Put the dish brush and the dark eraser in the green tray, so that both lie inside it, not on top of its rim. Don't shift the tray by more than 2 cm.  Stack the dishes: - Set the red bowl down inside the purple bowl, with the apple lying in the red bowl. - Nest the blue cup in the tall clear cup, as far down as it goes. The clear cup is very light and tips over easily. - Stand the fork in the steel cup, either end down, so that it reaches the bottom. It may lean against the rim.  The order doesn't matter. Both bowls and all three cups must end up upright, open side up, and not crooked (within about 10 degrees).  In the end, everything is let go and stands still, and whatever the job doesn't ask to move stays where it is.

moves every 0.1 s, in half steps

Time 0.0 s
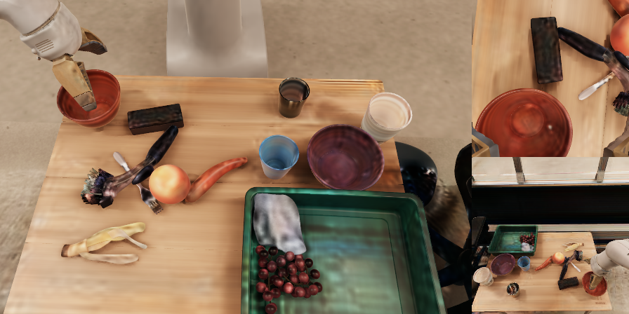C563 R436637364534593487495516599163e391536454

R472506525495488517500e508480519
R407516582489460550500e529440564
R355512629489440573500e549410599
R372500615496452562500e549422589
R438494557500482528500e526462546
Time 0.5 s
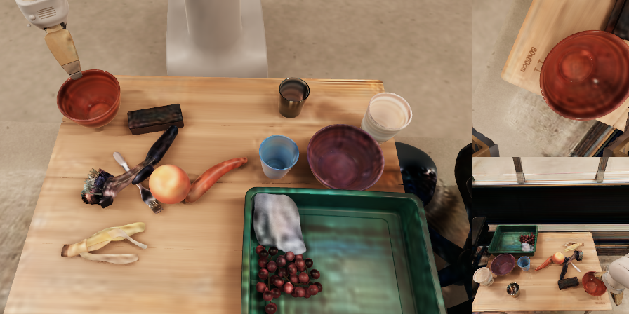C563 R414640385498599487455511589163e397524467

R486496514499496506500
hold
hold
hold
hold
R500512500495500497460
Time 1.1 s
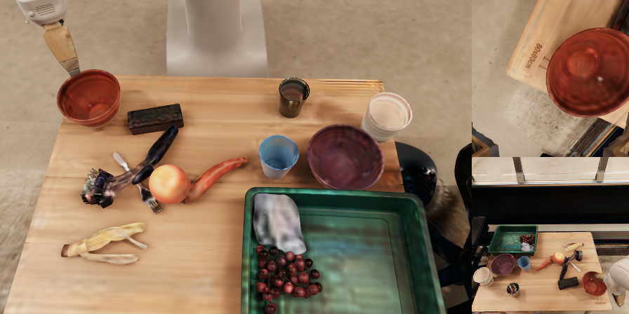C563 R413640385498599486454512588157e398523469

R503524500491500492460
R501530504490500490460
R500528503491500489460
R500526503492502491460
R501524502492502491460
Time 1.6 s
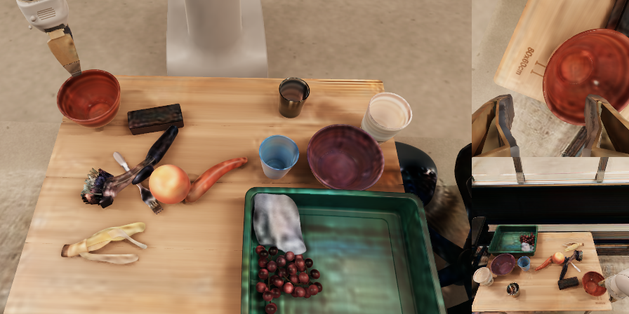C563 R413646385506597477456523587079e395527473

R503522503494500492460
R501522502493500495465
R501520502493500495480
R503516503495500494493
R501512502
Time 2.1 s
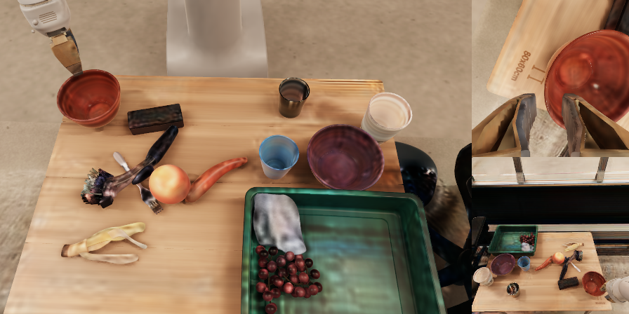C563 R413650385510595472457530585037e392530475

R503512500
R503512497
R503512497
R503512497
R503512497
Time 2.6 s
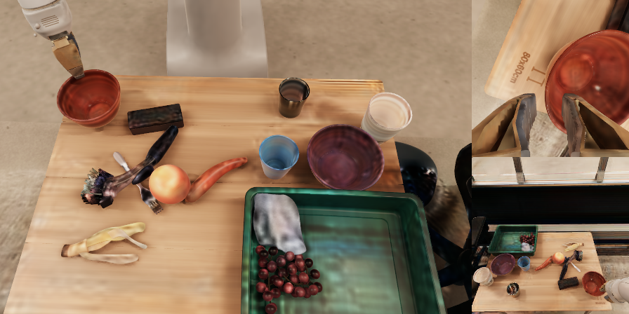C563 R413652385510595472457530585037e391531475

R503512497
R503512497
R503514497
R503514497
R503512497
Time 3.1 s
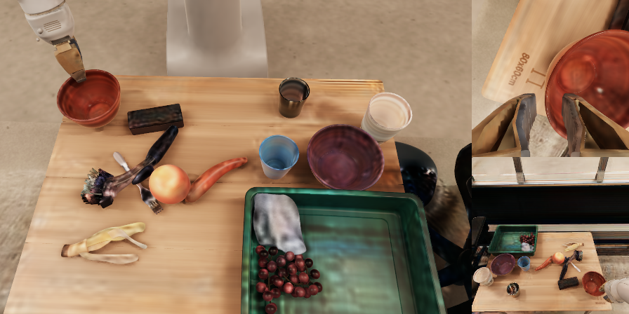C563 R413655384510595472457530585037e390533473

R503512497
R503512497
R504508499
R504504499
hold
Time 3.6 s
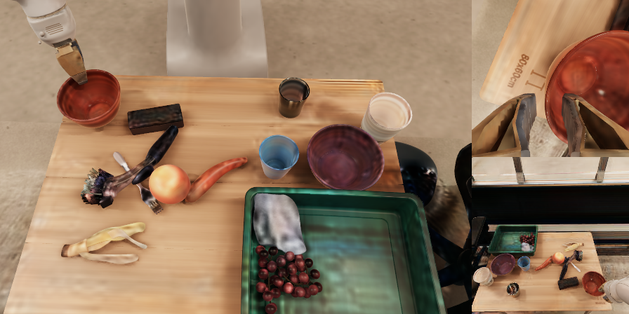C563 R414656384511595472457530585037e390534472

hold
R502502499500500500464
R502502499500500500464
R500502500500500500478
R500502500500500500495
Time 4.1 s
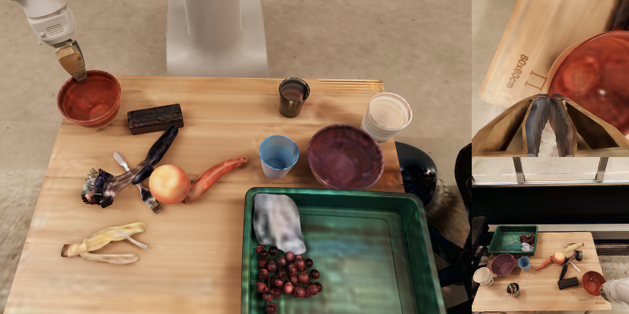C563 R414656384511595472457530585007e390533471

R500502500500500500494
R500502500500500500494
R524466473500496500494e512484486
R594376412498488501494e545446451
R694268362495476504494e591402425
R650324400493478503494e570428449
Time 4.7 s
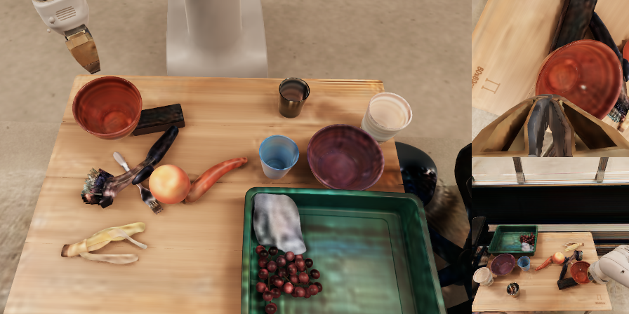C563 R436630369513595473450530581000e399523462

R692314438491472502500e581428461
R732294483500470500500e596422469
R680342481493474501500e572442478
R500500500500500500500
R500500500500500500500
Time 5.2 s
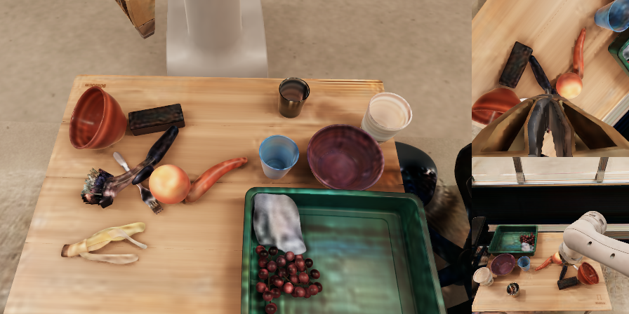C563 R465604364516595475439530574000e412512457

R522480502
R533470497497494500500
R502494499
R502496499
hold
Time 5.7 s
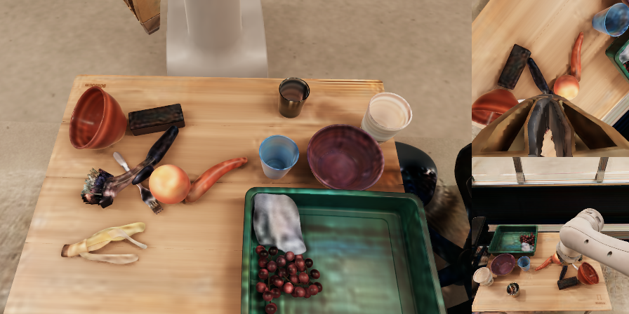C563 R468601364517595474438530572000e412512456

hold
R499498498e500500503
R495502497500494500500e496504498
R488508492500488500500e488512492
R481514489500484500500e480520485
R473520486501478502500e475526482
R471524483503474500500e471532477
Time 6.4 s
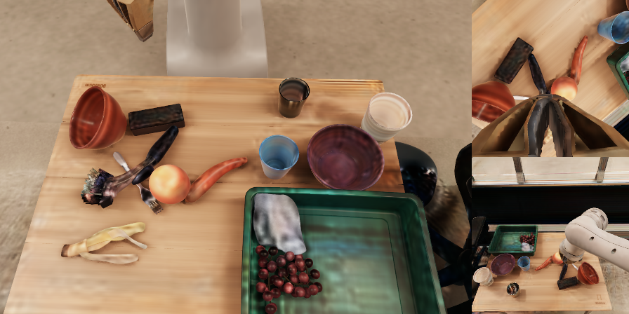C563 R464604362520595478427529561000e409516454

R465530479502472499500e467538475
R459534481502468499500e463544476
R453540484502466499500e460548476
R453544484502466496500e460552476
R450548486502464496500e460556476
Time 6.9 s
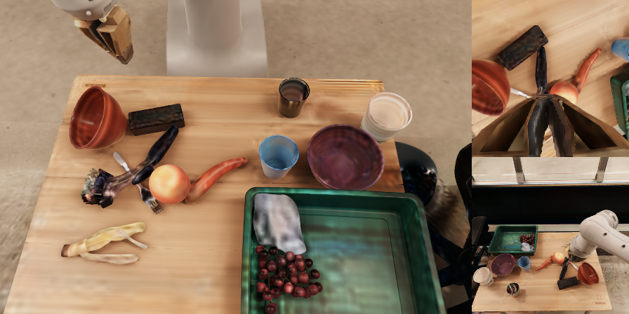C563 R454612358527595486411530534000e400527447

R449552487502464496500e461560477
R450554492503464495500e462560479
R449556494502466493500e463562483
R452558498499468493500e466560486
R454556501499470493500e468558489
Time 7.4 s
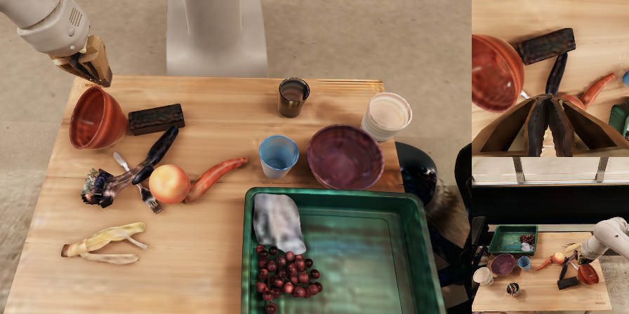C563 R441625356534594497406534502000e391542442

R457552504502472493500e471554490
R463550504502474493500e475550492
R468544505499478493500e481544495
R472536507501484494500e483536498
R478528508502490496500e487526500
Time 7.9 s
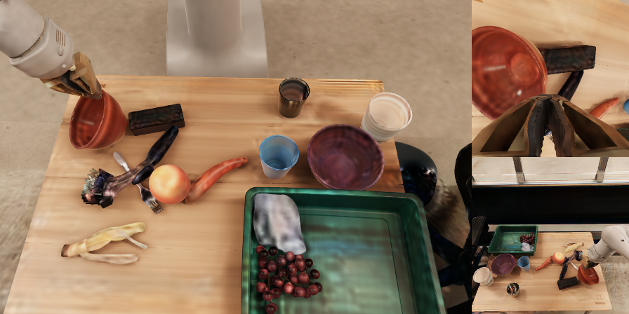C563 R433636357539592505410539483000e386552441

R488518504500494497500e493516501
R493508501e497508503
R496502501
hold
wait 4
R503508500500500500538
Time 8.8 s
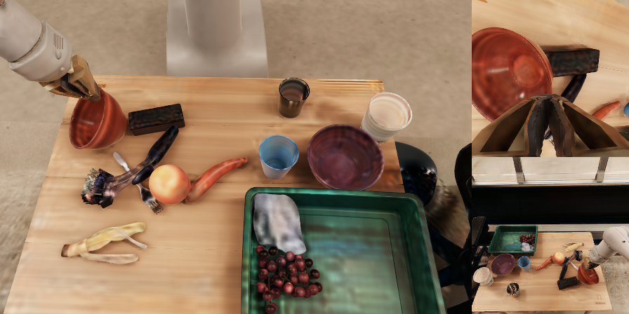C563 R432637357539592506410540481005e385554441

R506516501500500500538
R507518502500500500528
R507516502500500500509e505488493
R507514502e507484492
R504510502
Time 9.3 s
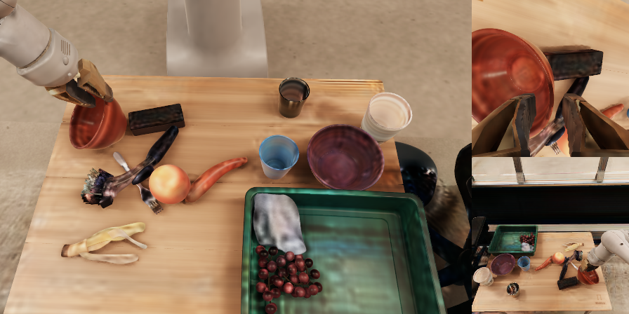C563 R433641358540592505410540481038e385553440

R506510501
R506510501
R504510499
R504510499
R506510501e505490493
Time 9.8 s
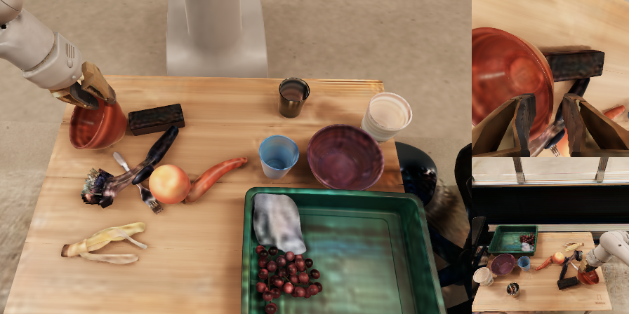C563 R434644358540592505410540481038e385554439

R506512501e505490493
R503508500
R506506501
R506508501
R504510499
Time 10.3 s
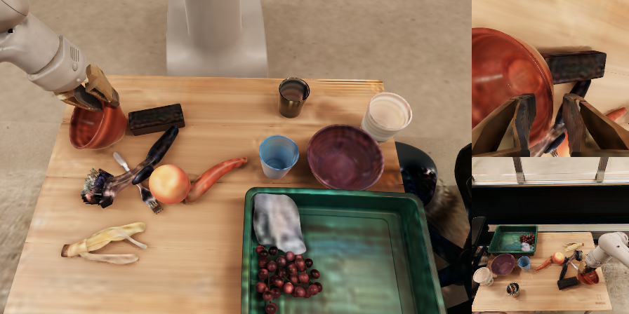C563 R435646358540592505410540481038e386553438

R506512501
R504510502
R503504500
hold
hold
hold
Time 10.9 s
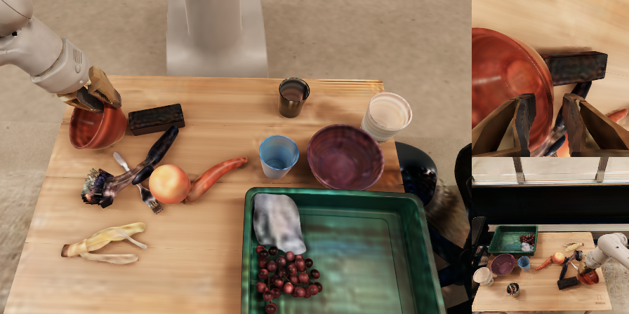C563 R435647358540592505410540481038e386554438

R500502500500500500462
R500502500500500500462
R500502500500500500477
R500502500500500500493
R500502500500500500493
R500500500500500500493
R514488499495488509493e512482493
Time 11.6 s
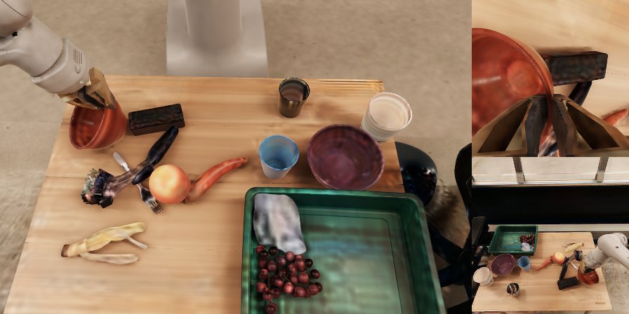C563 R435647358538592506410539480008e387551438

R546452494479456532493e540436483
R584406486460420555493e575388478
R607372480448402570493e597364486
R601376483450408566493e597376499
R572410491467436545493e569416506
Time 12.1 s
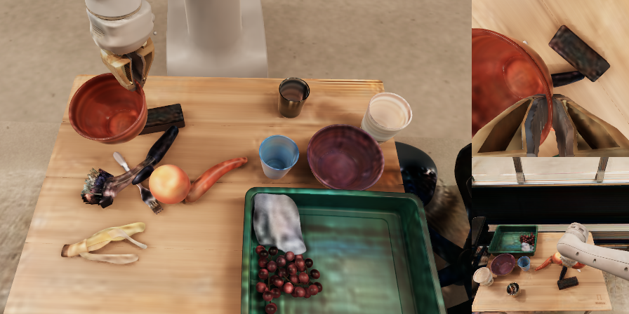C563 R454626355493598482440481422008e403530434

R533456497485474520493e532462508
R508486501497494505493
R501496502
R500496500
R500496500
R500494500
R500496500
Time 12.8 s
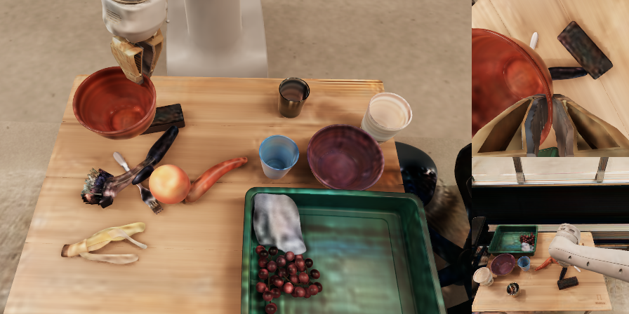C563 R456622355489597477447475419008e406526434

hold
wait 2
R511500494499496498493e501504492
R543504481500480497493e507512467
R590512461502462499493e516526431
R634520449503444497493e529540395
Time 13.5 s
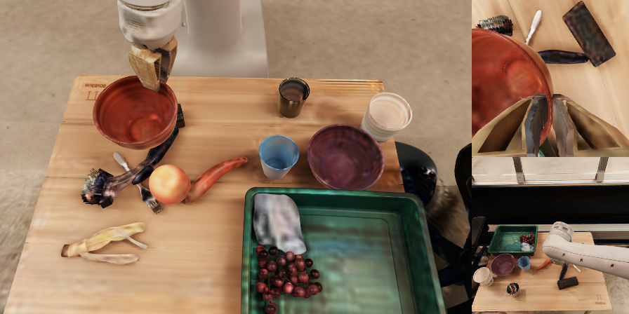C563 R467623349494597476464476410008e409529426

R672524449503430497493e544550375
R695528456502424496493e562558366
R714532469502420496493e579562362
R718536484502420496493e593564366
R713536501500422497493e604564378
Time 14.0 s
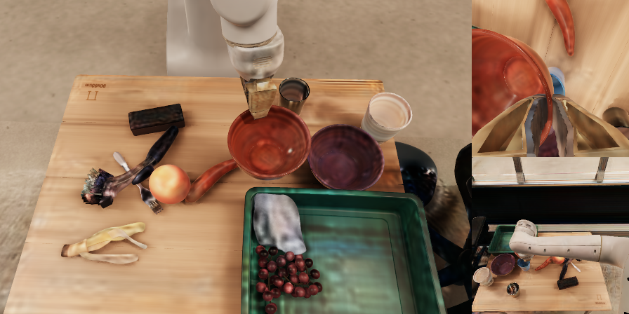C563 R515630339511597479530476408008e426542396

R695536516499430498493e605560395
R668532524500442500493e597552417
R628528525500456500493e580540441
R579518519502474499493e549526466
R532510508502490499493e520512487
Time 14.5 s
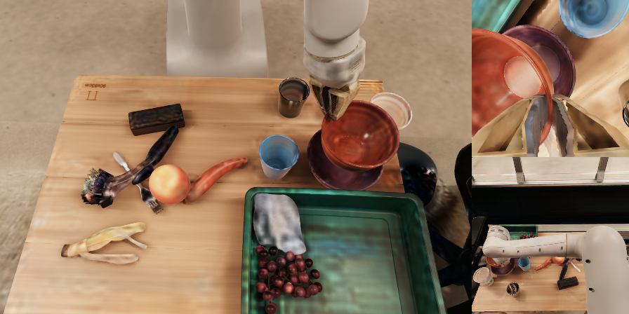C563 R547635342519597484564475427008e444552379

R508504501
hold
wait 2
R500514500
R500526500
R498532501
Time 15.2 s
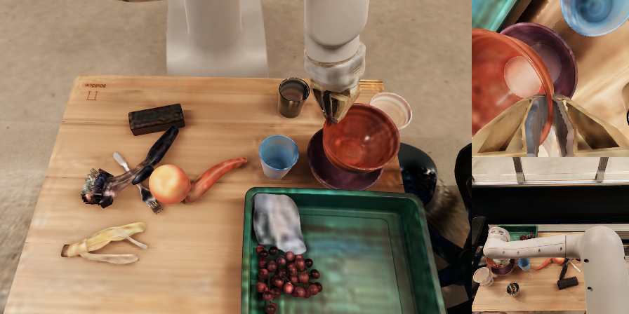C563 R547638342519597484564475427008e445554378

R498532501
R498528501
R500526503
R500524503
R500522503
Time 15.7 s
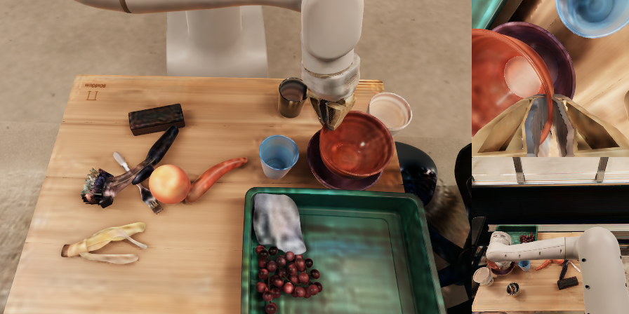C563 R547645342519597484564475427008e445557377

R500520500
R500518500
R500516503
R500516503
R498514501
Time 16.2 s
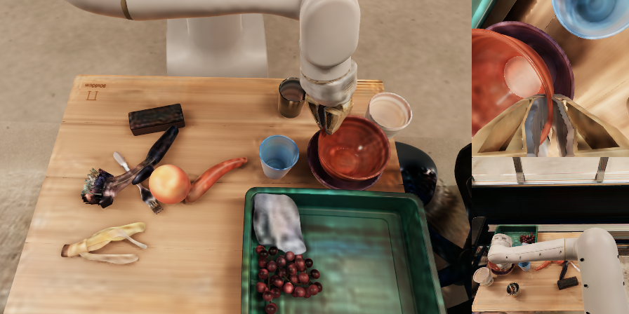C563 R547648342519597484564475427008e445559376

R498514501
R501512502
R501512502
R500510503
R498512501
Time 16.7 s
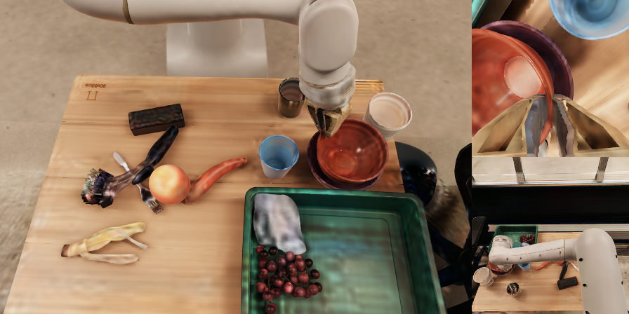C563 R547651342519597484564475427008e446560375

R498512501
R498512501
R500512503
R501512502
R500512500
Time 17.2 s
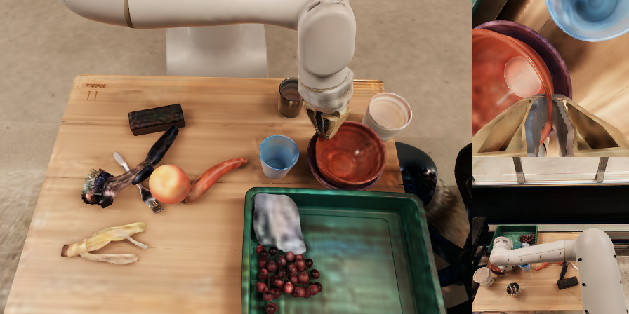C563 R547653342519597484564475427008e446561375

R498508501
R498504501
hold
hold
hold
R500502500500500500521
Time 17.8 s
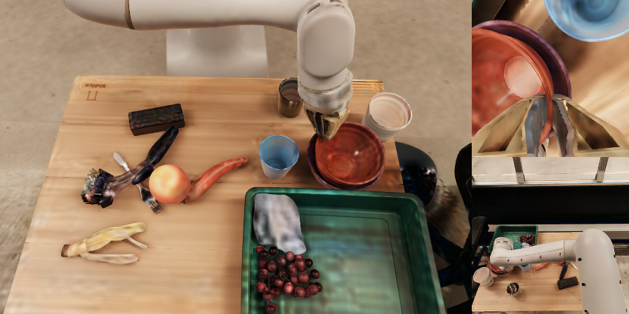C563 R547654342519597484564475427010e446562374

R500502500500500500521
R500502500500500500516
hold
hold
hold
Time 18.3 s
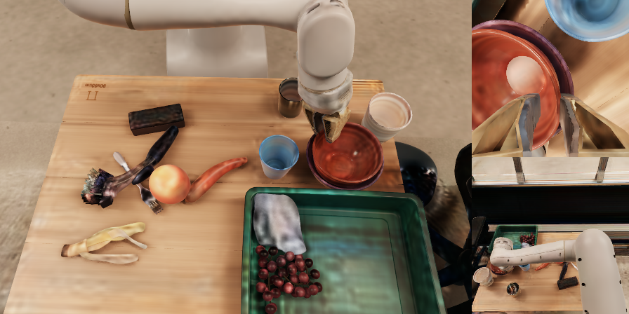C563 R547654342519597484564475427028e445561375

R472480491503508500500e480486513
R423442477508522501500e445464537
R407424470508526501500e434454548
R446450477504514499500e461470531
R485482491
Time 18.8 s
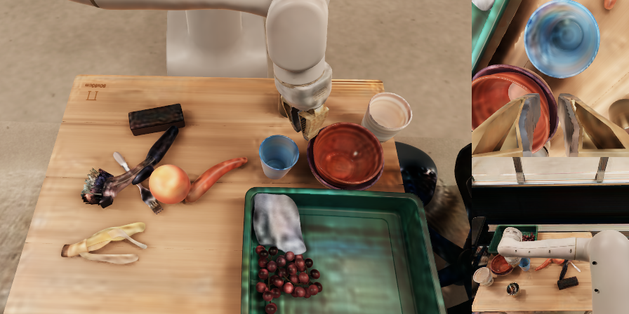C563 R534645339517598488555480419028e437556381

R500494497
R500494497
R499494498
R499496498
R500496497
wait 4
R464504480504512499500e481504508
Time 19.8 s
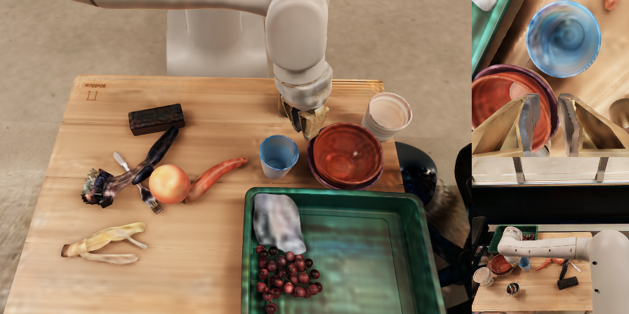C563 R534644338517598488554480418028e435556382

R369514436517540499500e430514531
R252528399532568495500e375528562
R314524431520548497500e408522548
R290524446519554492500e404524562
R264518459524560486500e396528575
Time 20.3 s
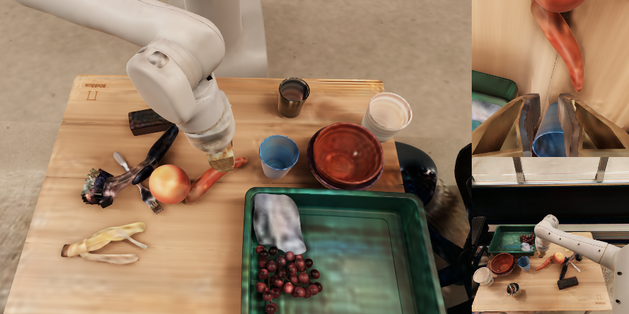C563 R487648322521598500512497401028e416560392

R266520464518556491500e405524574
R396512491509526495500e458512537
R480506501
R503504503
R504504502
R504504502
hold
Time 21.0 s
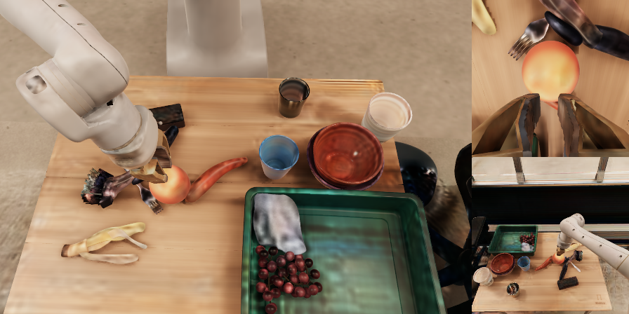C563 R466650320524597502494503400028e405563400

hold
hold
hold
R500512500500500500540
R500524500500500500540
R500530500498500501540
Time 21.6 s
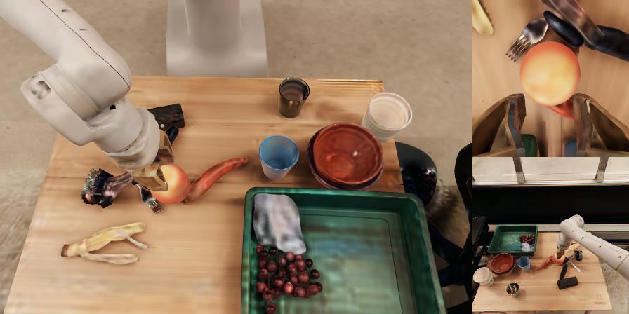C563 R466653320524597502494503400067e405564400

R498528501498500501540
R498524501500500500538
R497522500500500500521
R497518497500500500507
R499516498
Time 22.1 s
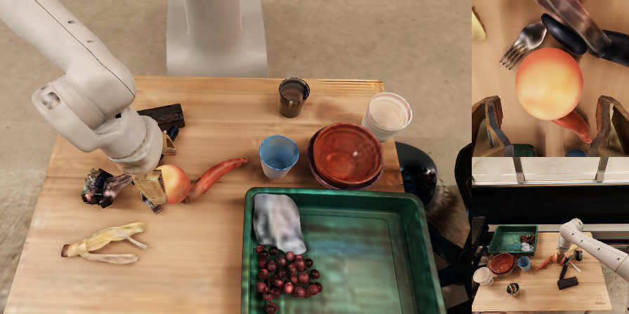C563 R466658320524597502494504400110e405567399

R499516498
R499514498
R499514498
R499512498
R497512500
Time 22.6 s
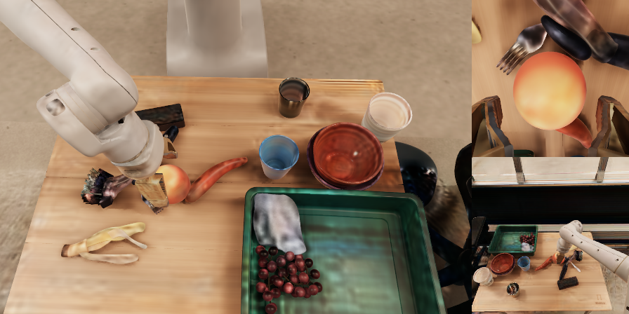C563 R466661320524597502494504400111e405569398

R499510498
R499512498
R499512498
R497510500
R499510498
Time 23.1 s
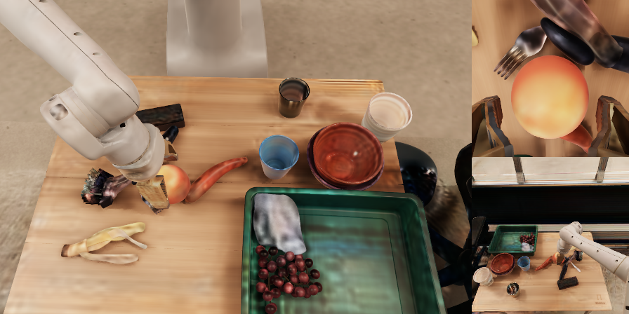C563 R466664320524597502494504400111e405570398

R499510498
R500512500
R499510498
R497510500
R499506498
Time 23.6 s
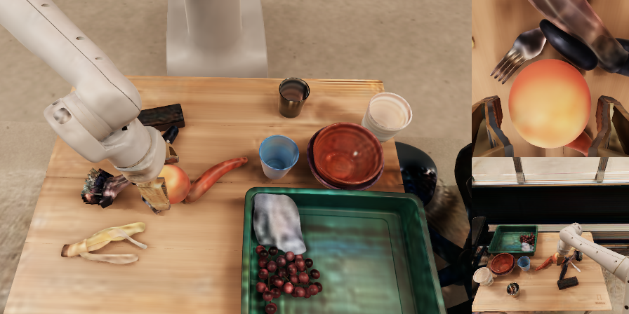C563 R466666320524597502494504400111e404571398

hold
hold
hold
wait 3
R500502500500500500460
R500502500500500500460
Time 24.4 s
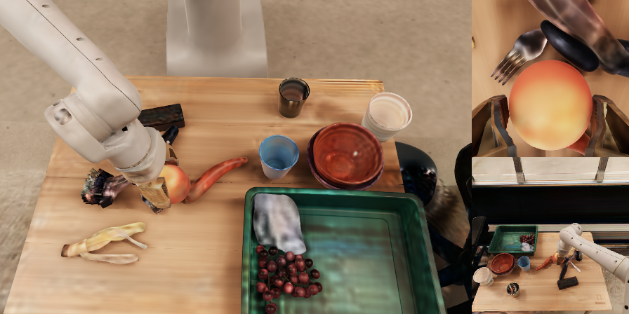C563 R466666320524597502494503400094e405571397

R498500501500500500460
R498500501500500500460
R500500500500500500460
R500500500500500500460
R497450497500494500490e503472507
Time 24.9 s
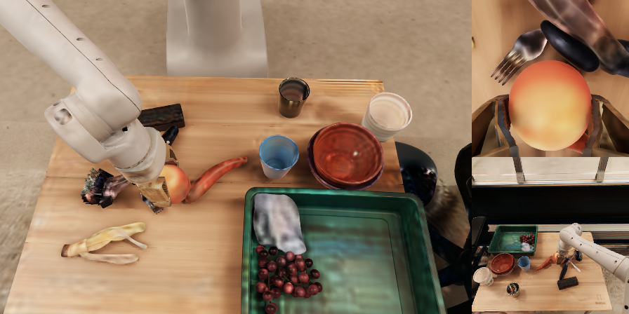C563 R466665320524597503495504400089e405570398

R497352497500486500490e513420520
R501318494498486501490e516404526
R505388491496492501490e511442517
R505470496
hold
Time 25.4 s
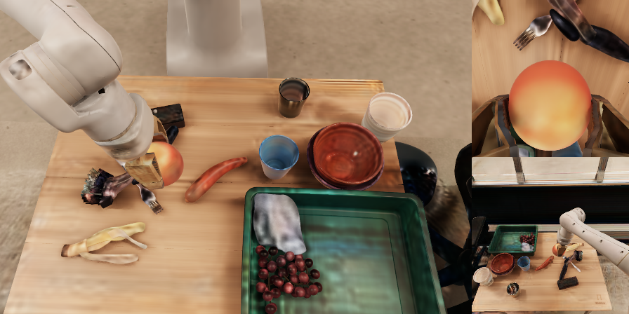C563 R466642320523597504503504400089e408558400

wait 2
R520498497500498500490e510498490
R577498490500490500490e540496463
R652496485500480500490e582492429
R719492491499470498490e621488405
R761490509499464498490e653484400
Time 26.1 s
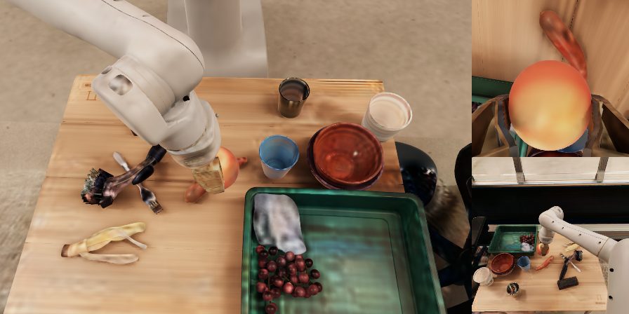C563 R498642318523597508518504402089e425557387

R777490532500462500490e674482407
R770488552500462500490e679482423
R741488563497466500490e664484445
R687488563497472500490e632486466
R616490545499482498490e584490484
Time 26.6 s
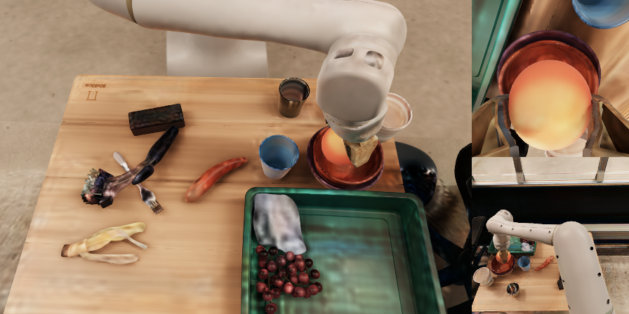C563 R554640330520597514544504410089e461553372

R548494518500494500490e535494495
R508498501
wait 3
R500510500
R500522500
R500532500
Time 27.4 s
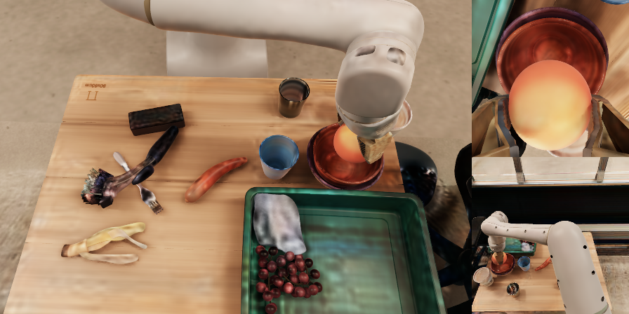C563 R558641331520597514545503411089e465554371

R498534501
R498530501
R498526501
R498524501
R498522501
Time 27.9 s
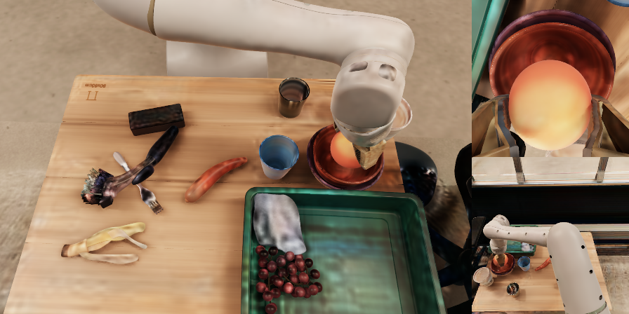C563 R558647331520597514545503411089e465556369

R498522501
R498520501
R498518501
R498518501
R498516501
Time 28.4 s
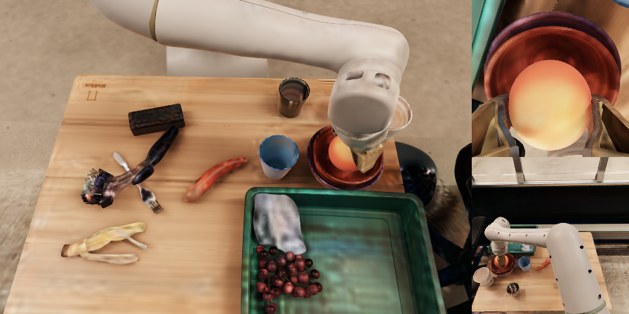C563 R558650331520597514545503411089e465558369

R498516501
R498514501
R498514501
R498514501
R498516501
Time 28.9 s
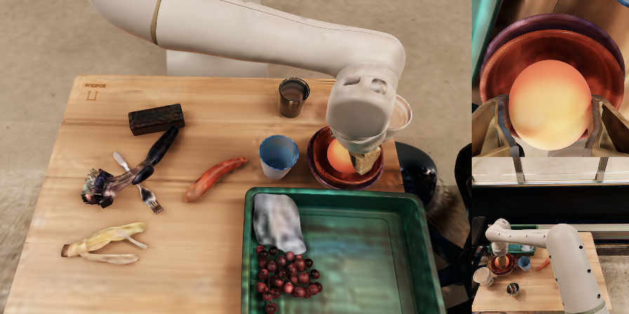C563 R558653331520597514545503411089e465559368

R498516501
R498514501
R498514501
R500514503
R500514503
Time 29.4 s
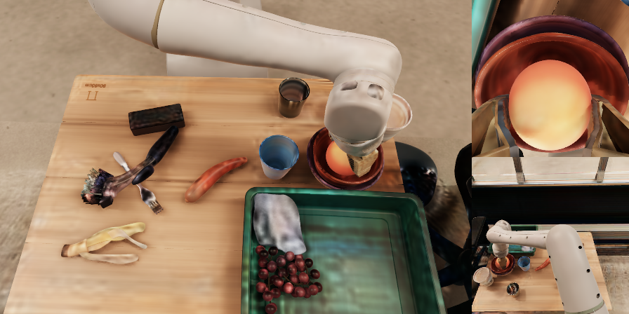C563 R558655331520597514545503411089e466560368

R500508500
R500506500
R500504500
hold
hold
hold
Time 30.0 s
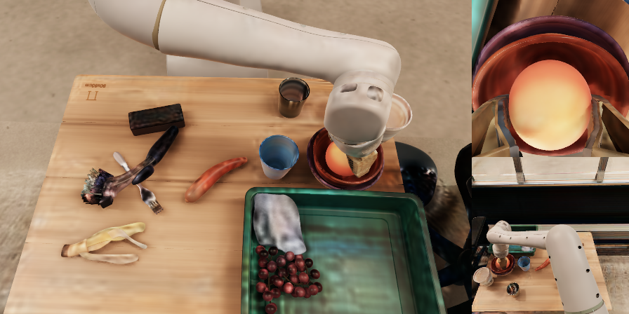C563 R558656331520597514545504411089e466561368

hold
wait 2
R500500500500500500514
R500502500500500500506
hold
hold
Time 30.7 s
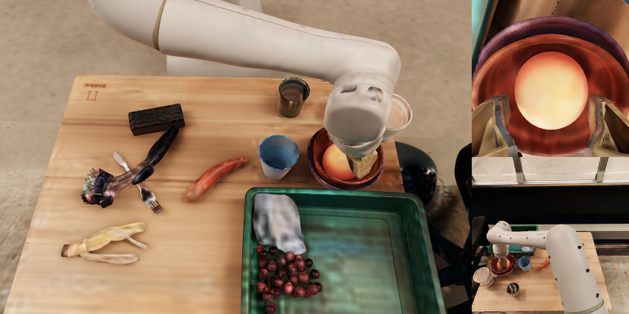C563 R558656331520597514545504411095e466561368

hold
hold
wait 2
R487468500502502499500e486484508
R467410501507508499500e468454523
R460390499507508499500e461444528
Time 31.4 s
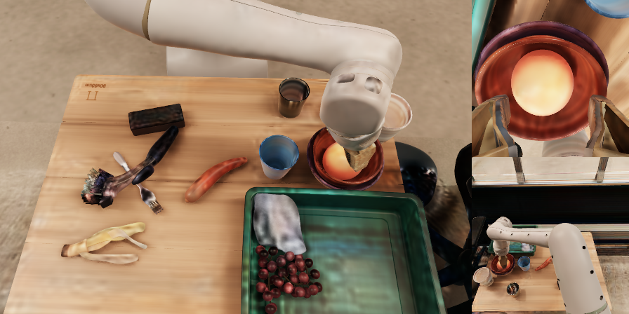C563 R554647332520596517543507410094e463557369

R478432492e477466519
R493480498
R498496501
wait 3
R462502497506508498500e468500508
R379506497520524497500e406506524
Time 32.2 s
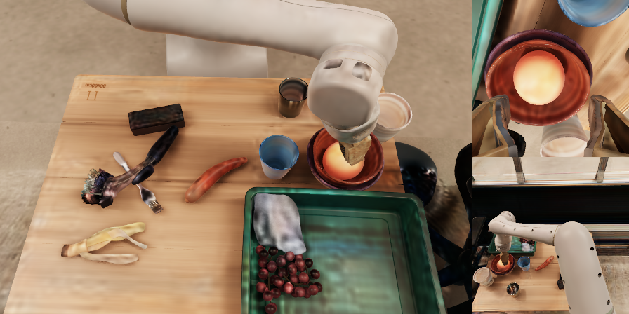C563 R547641332523595520538510408094e457554372

R315508497531536493500e357510543
R337508498525532493500e376510543
R418506500510516497500e438506524
R480504503
R503504503
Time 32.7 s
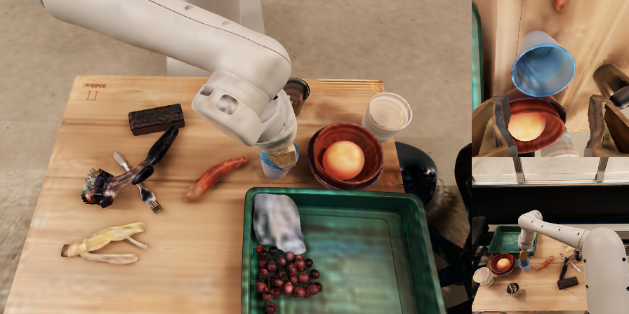C563 R523642332530591528524521405094e438555379

R501504502
R500504500
R500504500
hold
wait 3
R500512500490500510460
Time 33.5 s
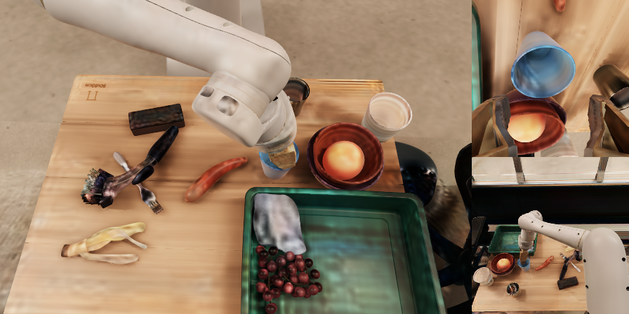C563 R522643332529592527523521405087e438554379

R499522498481500521460
R501520502477498526460
R501518502477498526460
R503518500476498524461
R503518500478498523477
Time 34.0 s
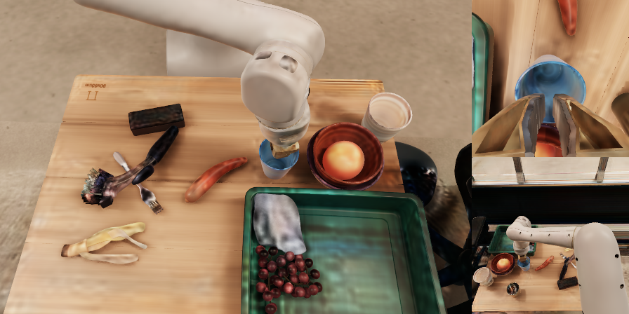C563 R522649331507599508519506402014e445548378

R504510502486496514493
R504510502495498507500
R500512500
R500514500
R500516500
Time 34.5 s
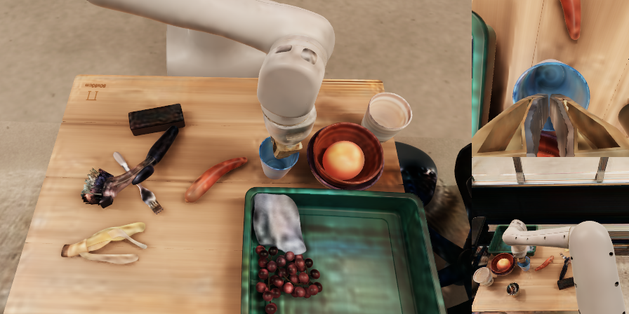C563 R522652332502600503520503402010e448548377

R500516500
R501514502
R501512502
R501512502
R500512500
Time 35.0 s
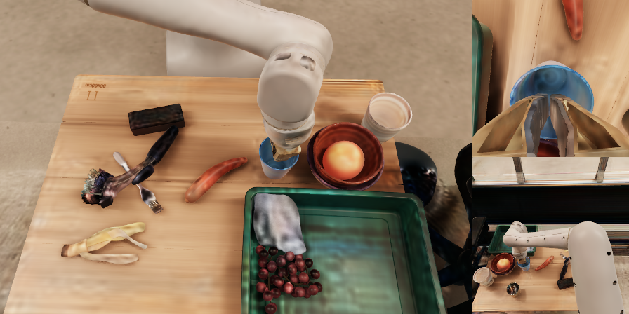C563 R522655332502600503520503402010e448549376

R500510500
R500510500
R501510502
R501512502
R500512500
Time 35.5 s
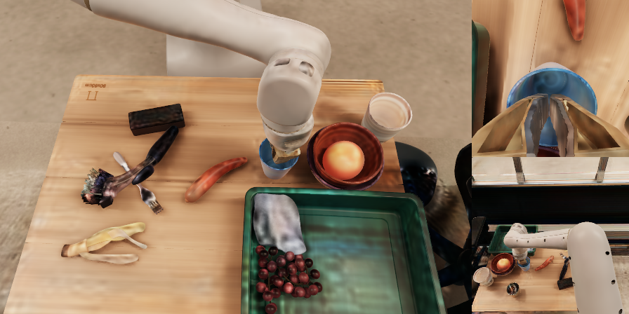C563 R522657332502600503520503402010e449550376

R498510501
R500510500
R500508500
R500506500
hold
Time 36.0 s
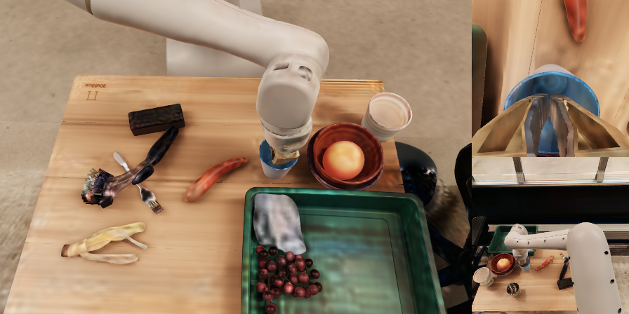C563 R522659332502600504520503402010e449551375

hold
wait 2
R501500502500500500540
R501500502500500500540
R500500500500498500527
R500500500499500498515
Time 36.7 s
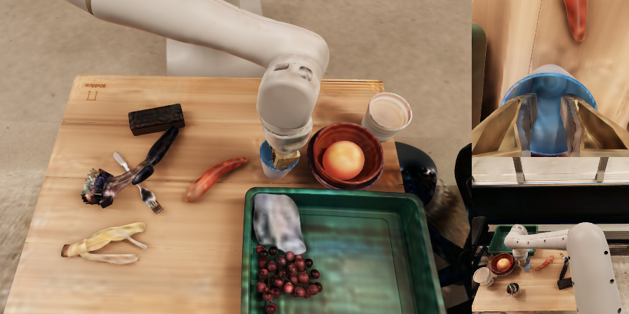C563 R523659332502600503520503402035e449551376

R500500500499500498515
R498500501500500500515
R498500501500500500515
R498500501500500500515
R509438498500502500515e501472514
R528322506500504500515e504420543
R539282507496504498515e504406553
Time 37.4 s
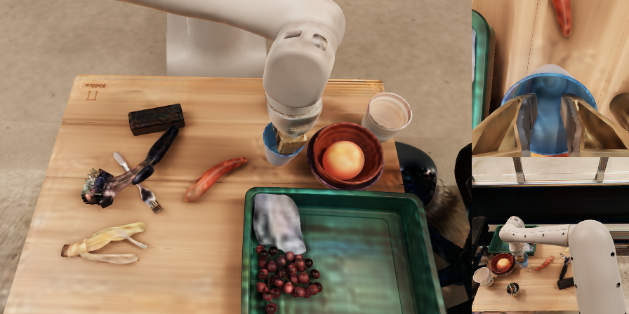C563 R524639333501600505518504402035e449544379

R530370502495500497515e503444533
R511466501499500498515
R503498500500500500515
R504498499499500498515
R502498499499500498515
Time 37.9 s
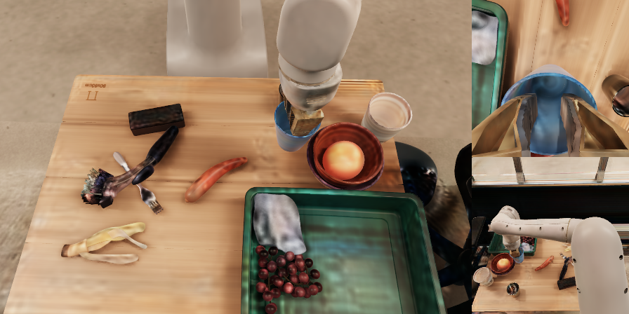C563 R527629334503600503518503402035e450538382

R502498499500500500515
R502498499500500500515
R502498499500500500515
R502500499500500500515
R500500500500500500515
R500500500500500500515
R515500503500502500515e510500497
R556498512500508500515e540500486
R610498525502512499515e580500475
R653496544502514499515e616500469
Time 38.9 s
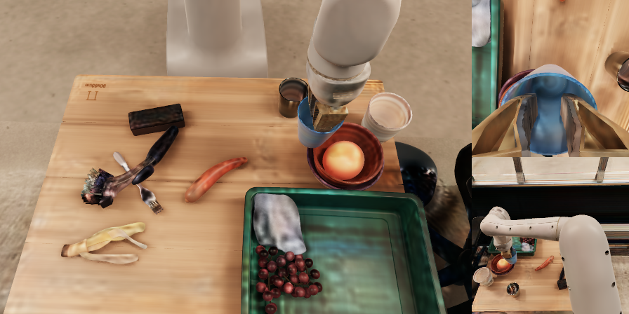C563 R541629337503600503509503400035e460538380

R676496559500516500515e637500472
R678496572500516500515e644500482
R664496576501514502515e636500491
R630496570501510502515e612500499
R583500549500506500515e571500502
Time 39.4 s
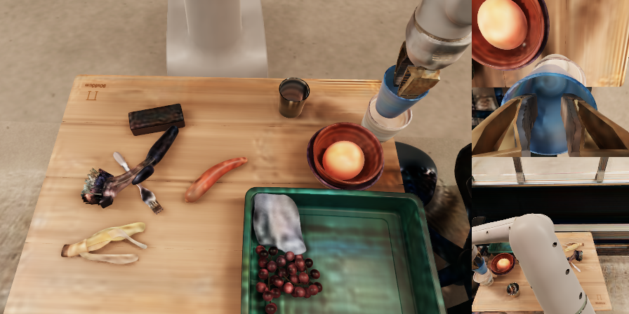C563 R578627353504600503495503400035e489537377

R533502522500502500515e530500502
R507502505500500500515
R500502500500500500515
R500502500500500500515
R500502500500500500515
R500514500500500500515
R500526500500500500515
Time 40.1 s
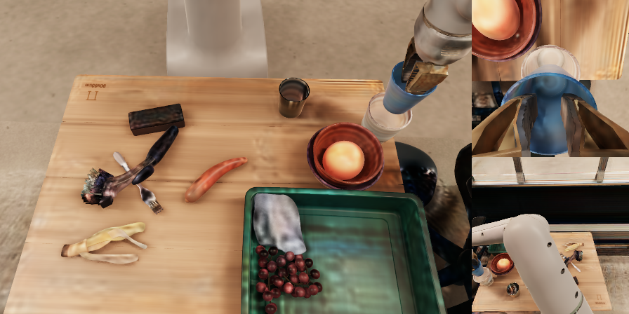C563 R581628354504600503494503400035e492538377

R497534500500500503515
R497534500500500503515
R500534500500500500515
R498534501500500500515e509500498
R497530500500500500515e510498500
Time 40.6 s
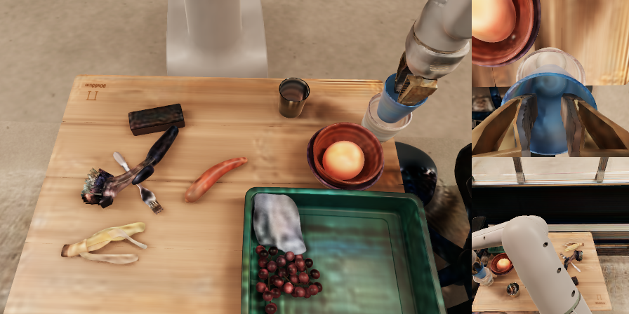C563 R581636354504600503494503400035e494540375

R497526500498500501515
R498528501500500500515
R498534501501500502515
R497534500501500502515
R497532500500500500515
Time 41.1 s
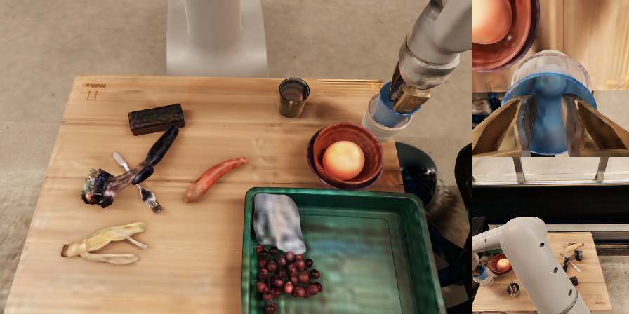C563 R581643354504600503494503400035e495542374

R498530501500500500515
R497528500501500502515
R496520498500500503515
R499518498498500501515
R500518500500500500515
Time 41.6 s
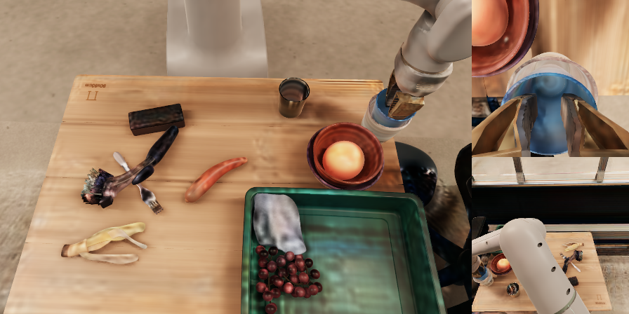C563 R581648354504600502494503400035e496544373

R498522501500500500515
R498520501500500500515
R496518501500500500515
R497516500500500500515
R496516498501500502515
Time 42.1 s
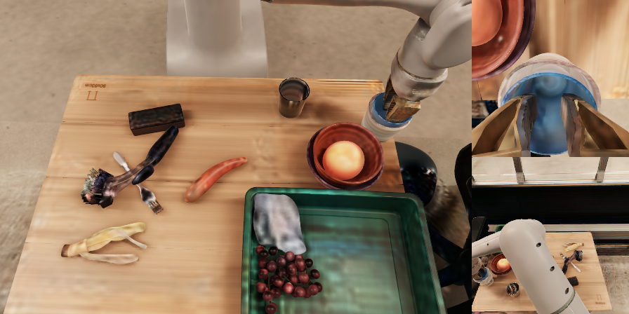C563 R581651355504600503494503400035e497546373

R496514498501500502515
R499512498500500500515
R499512498500500500515
R497512500498500501515
R497514500498500501515
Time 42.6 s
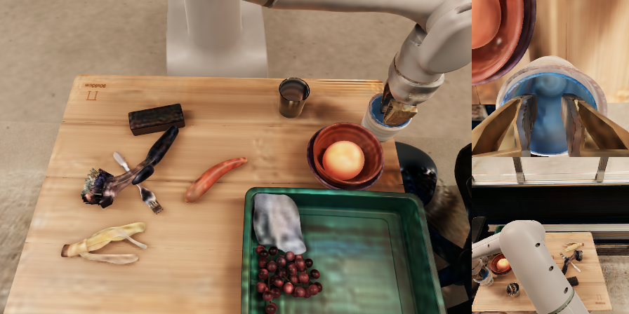C563 R581654354504600502494503400035e497547372

R498514501500500500515
R498514501500500500515
R497512500500500500515
R497512500501500502515
R497514500501500502515
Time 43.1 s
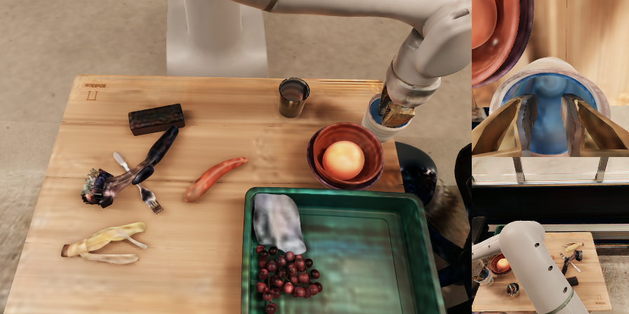C563 R581656354504600503494503400035e498548372

R499510498500500500515
R500504500500500500515
R500502500500500500515
R500502500500500500515
R498502501500500500515
R498502501500500500485
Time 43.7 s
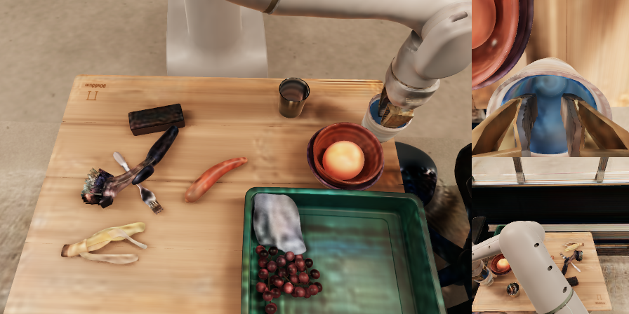C563 R581657354504600503494503400033e498549371

R499502498500500500485
R500502500500500500489
hold
hold
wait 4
R500476497503512503500e500492503
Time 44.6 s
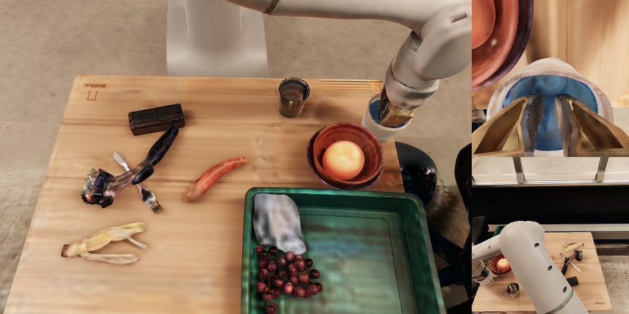C563 R581657354503600503492503400021e498548372

R500422497508536507500e499476511
R504374499512552508500e497462518
R508384501509542505500e498466517
R508442501503516500500e500482510
R504484502
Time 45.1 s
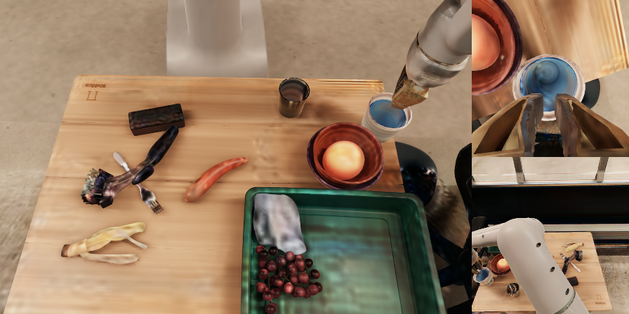C563 R580638355500600510464509407021e497543374

R504496502
R504496502
R501496502
R500498500
hold
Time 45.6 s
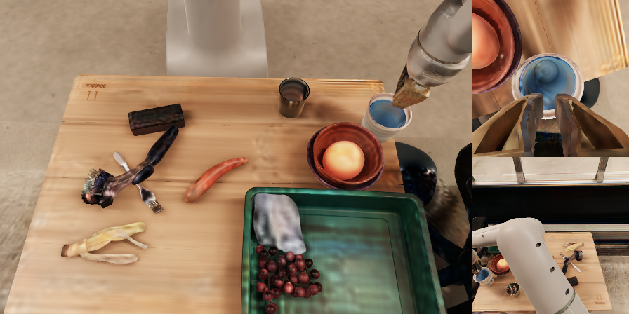C563 R581637355500600509464509407021e496543374

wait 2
R481504489503508503500e490502498
R429516460508526507500e460504491
R354532420512552511500e415508486
R280548395517576515500e371512486
R225552397522594518500e340514492
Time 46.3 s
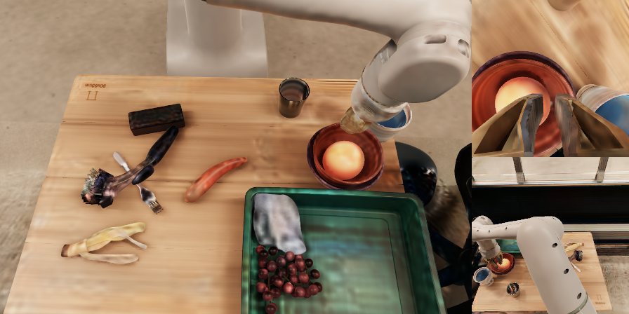C563 R550643341499598521429514431021e480544372

R188552417525604521500e323516506
R302532454516562513500e389510509
R298530475517564512500e387510519
R257532498524588511500e361512535
R298526491514564512500e389508530
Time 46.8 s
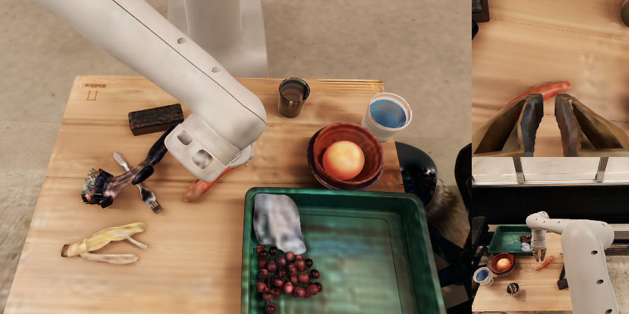C563 R493651333508592537401510496021e446547377

R324518511513556510500e402506535
R323518532520566509500e399508543
R301520534519566511500e394508550
R379512525511542507500e435506534
R450506512504518502500e473504514
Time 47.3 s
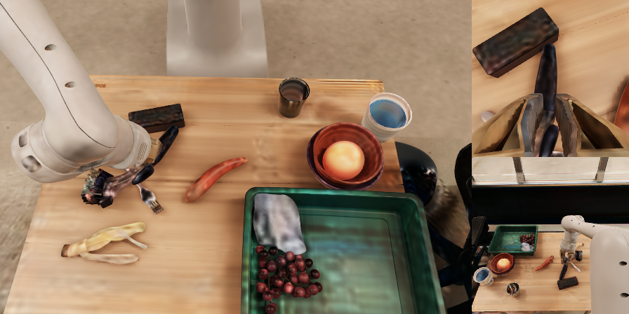C563 R459653338520589542408502540021e427548385

R488504504
R497504503
R497504503
R497504503
hold
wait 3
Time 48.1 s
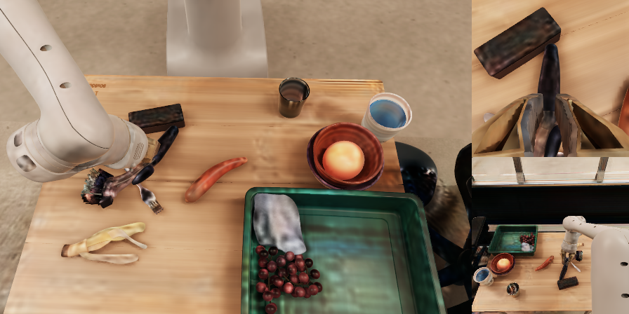C563 R458654338521588542409502541021e426548385

R500512500500500500539
R500522500500500500539
R500526500501498502525
R499524498501498502507
R502522499
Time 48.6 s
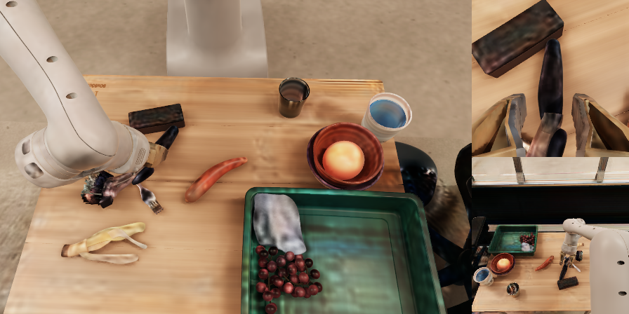C563 R458659339520588543409501541060e426550384

R502518499e515498490
R502514499e517494492
R502512499
R503510497
R504512499
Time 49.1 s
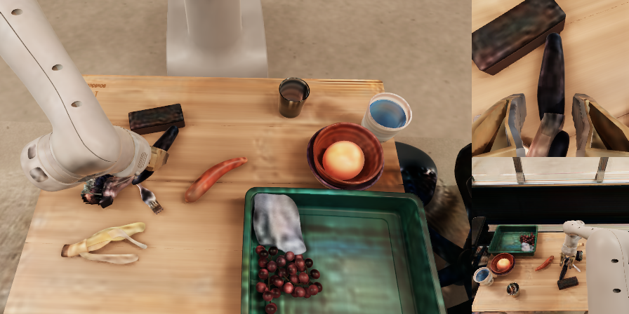C563 R457663339520588543409501541060e428551382

R503512497
R503510497
R503510497
R503510497
R503510497
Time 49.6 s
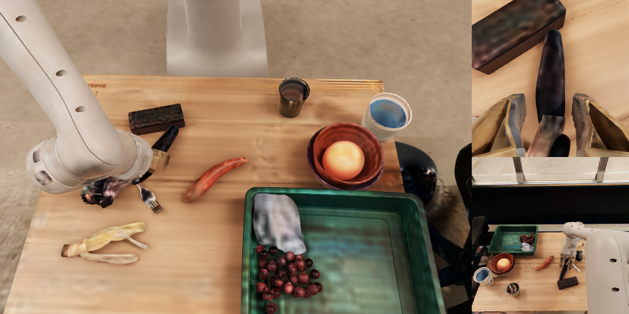C563 R458665339520588543409501541060e428553381

R502508496e511496494
R502508496e512496493
R502508499
R503510500
R503510500
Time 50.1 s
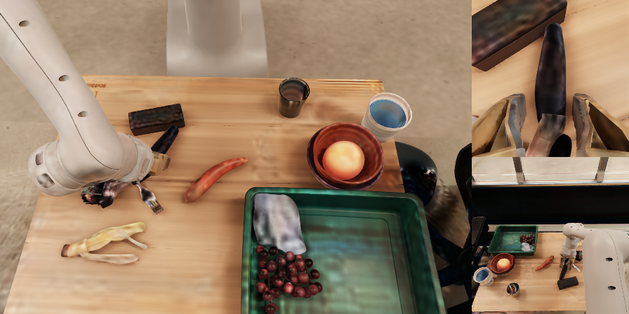C563 R457668338520588543409501541060e430553380

R503510500
R504506499
hold
hold
hold
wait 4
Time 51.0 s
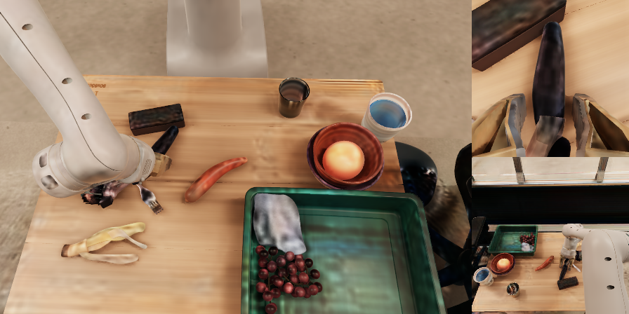C563 R458669338520588543409501540060e430554380

R500500500500500500460
R500500500500500500460
R500500500500500500460
R500500500500500500467
R500500500500500500467
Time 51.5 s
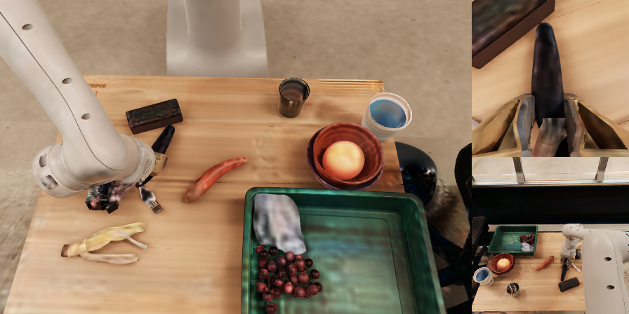C563 R458669338520588543409501540035e430554380

R500500500500500500467
R503496495498502501490e501496502
R516482482497508505490e507488502
R534460465493516508490e515478503
R555438451490522510490e524466504
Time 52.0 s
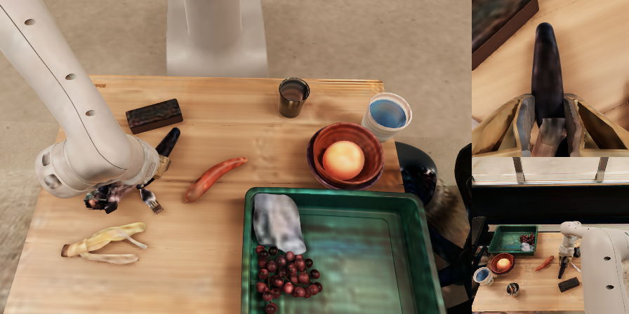C563 R462664334519590539413497549035e432551380

R567422443487528513490e531458506
R578412440487530513490e533454507
R582404442486532511490e535454508
R581406448488532510490e533456509
R577408456488530507490e532458511
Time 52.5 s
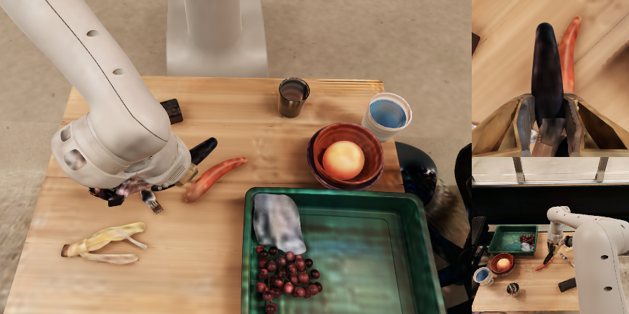C563 R481644321518595525432494573035e440542381

R568420466489524506490e526464510
R554436475491518502490e519472511
R534458485496512501490e511482507
R515478496e504490505
R506490501
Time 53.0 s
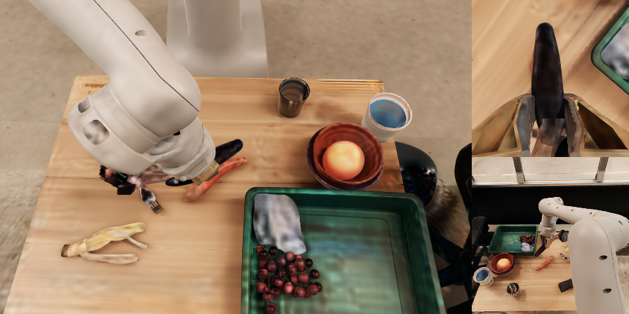C563 R490634317518597518441496581035e444537382

R502494499
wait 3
R505498496e500500500
R513502487497506500490e506504495
R526510474496514501490e514508489
R538516462496520501490e522516480
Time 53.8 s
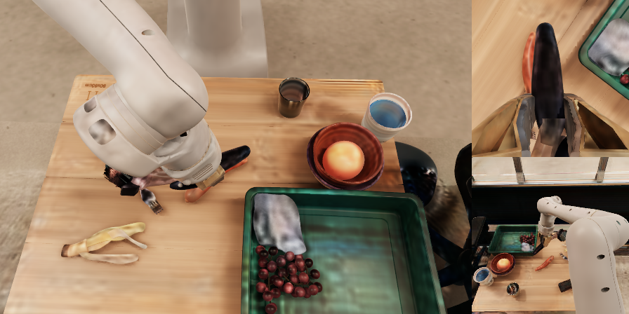C563 R494633313519597514448498585035e446538381

R549520453494526502490e530522473
R560522444493532501490e536526471
R572524440493536498490e542530469
R578526435493538498490e548534467
R586526431493542498490e554538465
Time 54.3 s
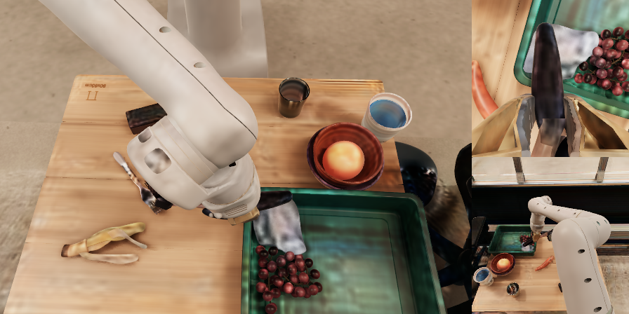C563 R511638297522597501479504598035e455545374

R593526431493544495490e558540466
R600526433494544492490e559540468
R600524435494544489490e561542471
R600522440496542488490e561540474
R599520444497542487490e562542476
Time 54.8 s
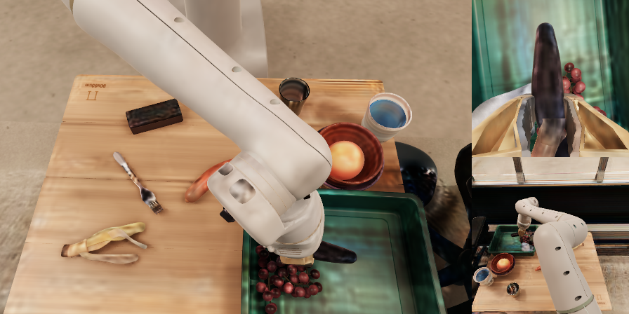C563 R536642279529595485522508597035e470554367

R600518448497540487490e561540480
R593516453499536486490e557538482
R587514461497532484490e553536486
R577512469499528486490e545532489
R567510475500524487490e541528490
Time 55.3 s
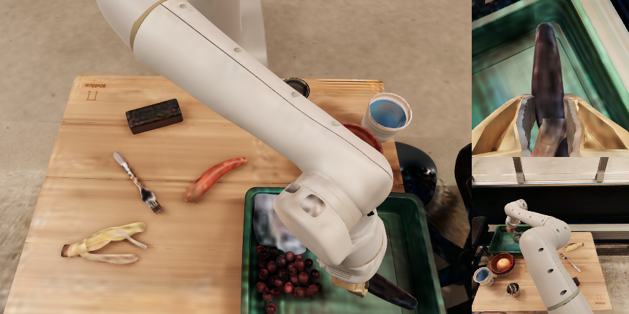C563 R557644268535590474553504585034e482562363

R556508481500520490490e535524492
R538508487499514493490e525518496
R525504493501506494490e516512497
R510504497e509506498
R500504497
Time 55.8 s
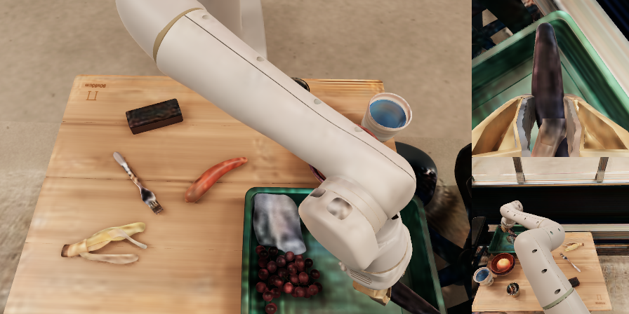C563 R564644266537588471560501580034e487565362

R497504500
R498504501
R500504500
R499504498
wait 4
R500512500
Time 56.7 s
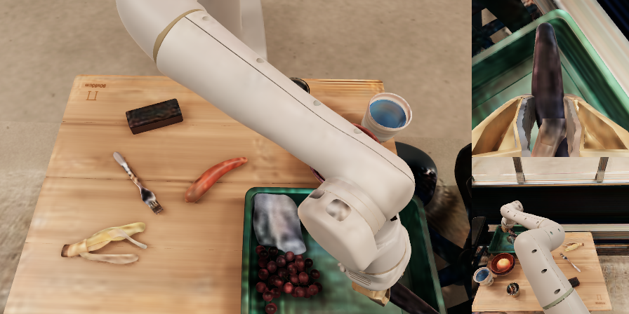C563 R564645266537588471560501580034e488566362

R500524500
R498532501
R498532501
R498532501
R498530501
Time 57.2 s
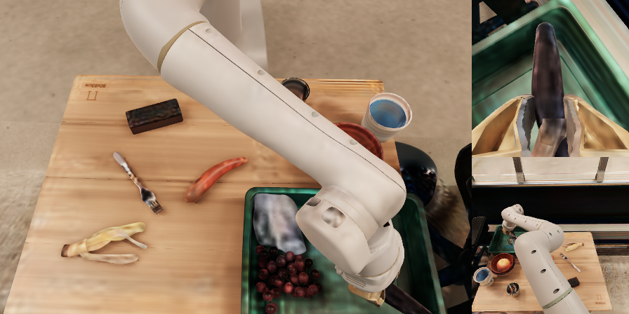C563 R565651266537588471560501580034e488569361

R497528500
R496518501
R497516500
R496516498
R497520500
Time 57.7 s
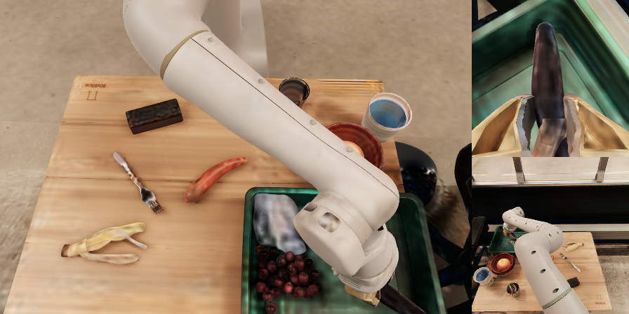C563 R565656266537588471560501580034e488571361

R497518500
R496516498
R496514498
R496512498
R496510498
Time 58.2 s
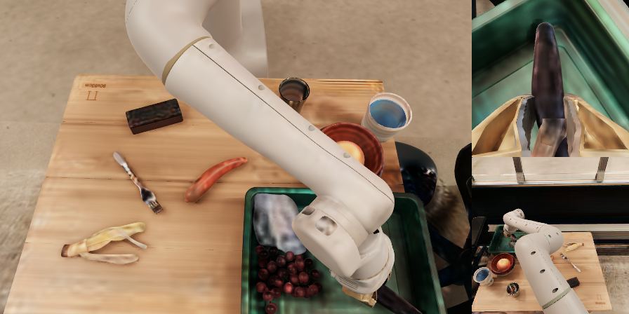C563 R564659266537588471560501580034e489573361

R496510498
R497510500
R499510498
R499512498
R496512498
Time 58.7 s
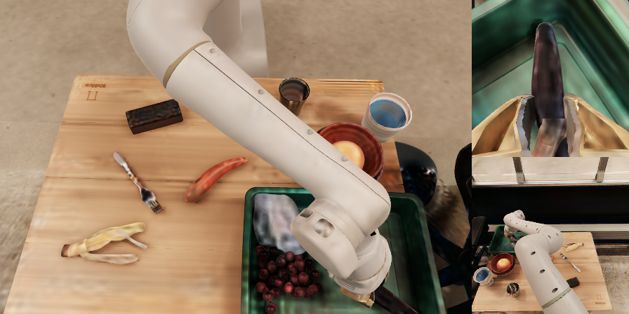C563 R564662266537588471560501580034e489575360

R497510500
R499510498
R497510500
R497510500
R497506497
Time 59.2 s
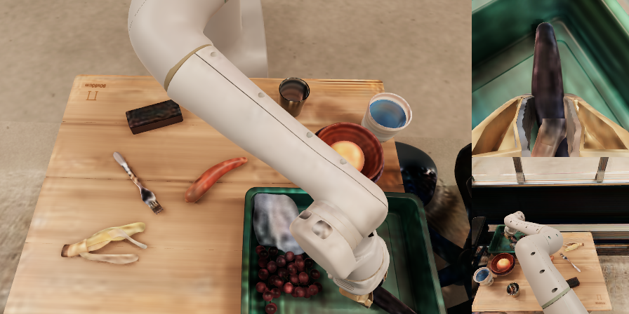C563 R564664266537588471560501580034e489576360

R496504498
hold
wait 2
R497502500500502500519
R498502501500502500519
R500500500500500500516
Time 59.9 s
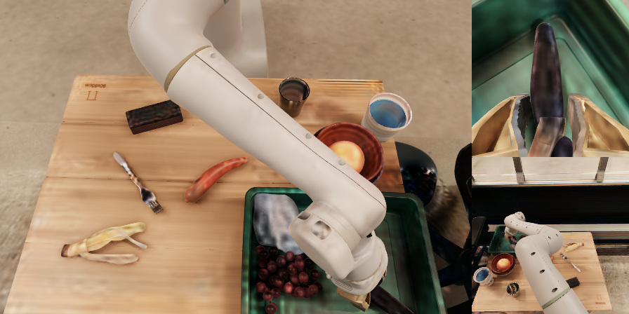C563 R564665266537588471560501580050e489576360

hold
hold
hold
hold
R488464504e484476505
R463384517503504500500e447424517
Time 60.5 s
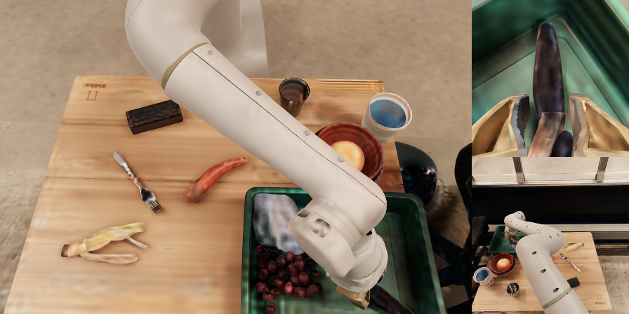C563 R562660268536589472560501580052e487573361

R440308525503508500500e415382532
R448320519499506498500e425396534
R475406507e462448520
R495480504
R503504503
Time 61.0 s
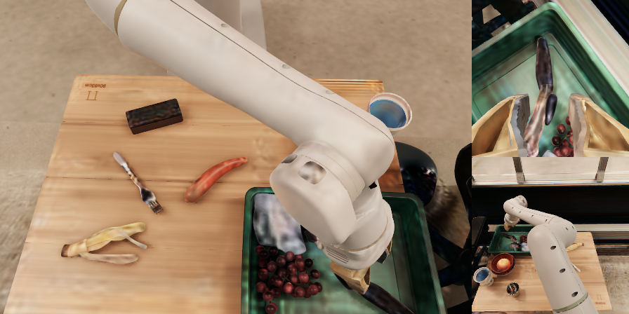C563 R554634270536589471563500578052e474557366

R501502502
hold
R483506501e488498502
R431522504500504503500e455492508
R358538509502510506500e407482518
R291548521503514507500e364474535
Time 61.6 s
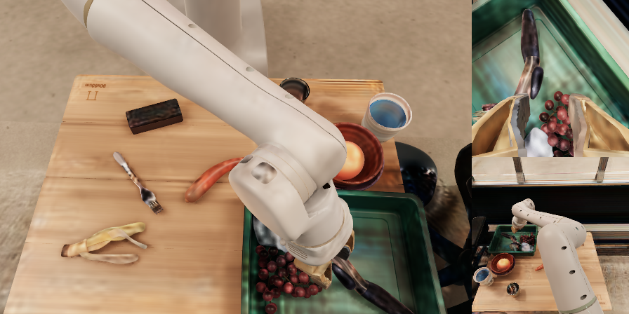C563 R537641273532590471565501576052e463555369

R249556545502514506500e335468556
R227562578503516507500e318464580
R222560610505516506500e318462602
R242554638505516503500e330460621
R264548656504514505500e349460631
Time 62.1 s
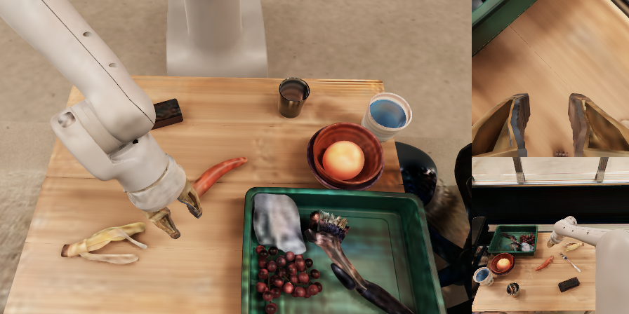C563 R474657299524593471573502568052e423547390

R300540660504512505500e375464631
R343530649505510503500e403470622
R389520620504508502500e432476598
R435510575e460484563
R473502530e484492528
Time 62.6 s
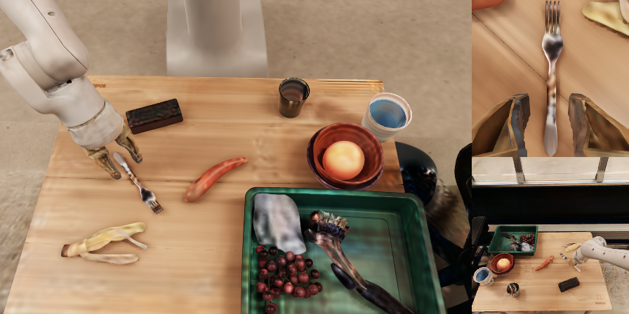C563 R445664328520594473577501563052e403541413

R494498505
R500496497
hold
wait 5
R500506500500500500485
R500510500500500500485
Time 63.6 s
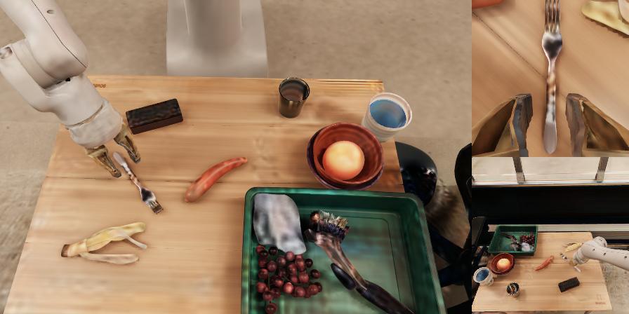C563 R445664328520594473577502564042e403541413

R500514500500500500491
R500516503
R500516503
R500516503
R500516503
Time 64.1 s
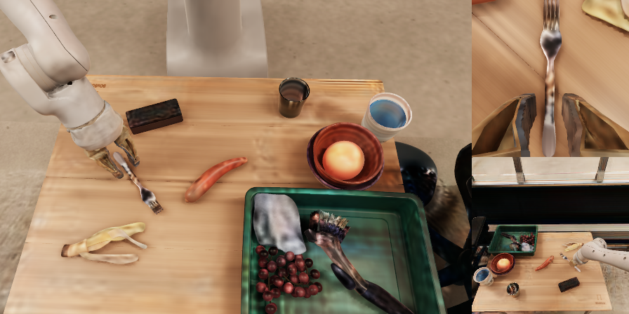C563 R444666328520594472577502563037e403542413

R501514502
R501514502
R501514502
R500516503
R501516502
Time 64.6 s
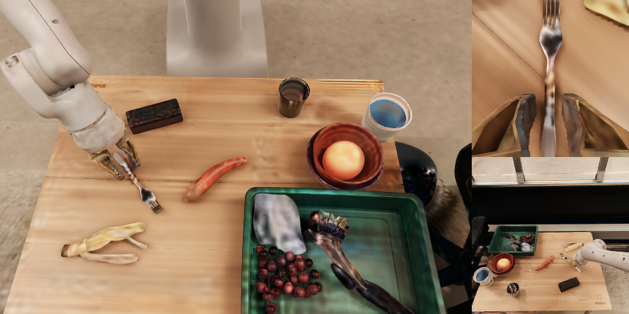C563 R444669328520594472577502563037e402543411

R501514502
R501512502
R500510503
R500506503
R501504502
R501504502
R501504502
R500504503
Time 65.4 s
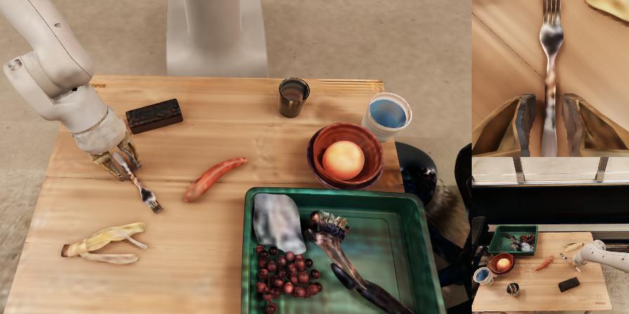C563 R445670328520594472577502563037e403544411

hold
hold
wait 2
R500502500500500500463
R500502500500500500463
R500500500500500500478
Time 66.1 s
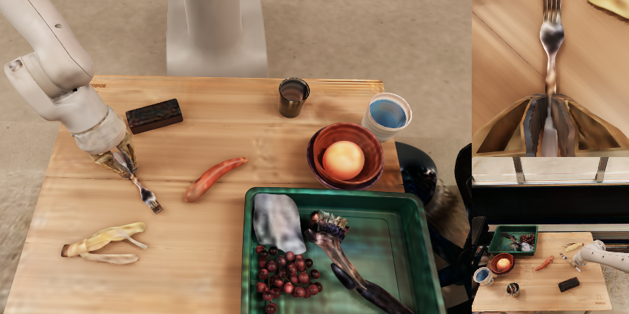C563 R444671328520594473577502563013e403544411

R502500499500500500489
R502500499500500500489
R500500500500500500489
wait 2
R508488501498494501490e501496504
R535460505498478507490e504484512
R566418511494456512490e510468522
R588380514491440518490e515456532
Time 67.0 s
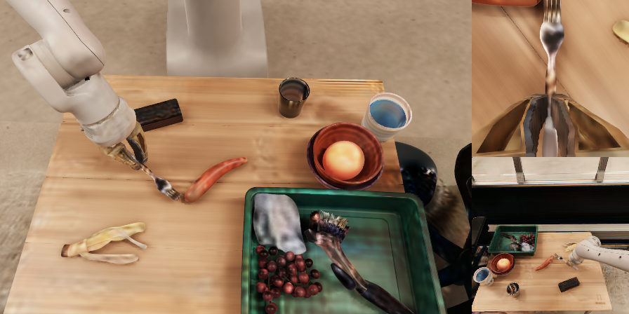C563 R454661331519595476560508579013e404541413

R594360522489432522490e518448539
R592354529486430524490e521448542
R578364533486436524490e521450542
R559388532488450520490e518460535
R536428520493468513490e513474523
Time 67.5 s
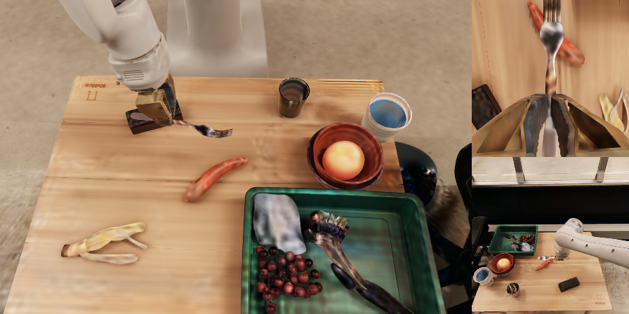C563 R473631339513596476508523597013e408530421

R513468507497488505490e506488511
R503490500
R502494499
R500494500
R500496500
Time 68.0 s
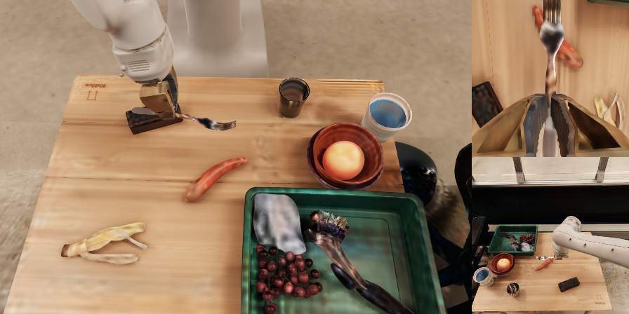C563 R474629340512596476504524597013e410529422

hold
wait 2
R512500503498492504490e508498494
R546504512494470515490e527490476
R588508524487440531490e555480456
R628506535480416542490e582472442
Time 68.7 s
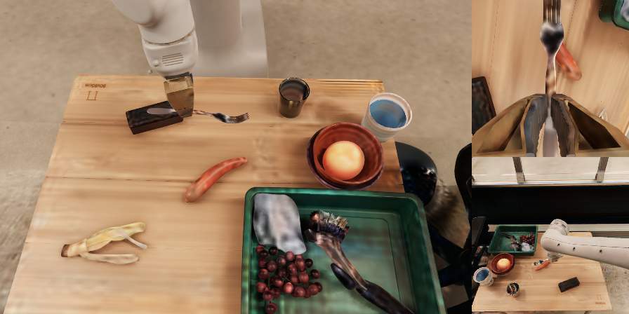C563 R484630343504596471473529592013e417526417

R653500544470398549490e602464439
R665492549463386553490e616460443
R670482556457380552490e620460452
R666472559453382550490e616462466
R653466562453394543490e608464478
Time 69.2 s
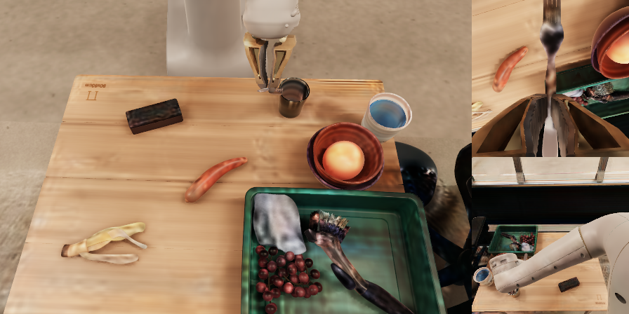C563 R521628357507580440402518512012e442517406

R634466562458408534490e594470489
R604470553466430525490e570476498
R564480535477458513490e544486498
R527492517489482506490e520494499
R505500503497496503490
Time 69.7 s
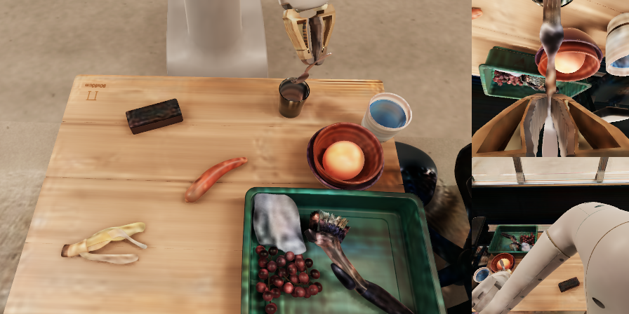C563 R538623365524568431405501468012e456513404

hold
hold
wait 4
R500512500
R500524500
R500532503
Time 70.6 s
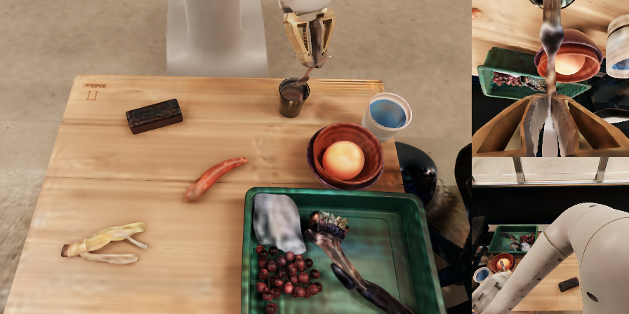C563 R538626365524568430405500468012e457514402

R500534503
R498534501
R498532501
R498530501
R500522503
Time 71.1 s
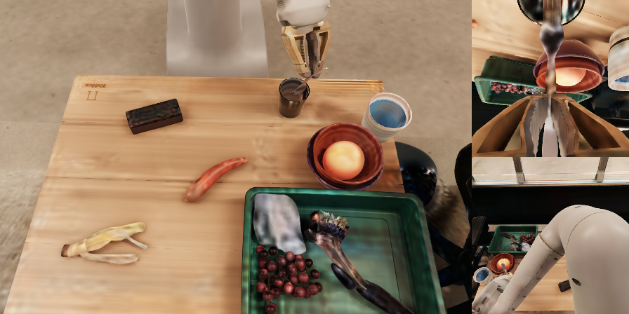C563 R538633365524568430405500468012e461519396

R500520503
R500520500
R498522501
R498520501
R498518501
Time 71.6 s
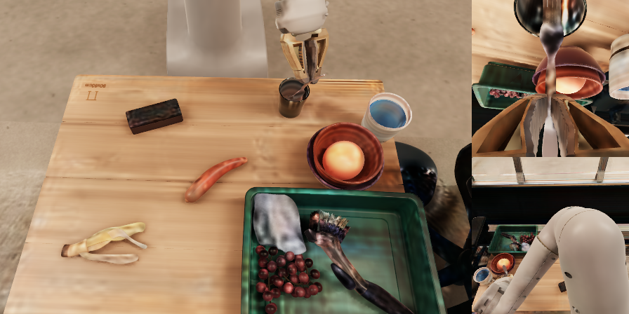C563 R538637365524568430405500468012e464522392

R498516501
R498514501
R500512500
R500512500
R498512501
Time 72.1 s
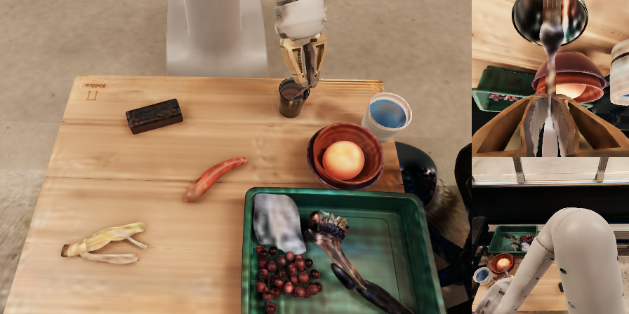C563 R538640365524568430405500468012e465524390

R498512501
R498512501
R498512501
R498510501
R500510500
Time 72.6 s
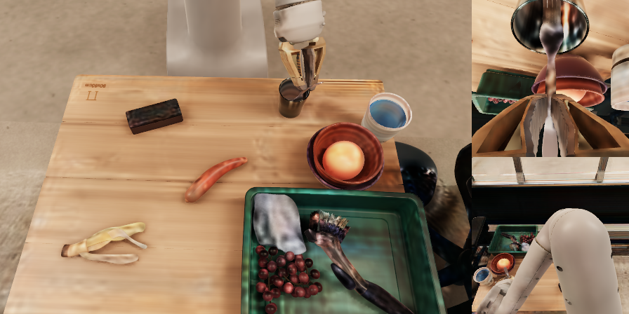C563 R538643365524568431405500468012e467525388

R500512500
R498512501
R498510501
R498506501
hold
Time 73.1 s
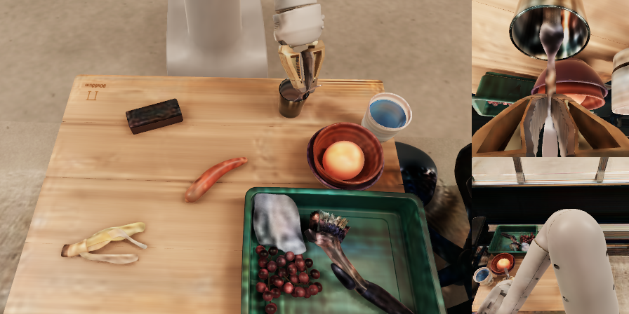C563 R538645366524568431405500468012e468527387

hold
hold
R500500500500500500529
R500502500500500500529
R500502500500500500521
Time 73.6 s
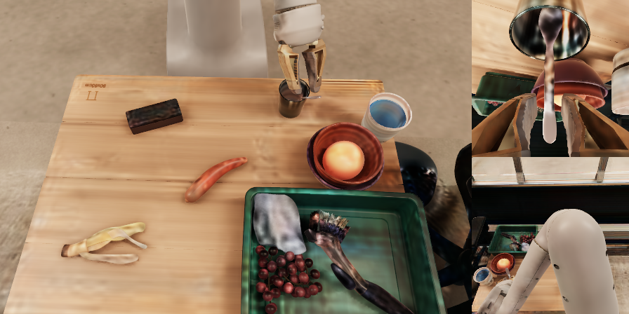C563 R538645366524568431405500468037e468527387

hold
hold
hold
R498484501500504500500e490490510
R495442507502514499500e474470534
R494392518503524497500e453444566
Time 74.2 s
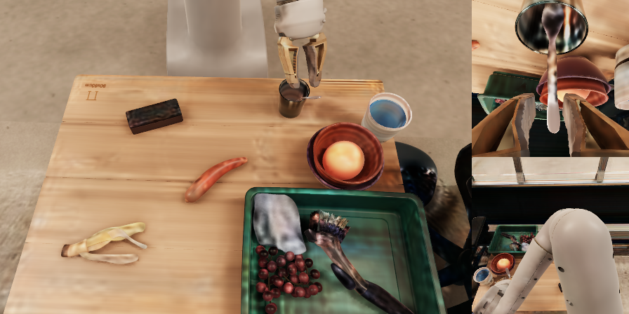C563 R537638367518570430403500475039e465524391

R489360534503528495500e442430590
R489356553505526493500e442430600
R488376558505522496500e451442593
R494418543503512497500e469464563
R499464518e485484530
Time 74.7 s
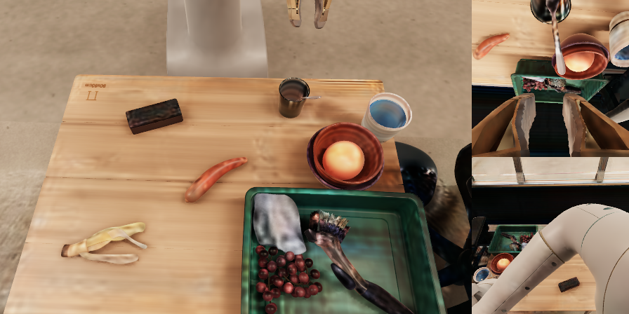C563 R534612379507572431400503492039e455511409

R498488504
hold
hold
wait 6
R470520478506518498500e493510488
R387574432519560492500e461536464
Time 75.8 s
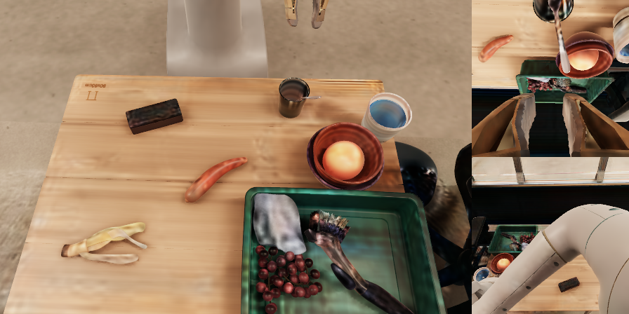C563 R530614376502575433400506503039e451512409

R275642396532608489500e419570444
R327608431525576496500e436552462
R284626458525590496500e415566468
R219660485526626494500e382590474
R281624499520588502500e411570482
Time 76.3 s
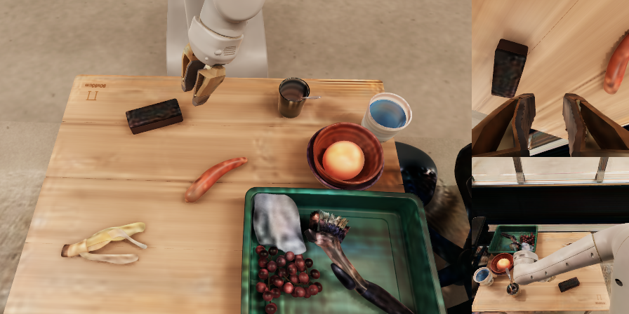C563 R476646361462587470441502580039e432528401

R329598530515568503500e425560496
R364578532511560501500e437550502
R403554526508536504500e458532503
R478514508503510500500
hold
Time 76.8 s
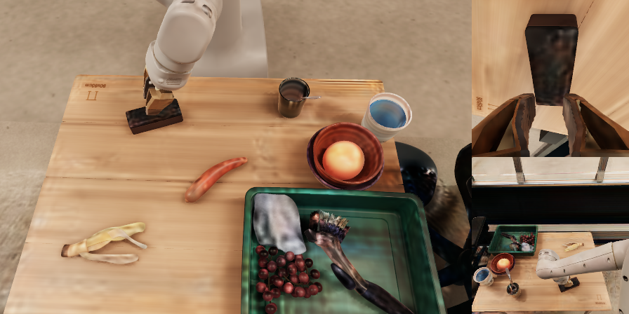C563 R455658365454588489469496595039e421536401

hold
R498504501
R498504501
hold
hold
hold
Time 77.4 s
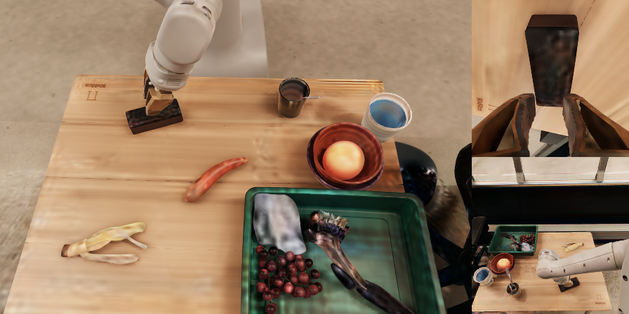C563 R455658365454588489469496595039e421536401

R500510500498500488540
R500520500498500478540
R494514502499500486529
R497514503499500486510
R503518500499498480500
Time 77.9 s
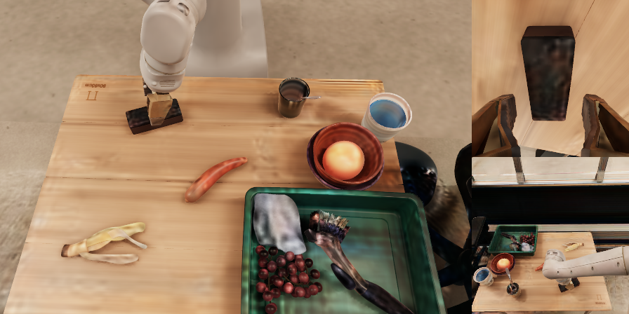C563 R456662365468594488468501595082e415537406

R497516503499500483500
R497514503501502492500
R500512500
R502514499
R500512500
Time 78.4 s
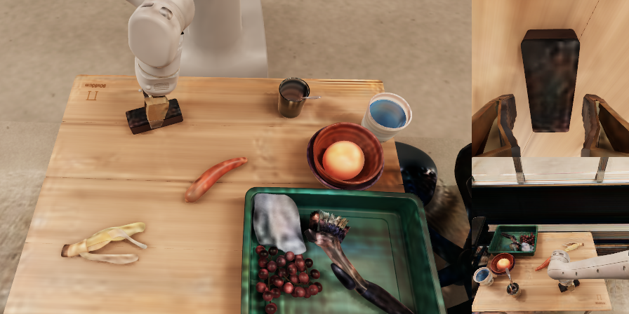C563 R455665365473596489469502595082e412538408

R502512499
R502510499
R503510500
R503510500
R502510499
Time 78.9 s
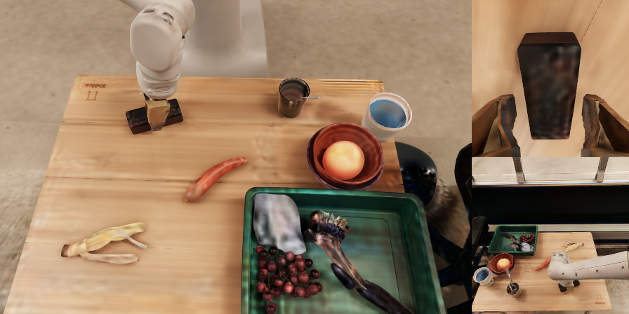C563 R455667365473596489469503595082e412540406

R500510500
R501512502
R503512500
R503510500
R503510500
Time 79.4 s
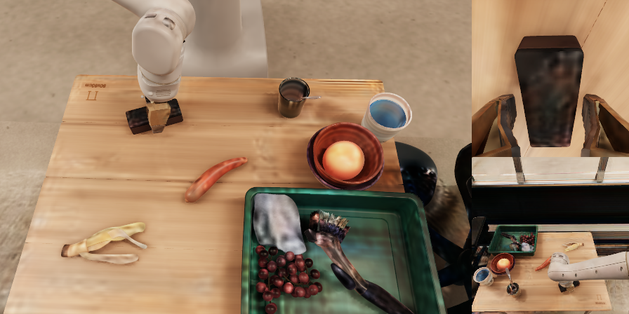C563 R455670365473596489469503595082e412542405

R500508500
R501504502
hold
hold
hold
R502502499499500498460
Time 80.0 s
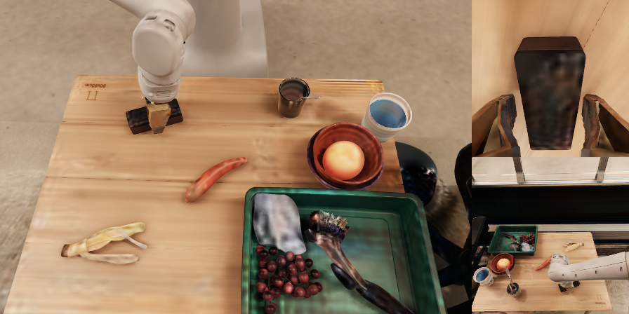C563 R455671365473596488469503595075e412542404

R502502499499500498460
R500500500500500500460
R498500501500500500460
R500500500500500500460
R500500500500500500460
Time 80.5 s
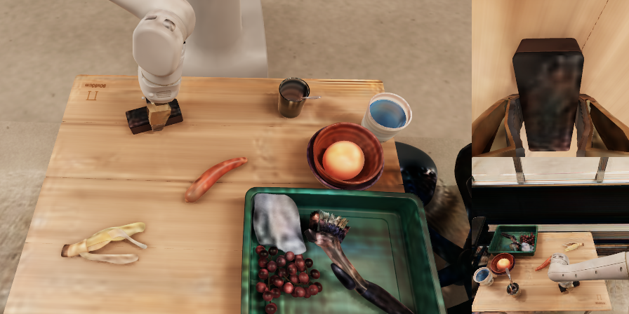C563 R455671365473596488469503595062e413541404

R505494493501496502490e511494494
R523478474504488502490e535476482
R550452447505476503490e566452473
R580426423504468502490e590434469
R608406414503464497490e604424473
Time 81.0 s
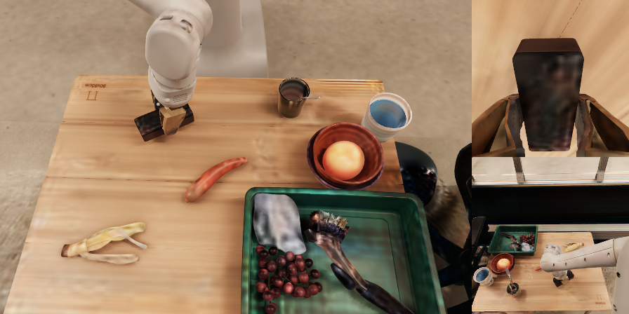C563 R466661356475596490452497588062e425533399

R623396414501462494490e604424486
R629394425498464491490e593432495
R613408443497472493490e574448502
R576438464495482494490e547466504
R536472484497492497490e520484502
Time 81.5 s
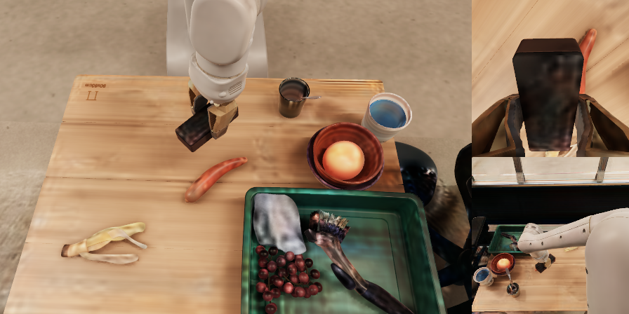C563 R490642343483597484433500574062e442520398

R508490494
R502496496
R503496497
R502496499
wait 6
R508500494e502502496
R526500482500492497490e512508486
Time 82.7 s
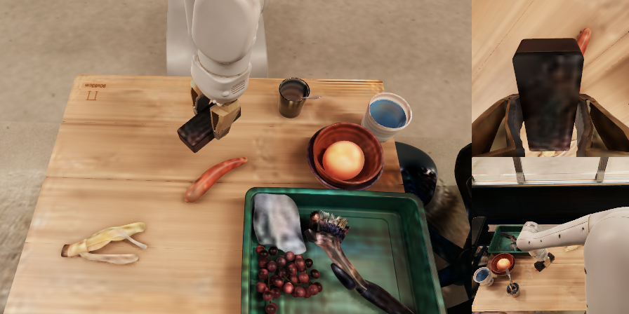C563 R492640342484597484432501573062e444520397

R552502463499482496490e522518472
R576502444501474494490e533528458
R597504432501466494490e546538445
R612506423499462496490e556546439
R624508418499460496490e567552436
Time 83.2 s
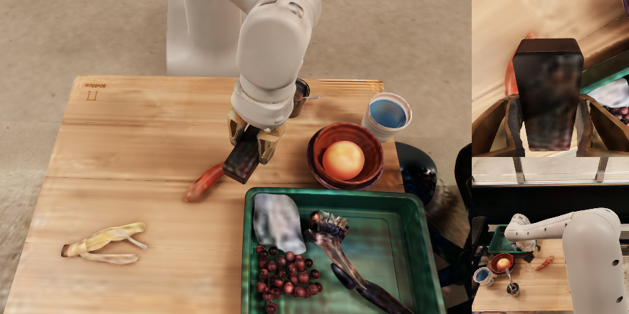C563 R513639325494598480414505550062e454528386

R634510415498458494490e575558434
R637512415496456495490e582562436
R635516419496454498490e589566441
R632520425497454500490e593570446
R626522430496458501490e593570453
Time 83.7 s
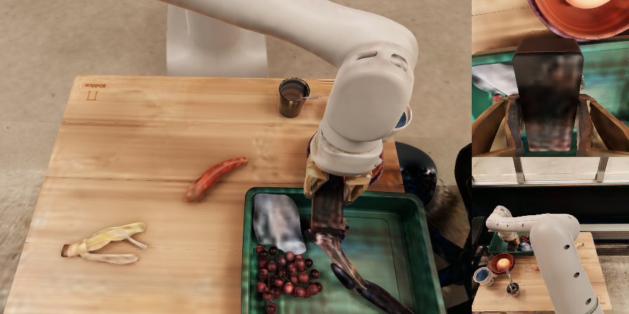C563 R545640304505597476401508510062e474543372

R616524437494460502490e591570463
R604526447494464502490e586566470
R590526456495468504490e579560477
R574526464497472505490e569554483
R560522472495478504490e558546489
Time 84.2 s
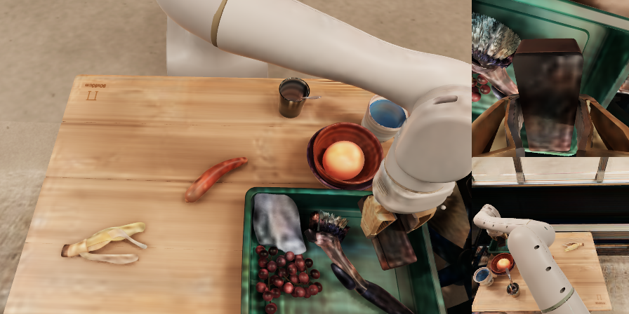C563 R567644291510596473402505480062e493557366

R543520481495484504490e541534493
R525514490497490503490e526522497
R510510497e512510498
R502504499
hold
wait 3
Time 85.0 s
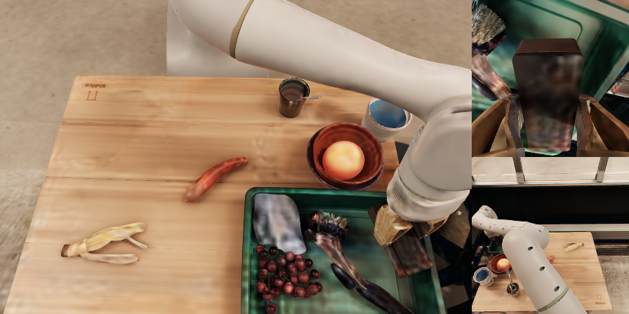C563 R572646289511595472404503474062e498561365

hold
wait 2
R500512500
R500524500
R498532501
R497534503
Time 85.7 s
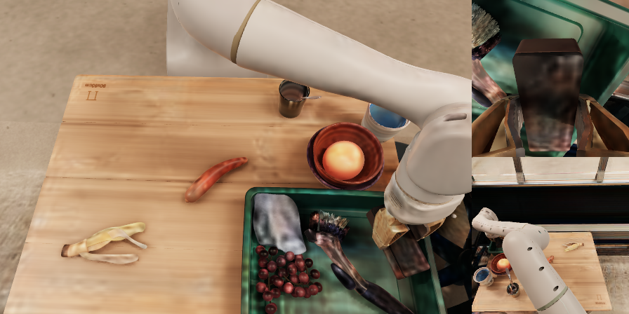C563 R572651289511595472404503473062e498563365

R496532501
R496530501
R494526499
R496518501
R494516499
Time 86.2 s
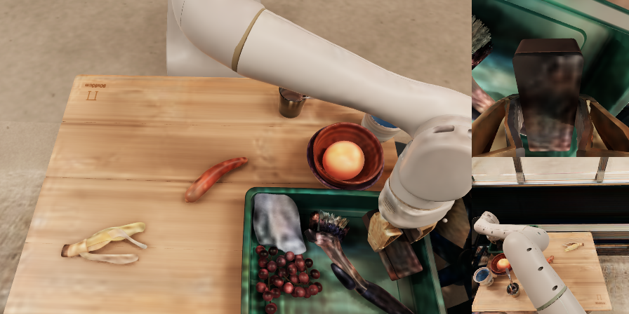C563 R573656289511595472404503473062e499566364

R496516498
R494520499
R494518499
R494516499
R494514499
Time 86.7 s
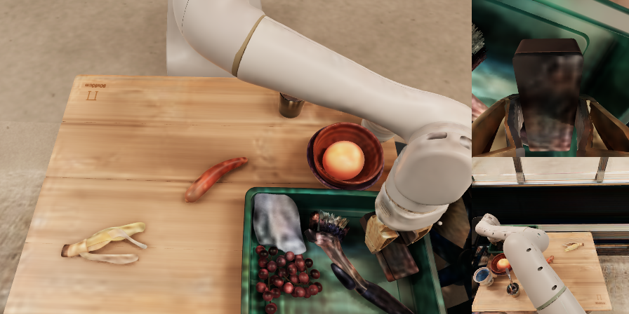C563 R573660289511595472404503473062e499568364

R494514499
R494512499
R494512499
R496512498
R494512499
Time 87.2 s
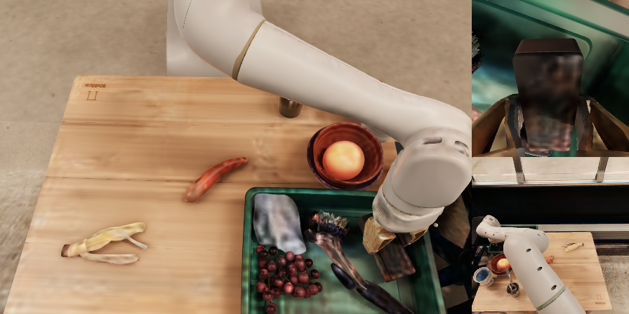C563 R572663289511595472404503473062e499569363

R496510498
R496510498
R496510498
R497510500
R496510498
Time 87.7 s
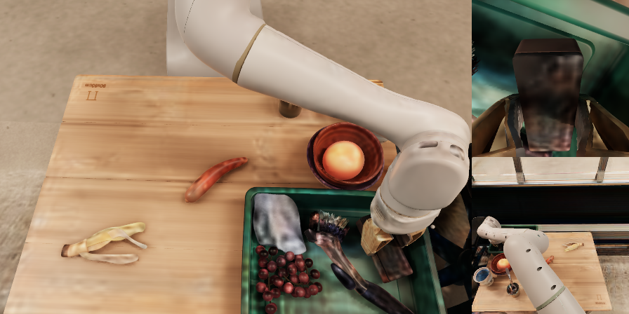C563 R572665289511595472404503473062e500571363

R497510500
R497506500
R496502498
hold
hold
R497502500500502500514
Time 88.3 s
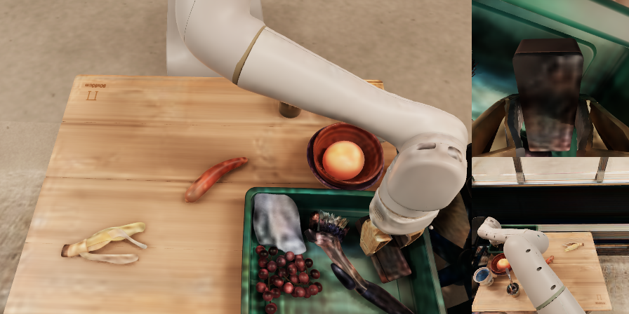C563 R572666289511595472404503474062e500571363

R497502500500502500513
R499502498501500502510
R500500500
hold
R503500503
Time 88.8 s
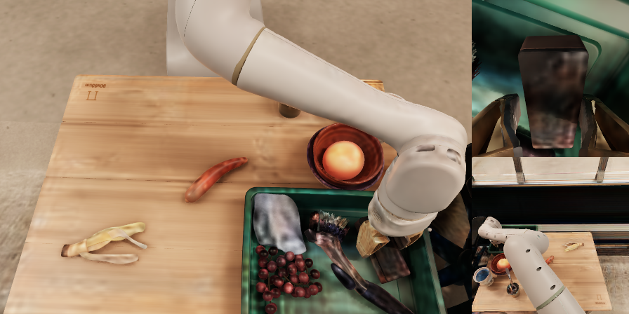C563 R571666289510596472403503474073e500569364

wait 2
R505448503e495470507
R508334514e486408524
R509240524e474358541
R503264520495500497500e471374541
R500384510e482438522
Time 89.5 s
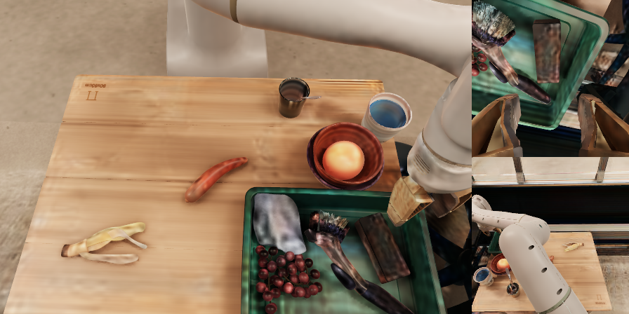C563 R572627294510596473403503475073e497551369

R498474504
hold
hold
hold
hold
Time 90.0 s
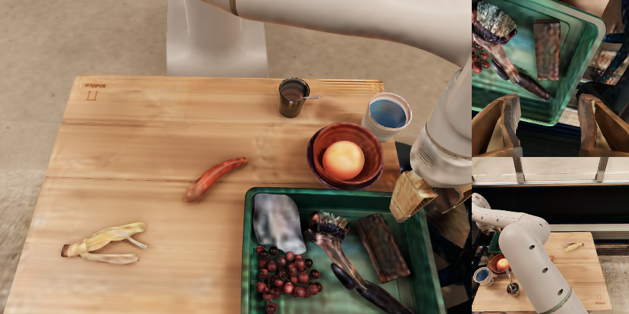C563 R572626294510596472403503474073e496549370

hold
hold
hold
hold
hold
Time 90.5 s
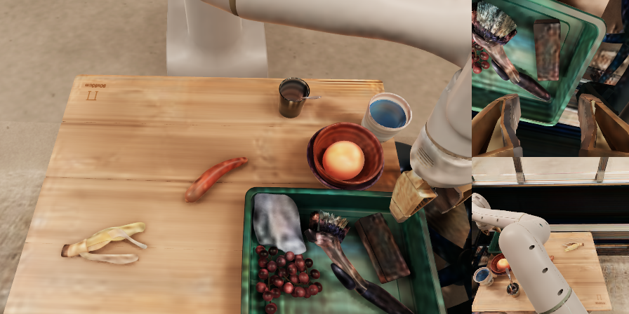C563 R572626294510596473403503474073e496549370

hold
hold
hold
hold
hold
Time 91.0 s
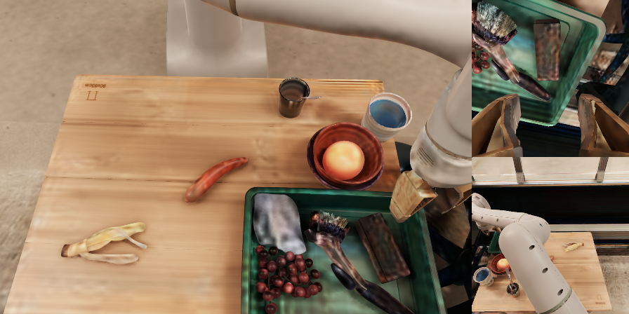C563 R572626294510596473403503474073e496549370

done
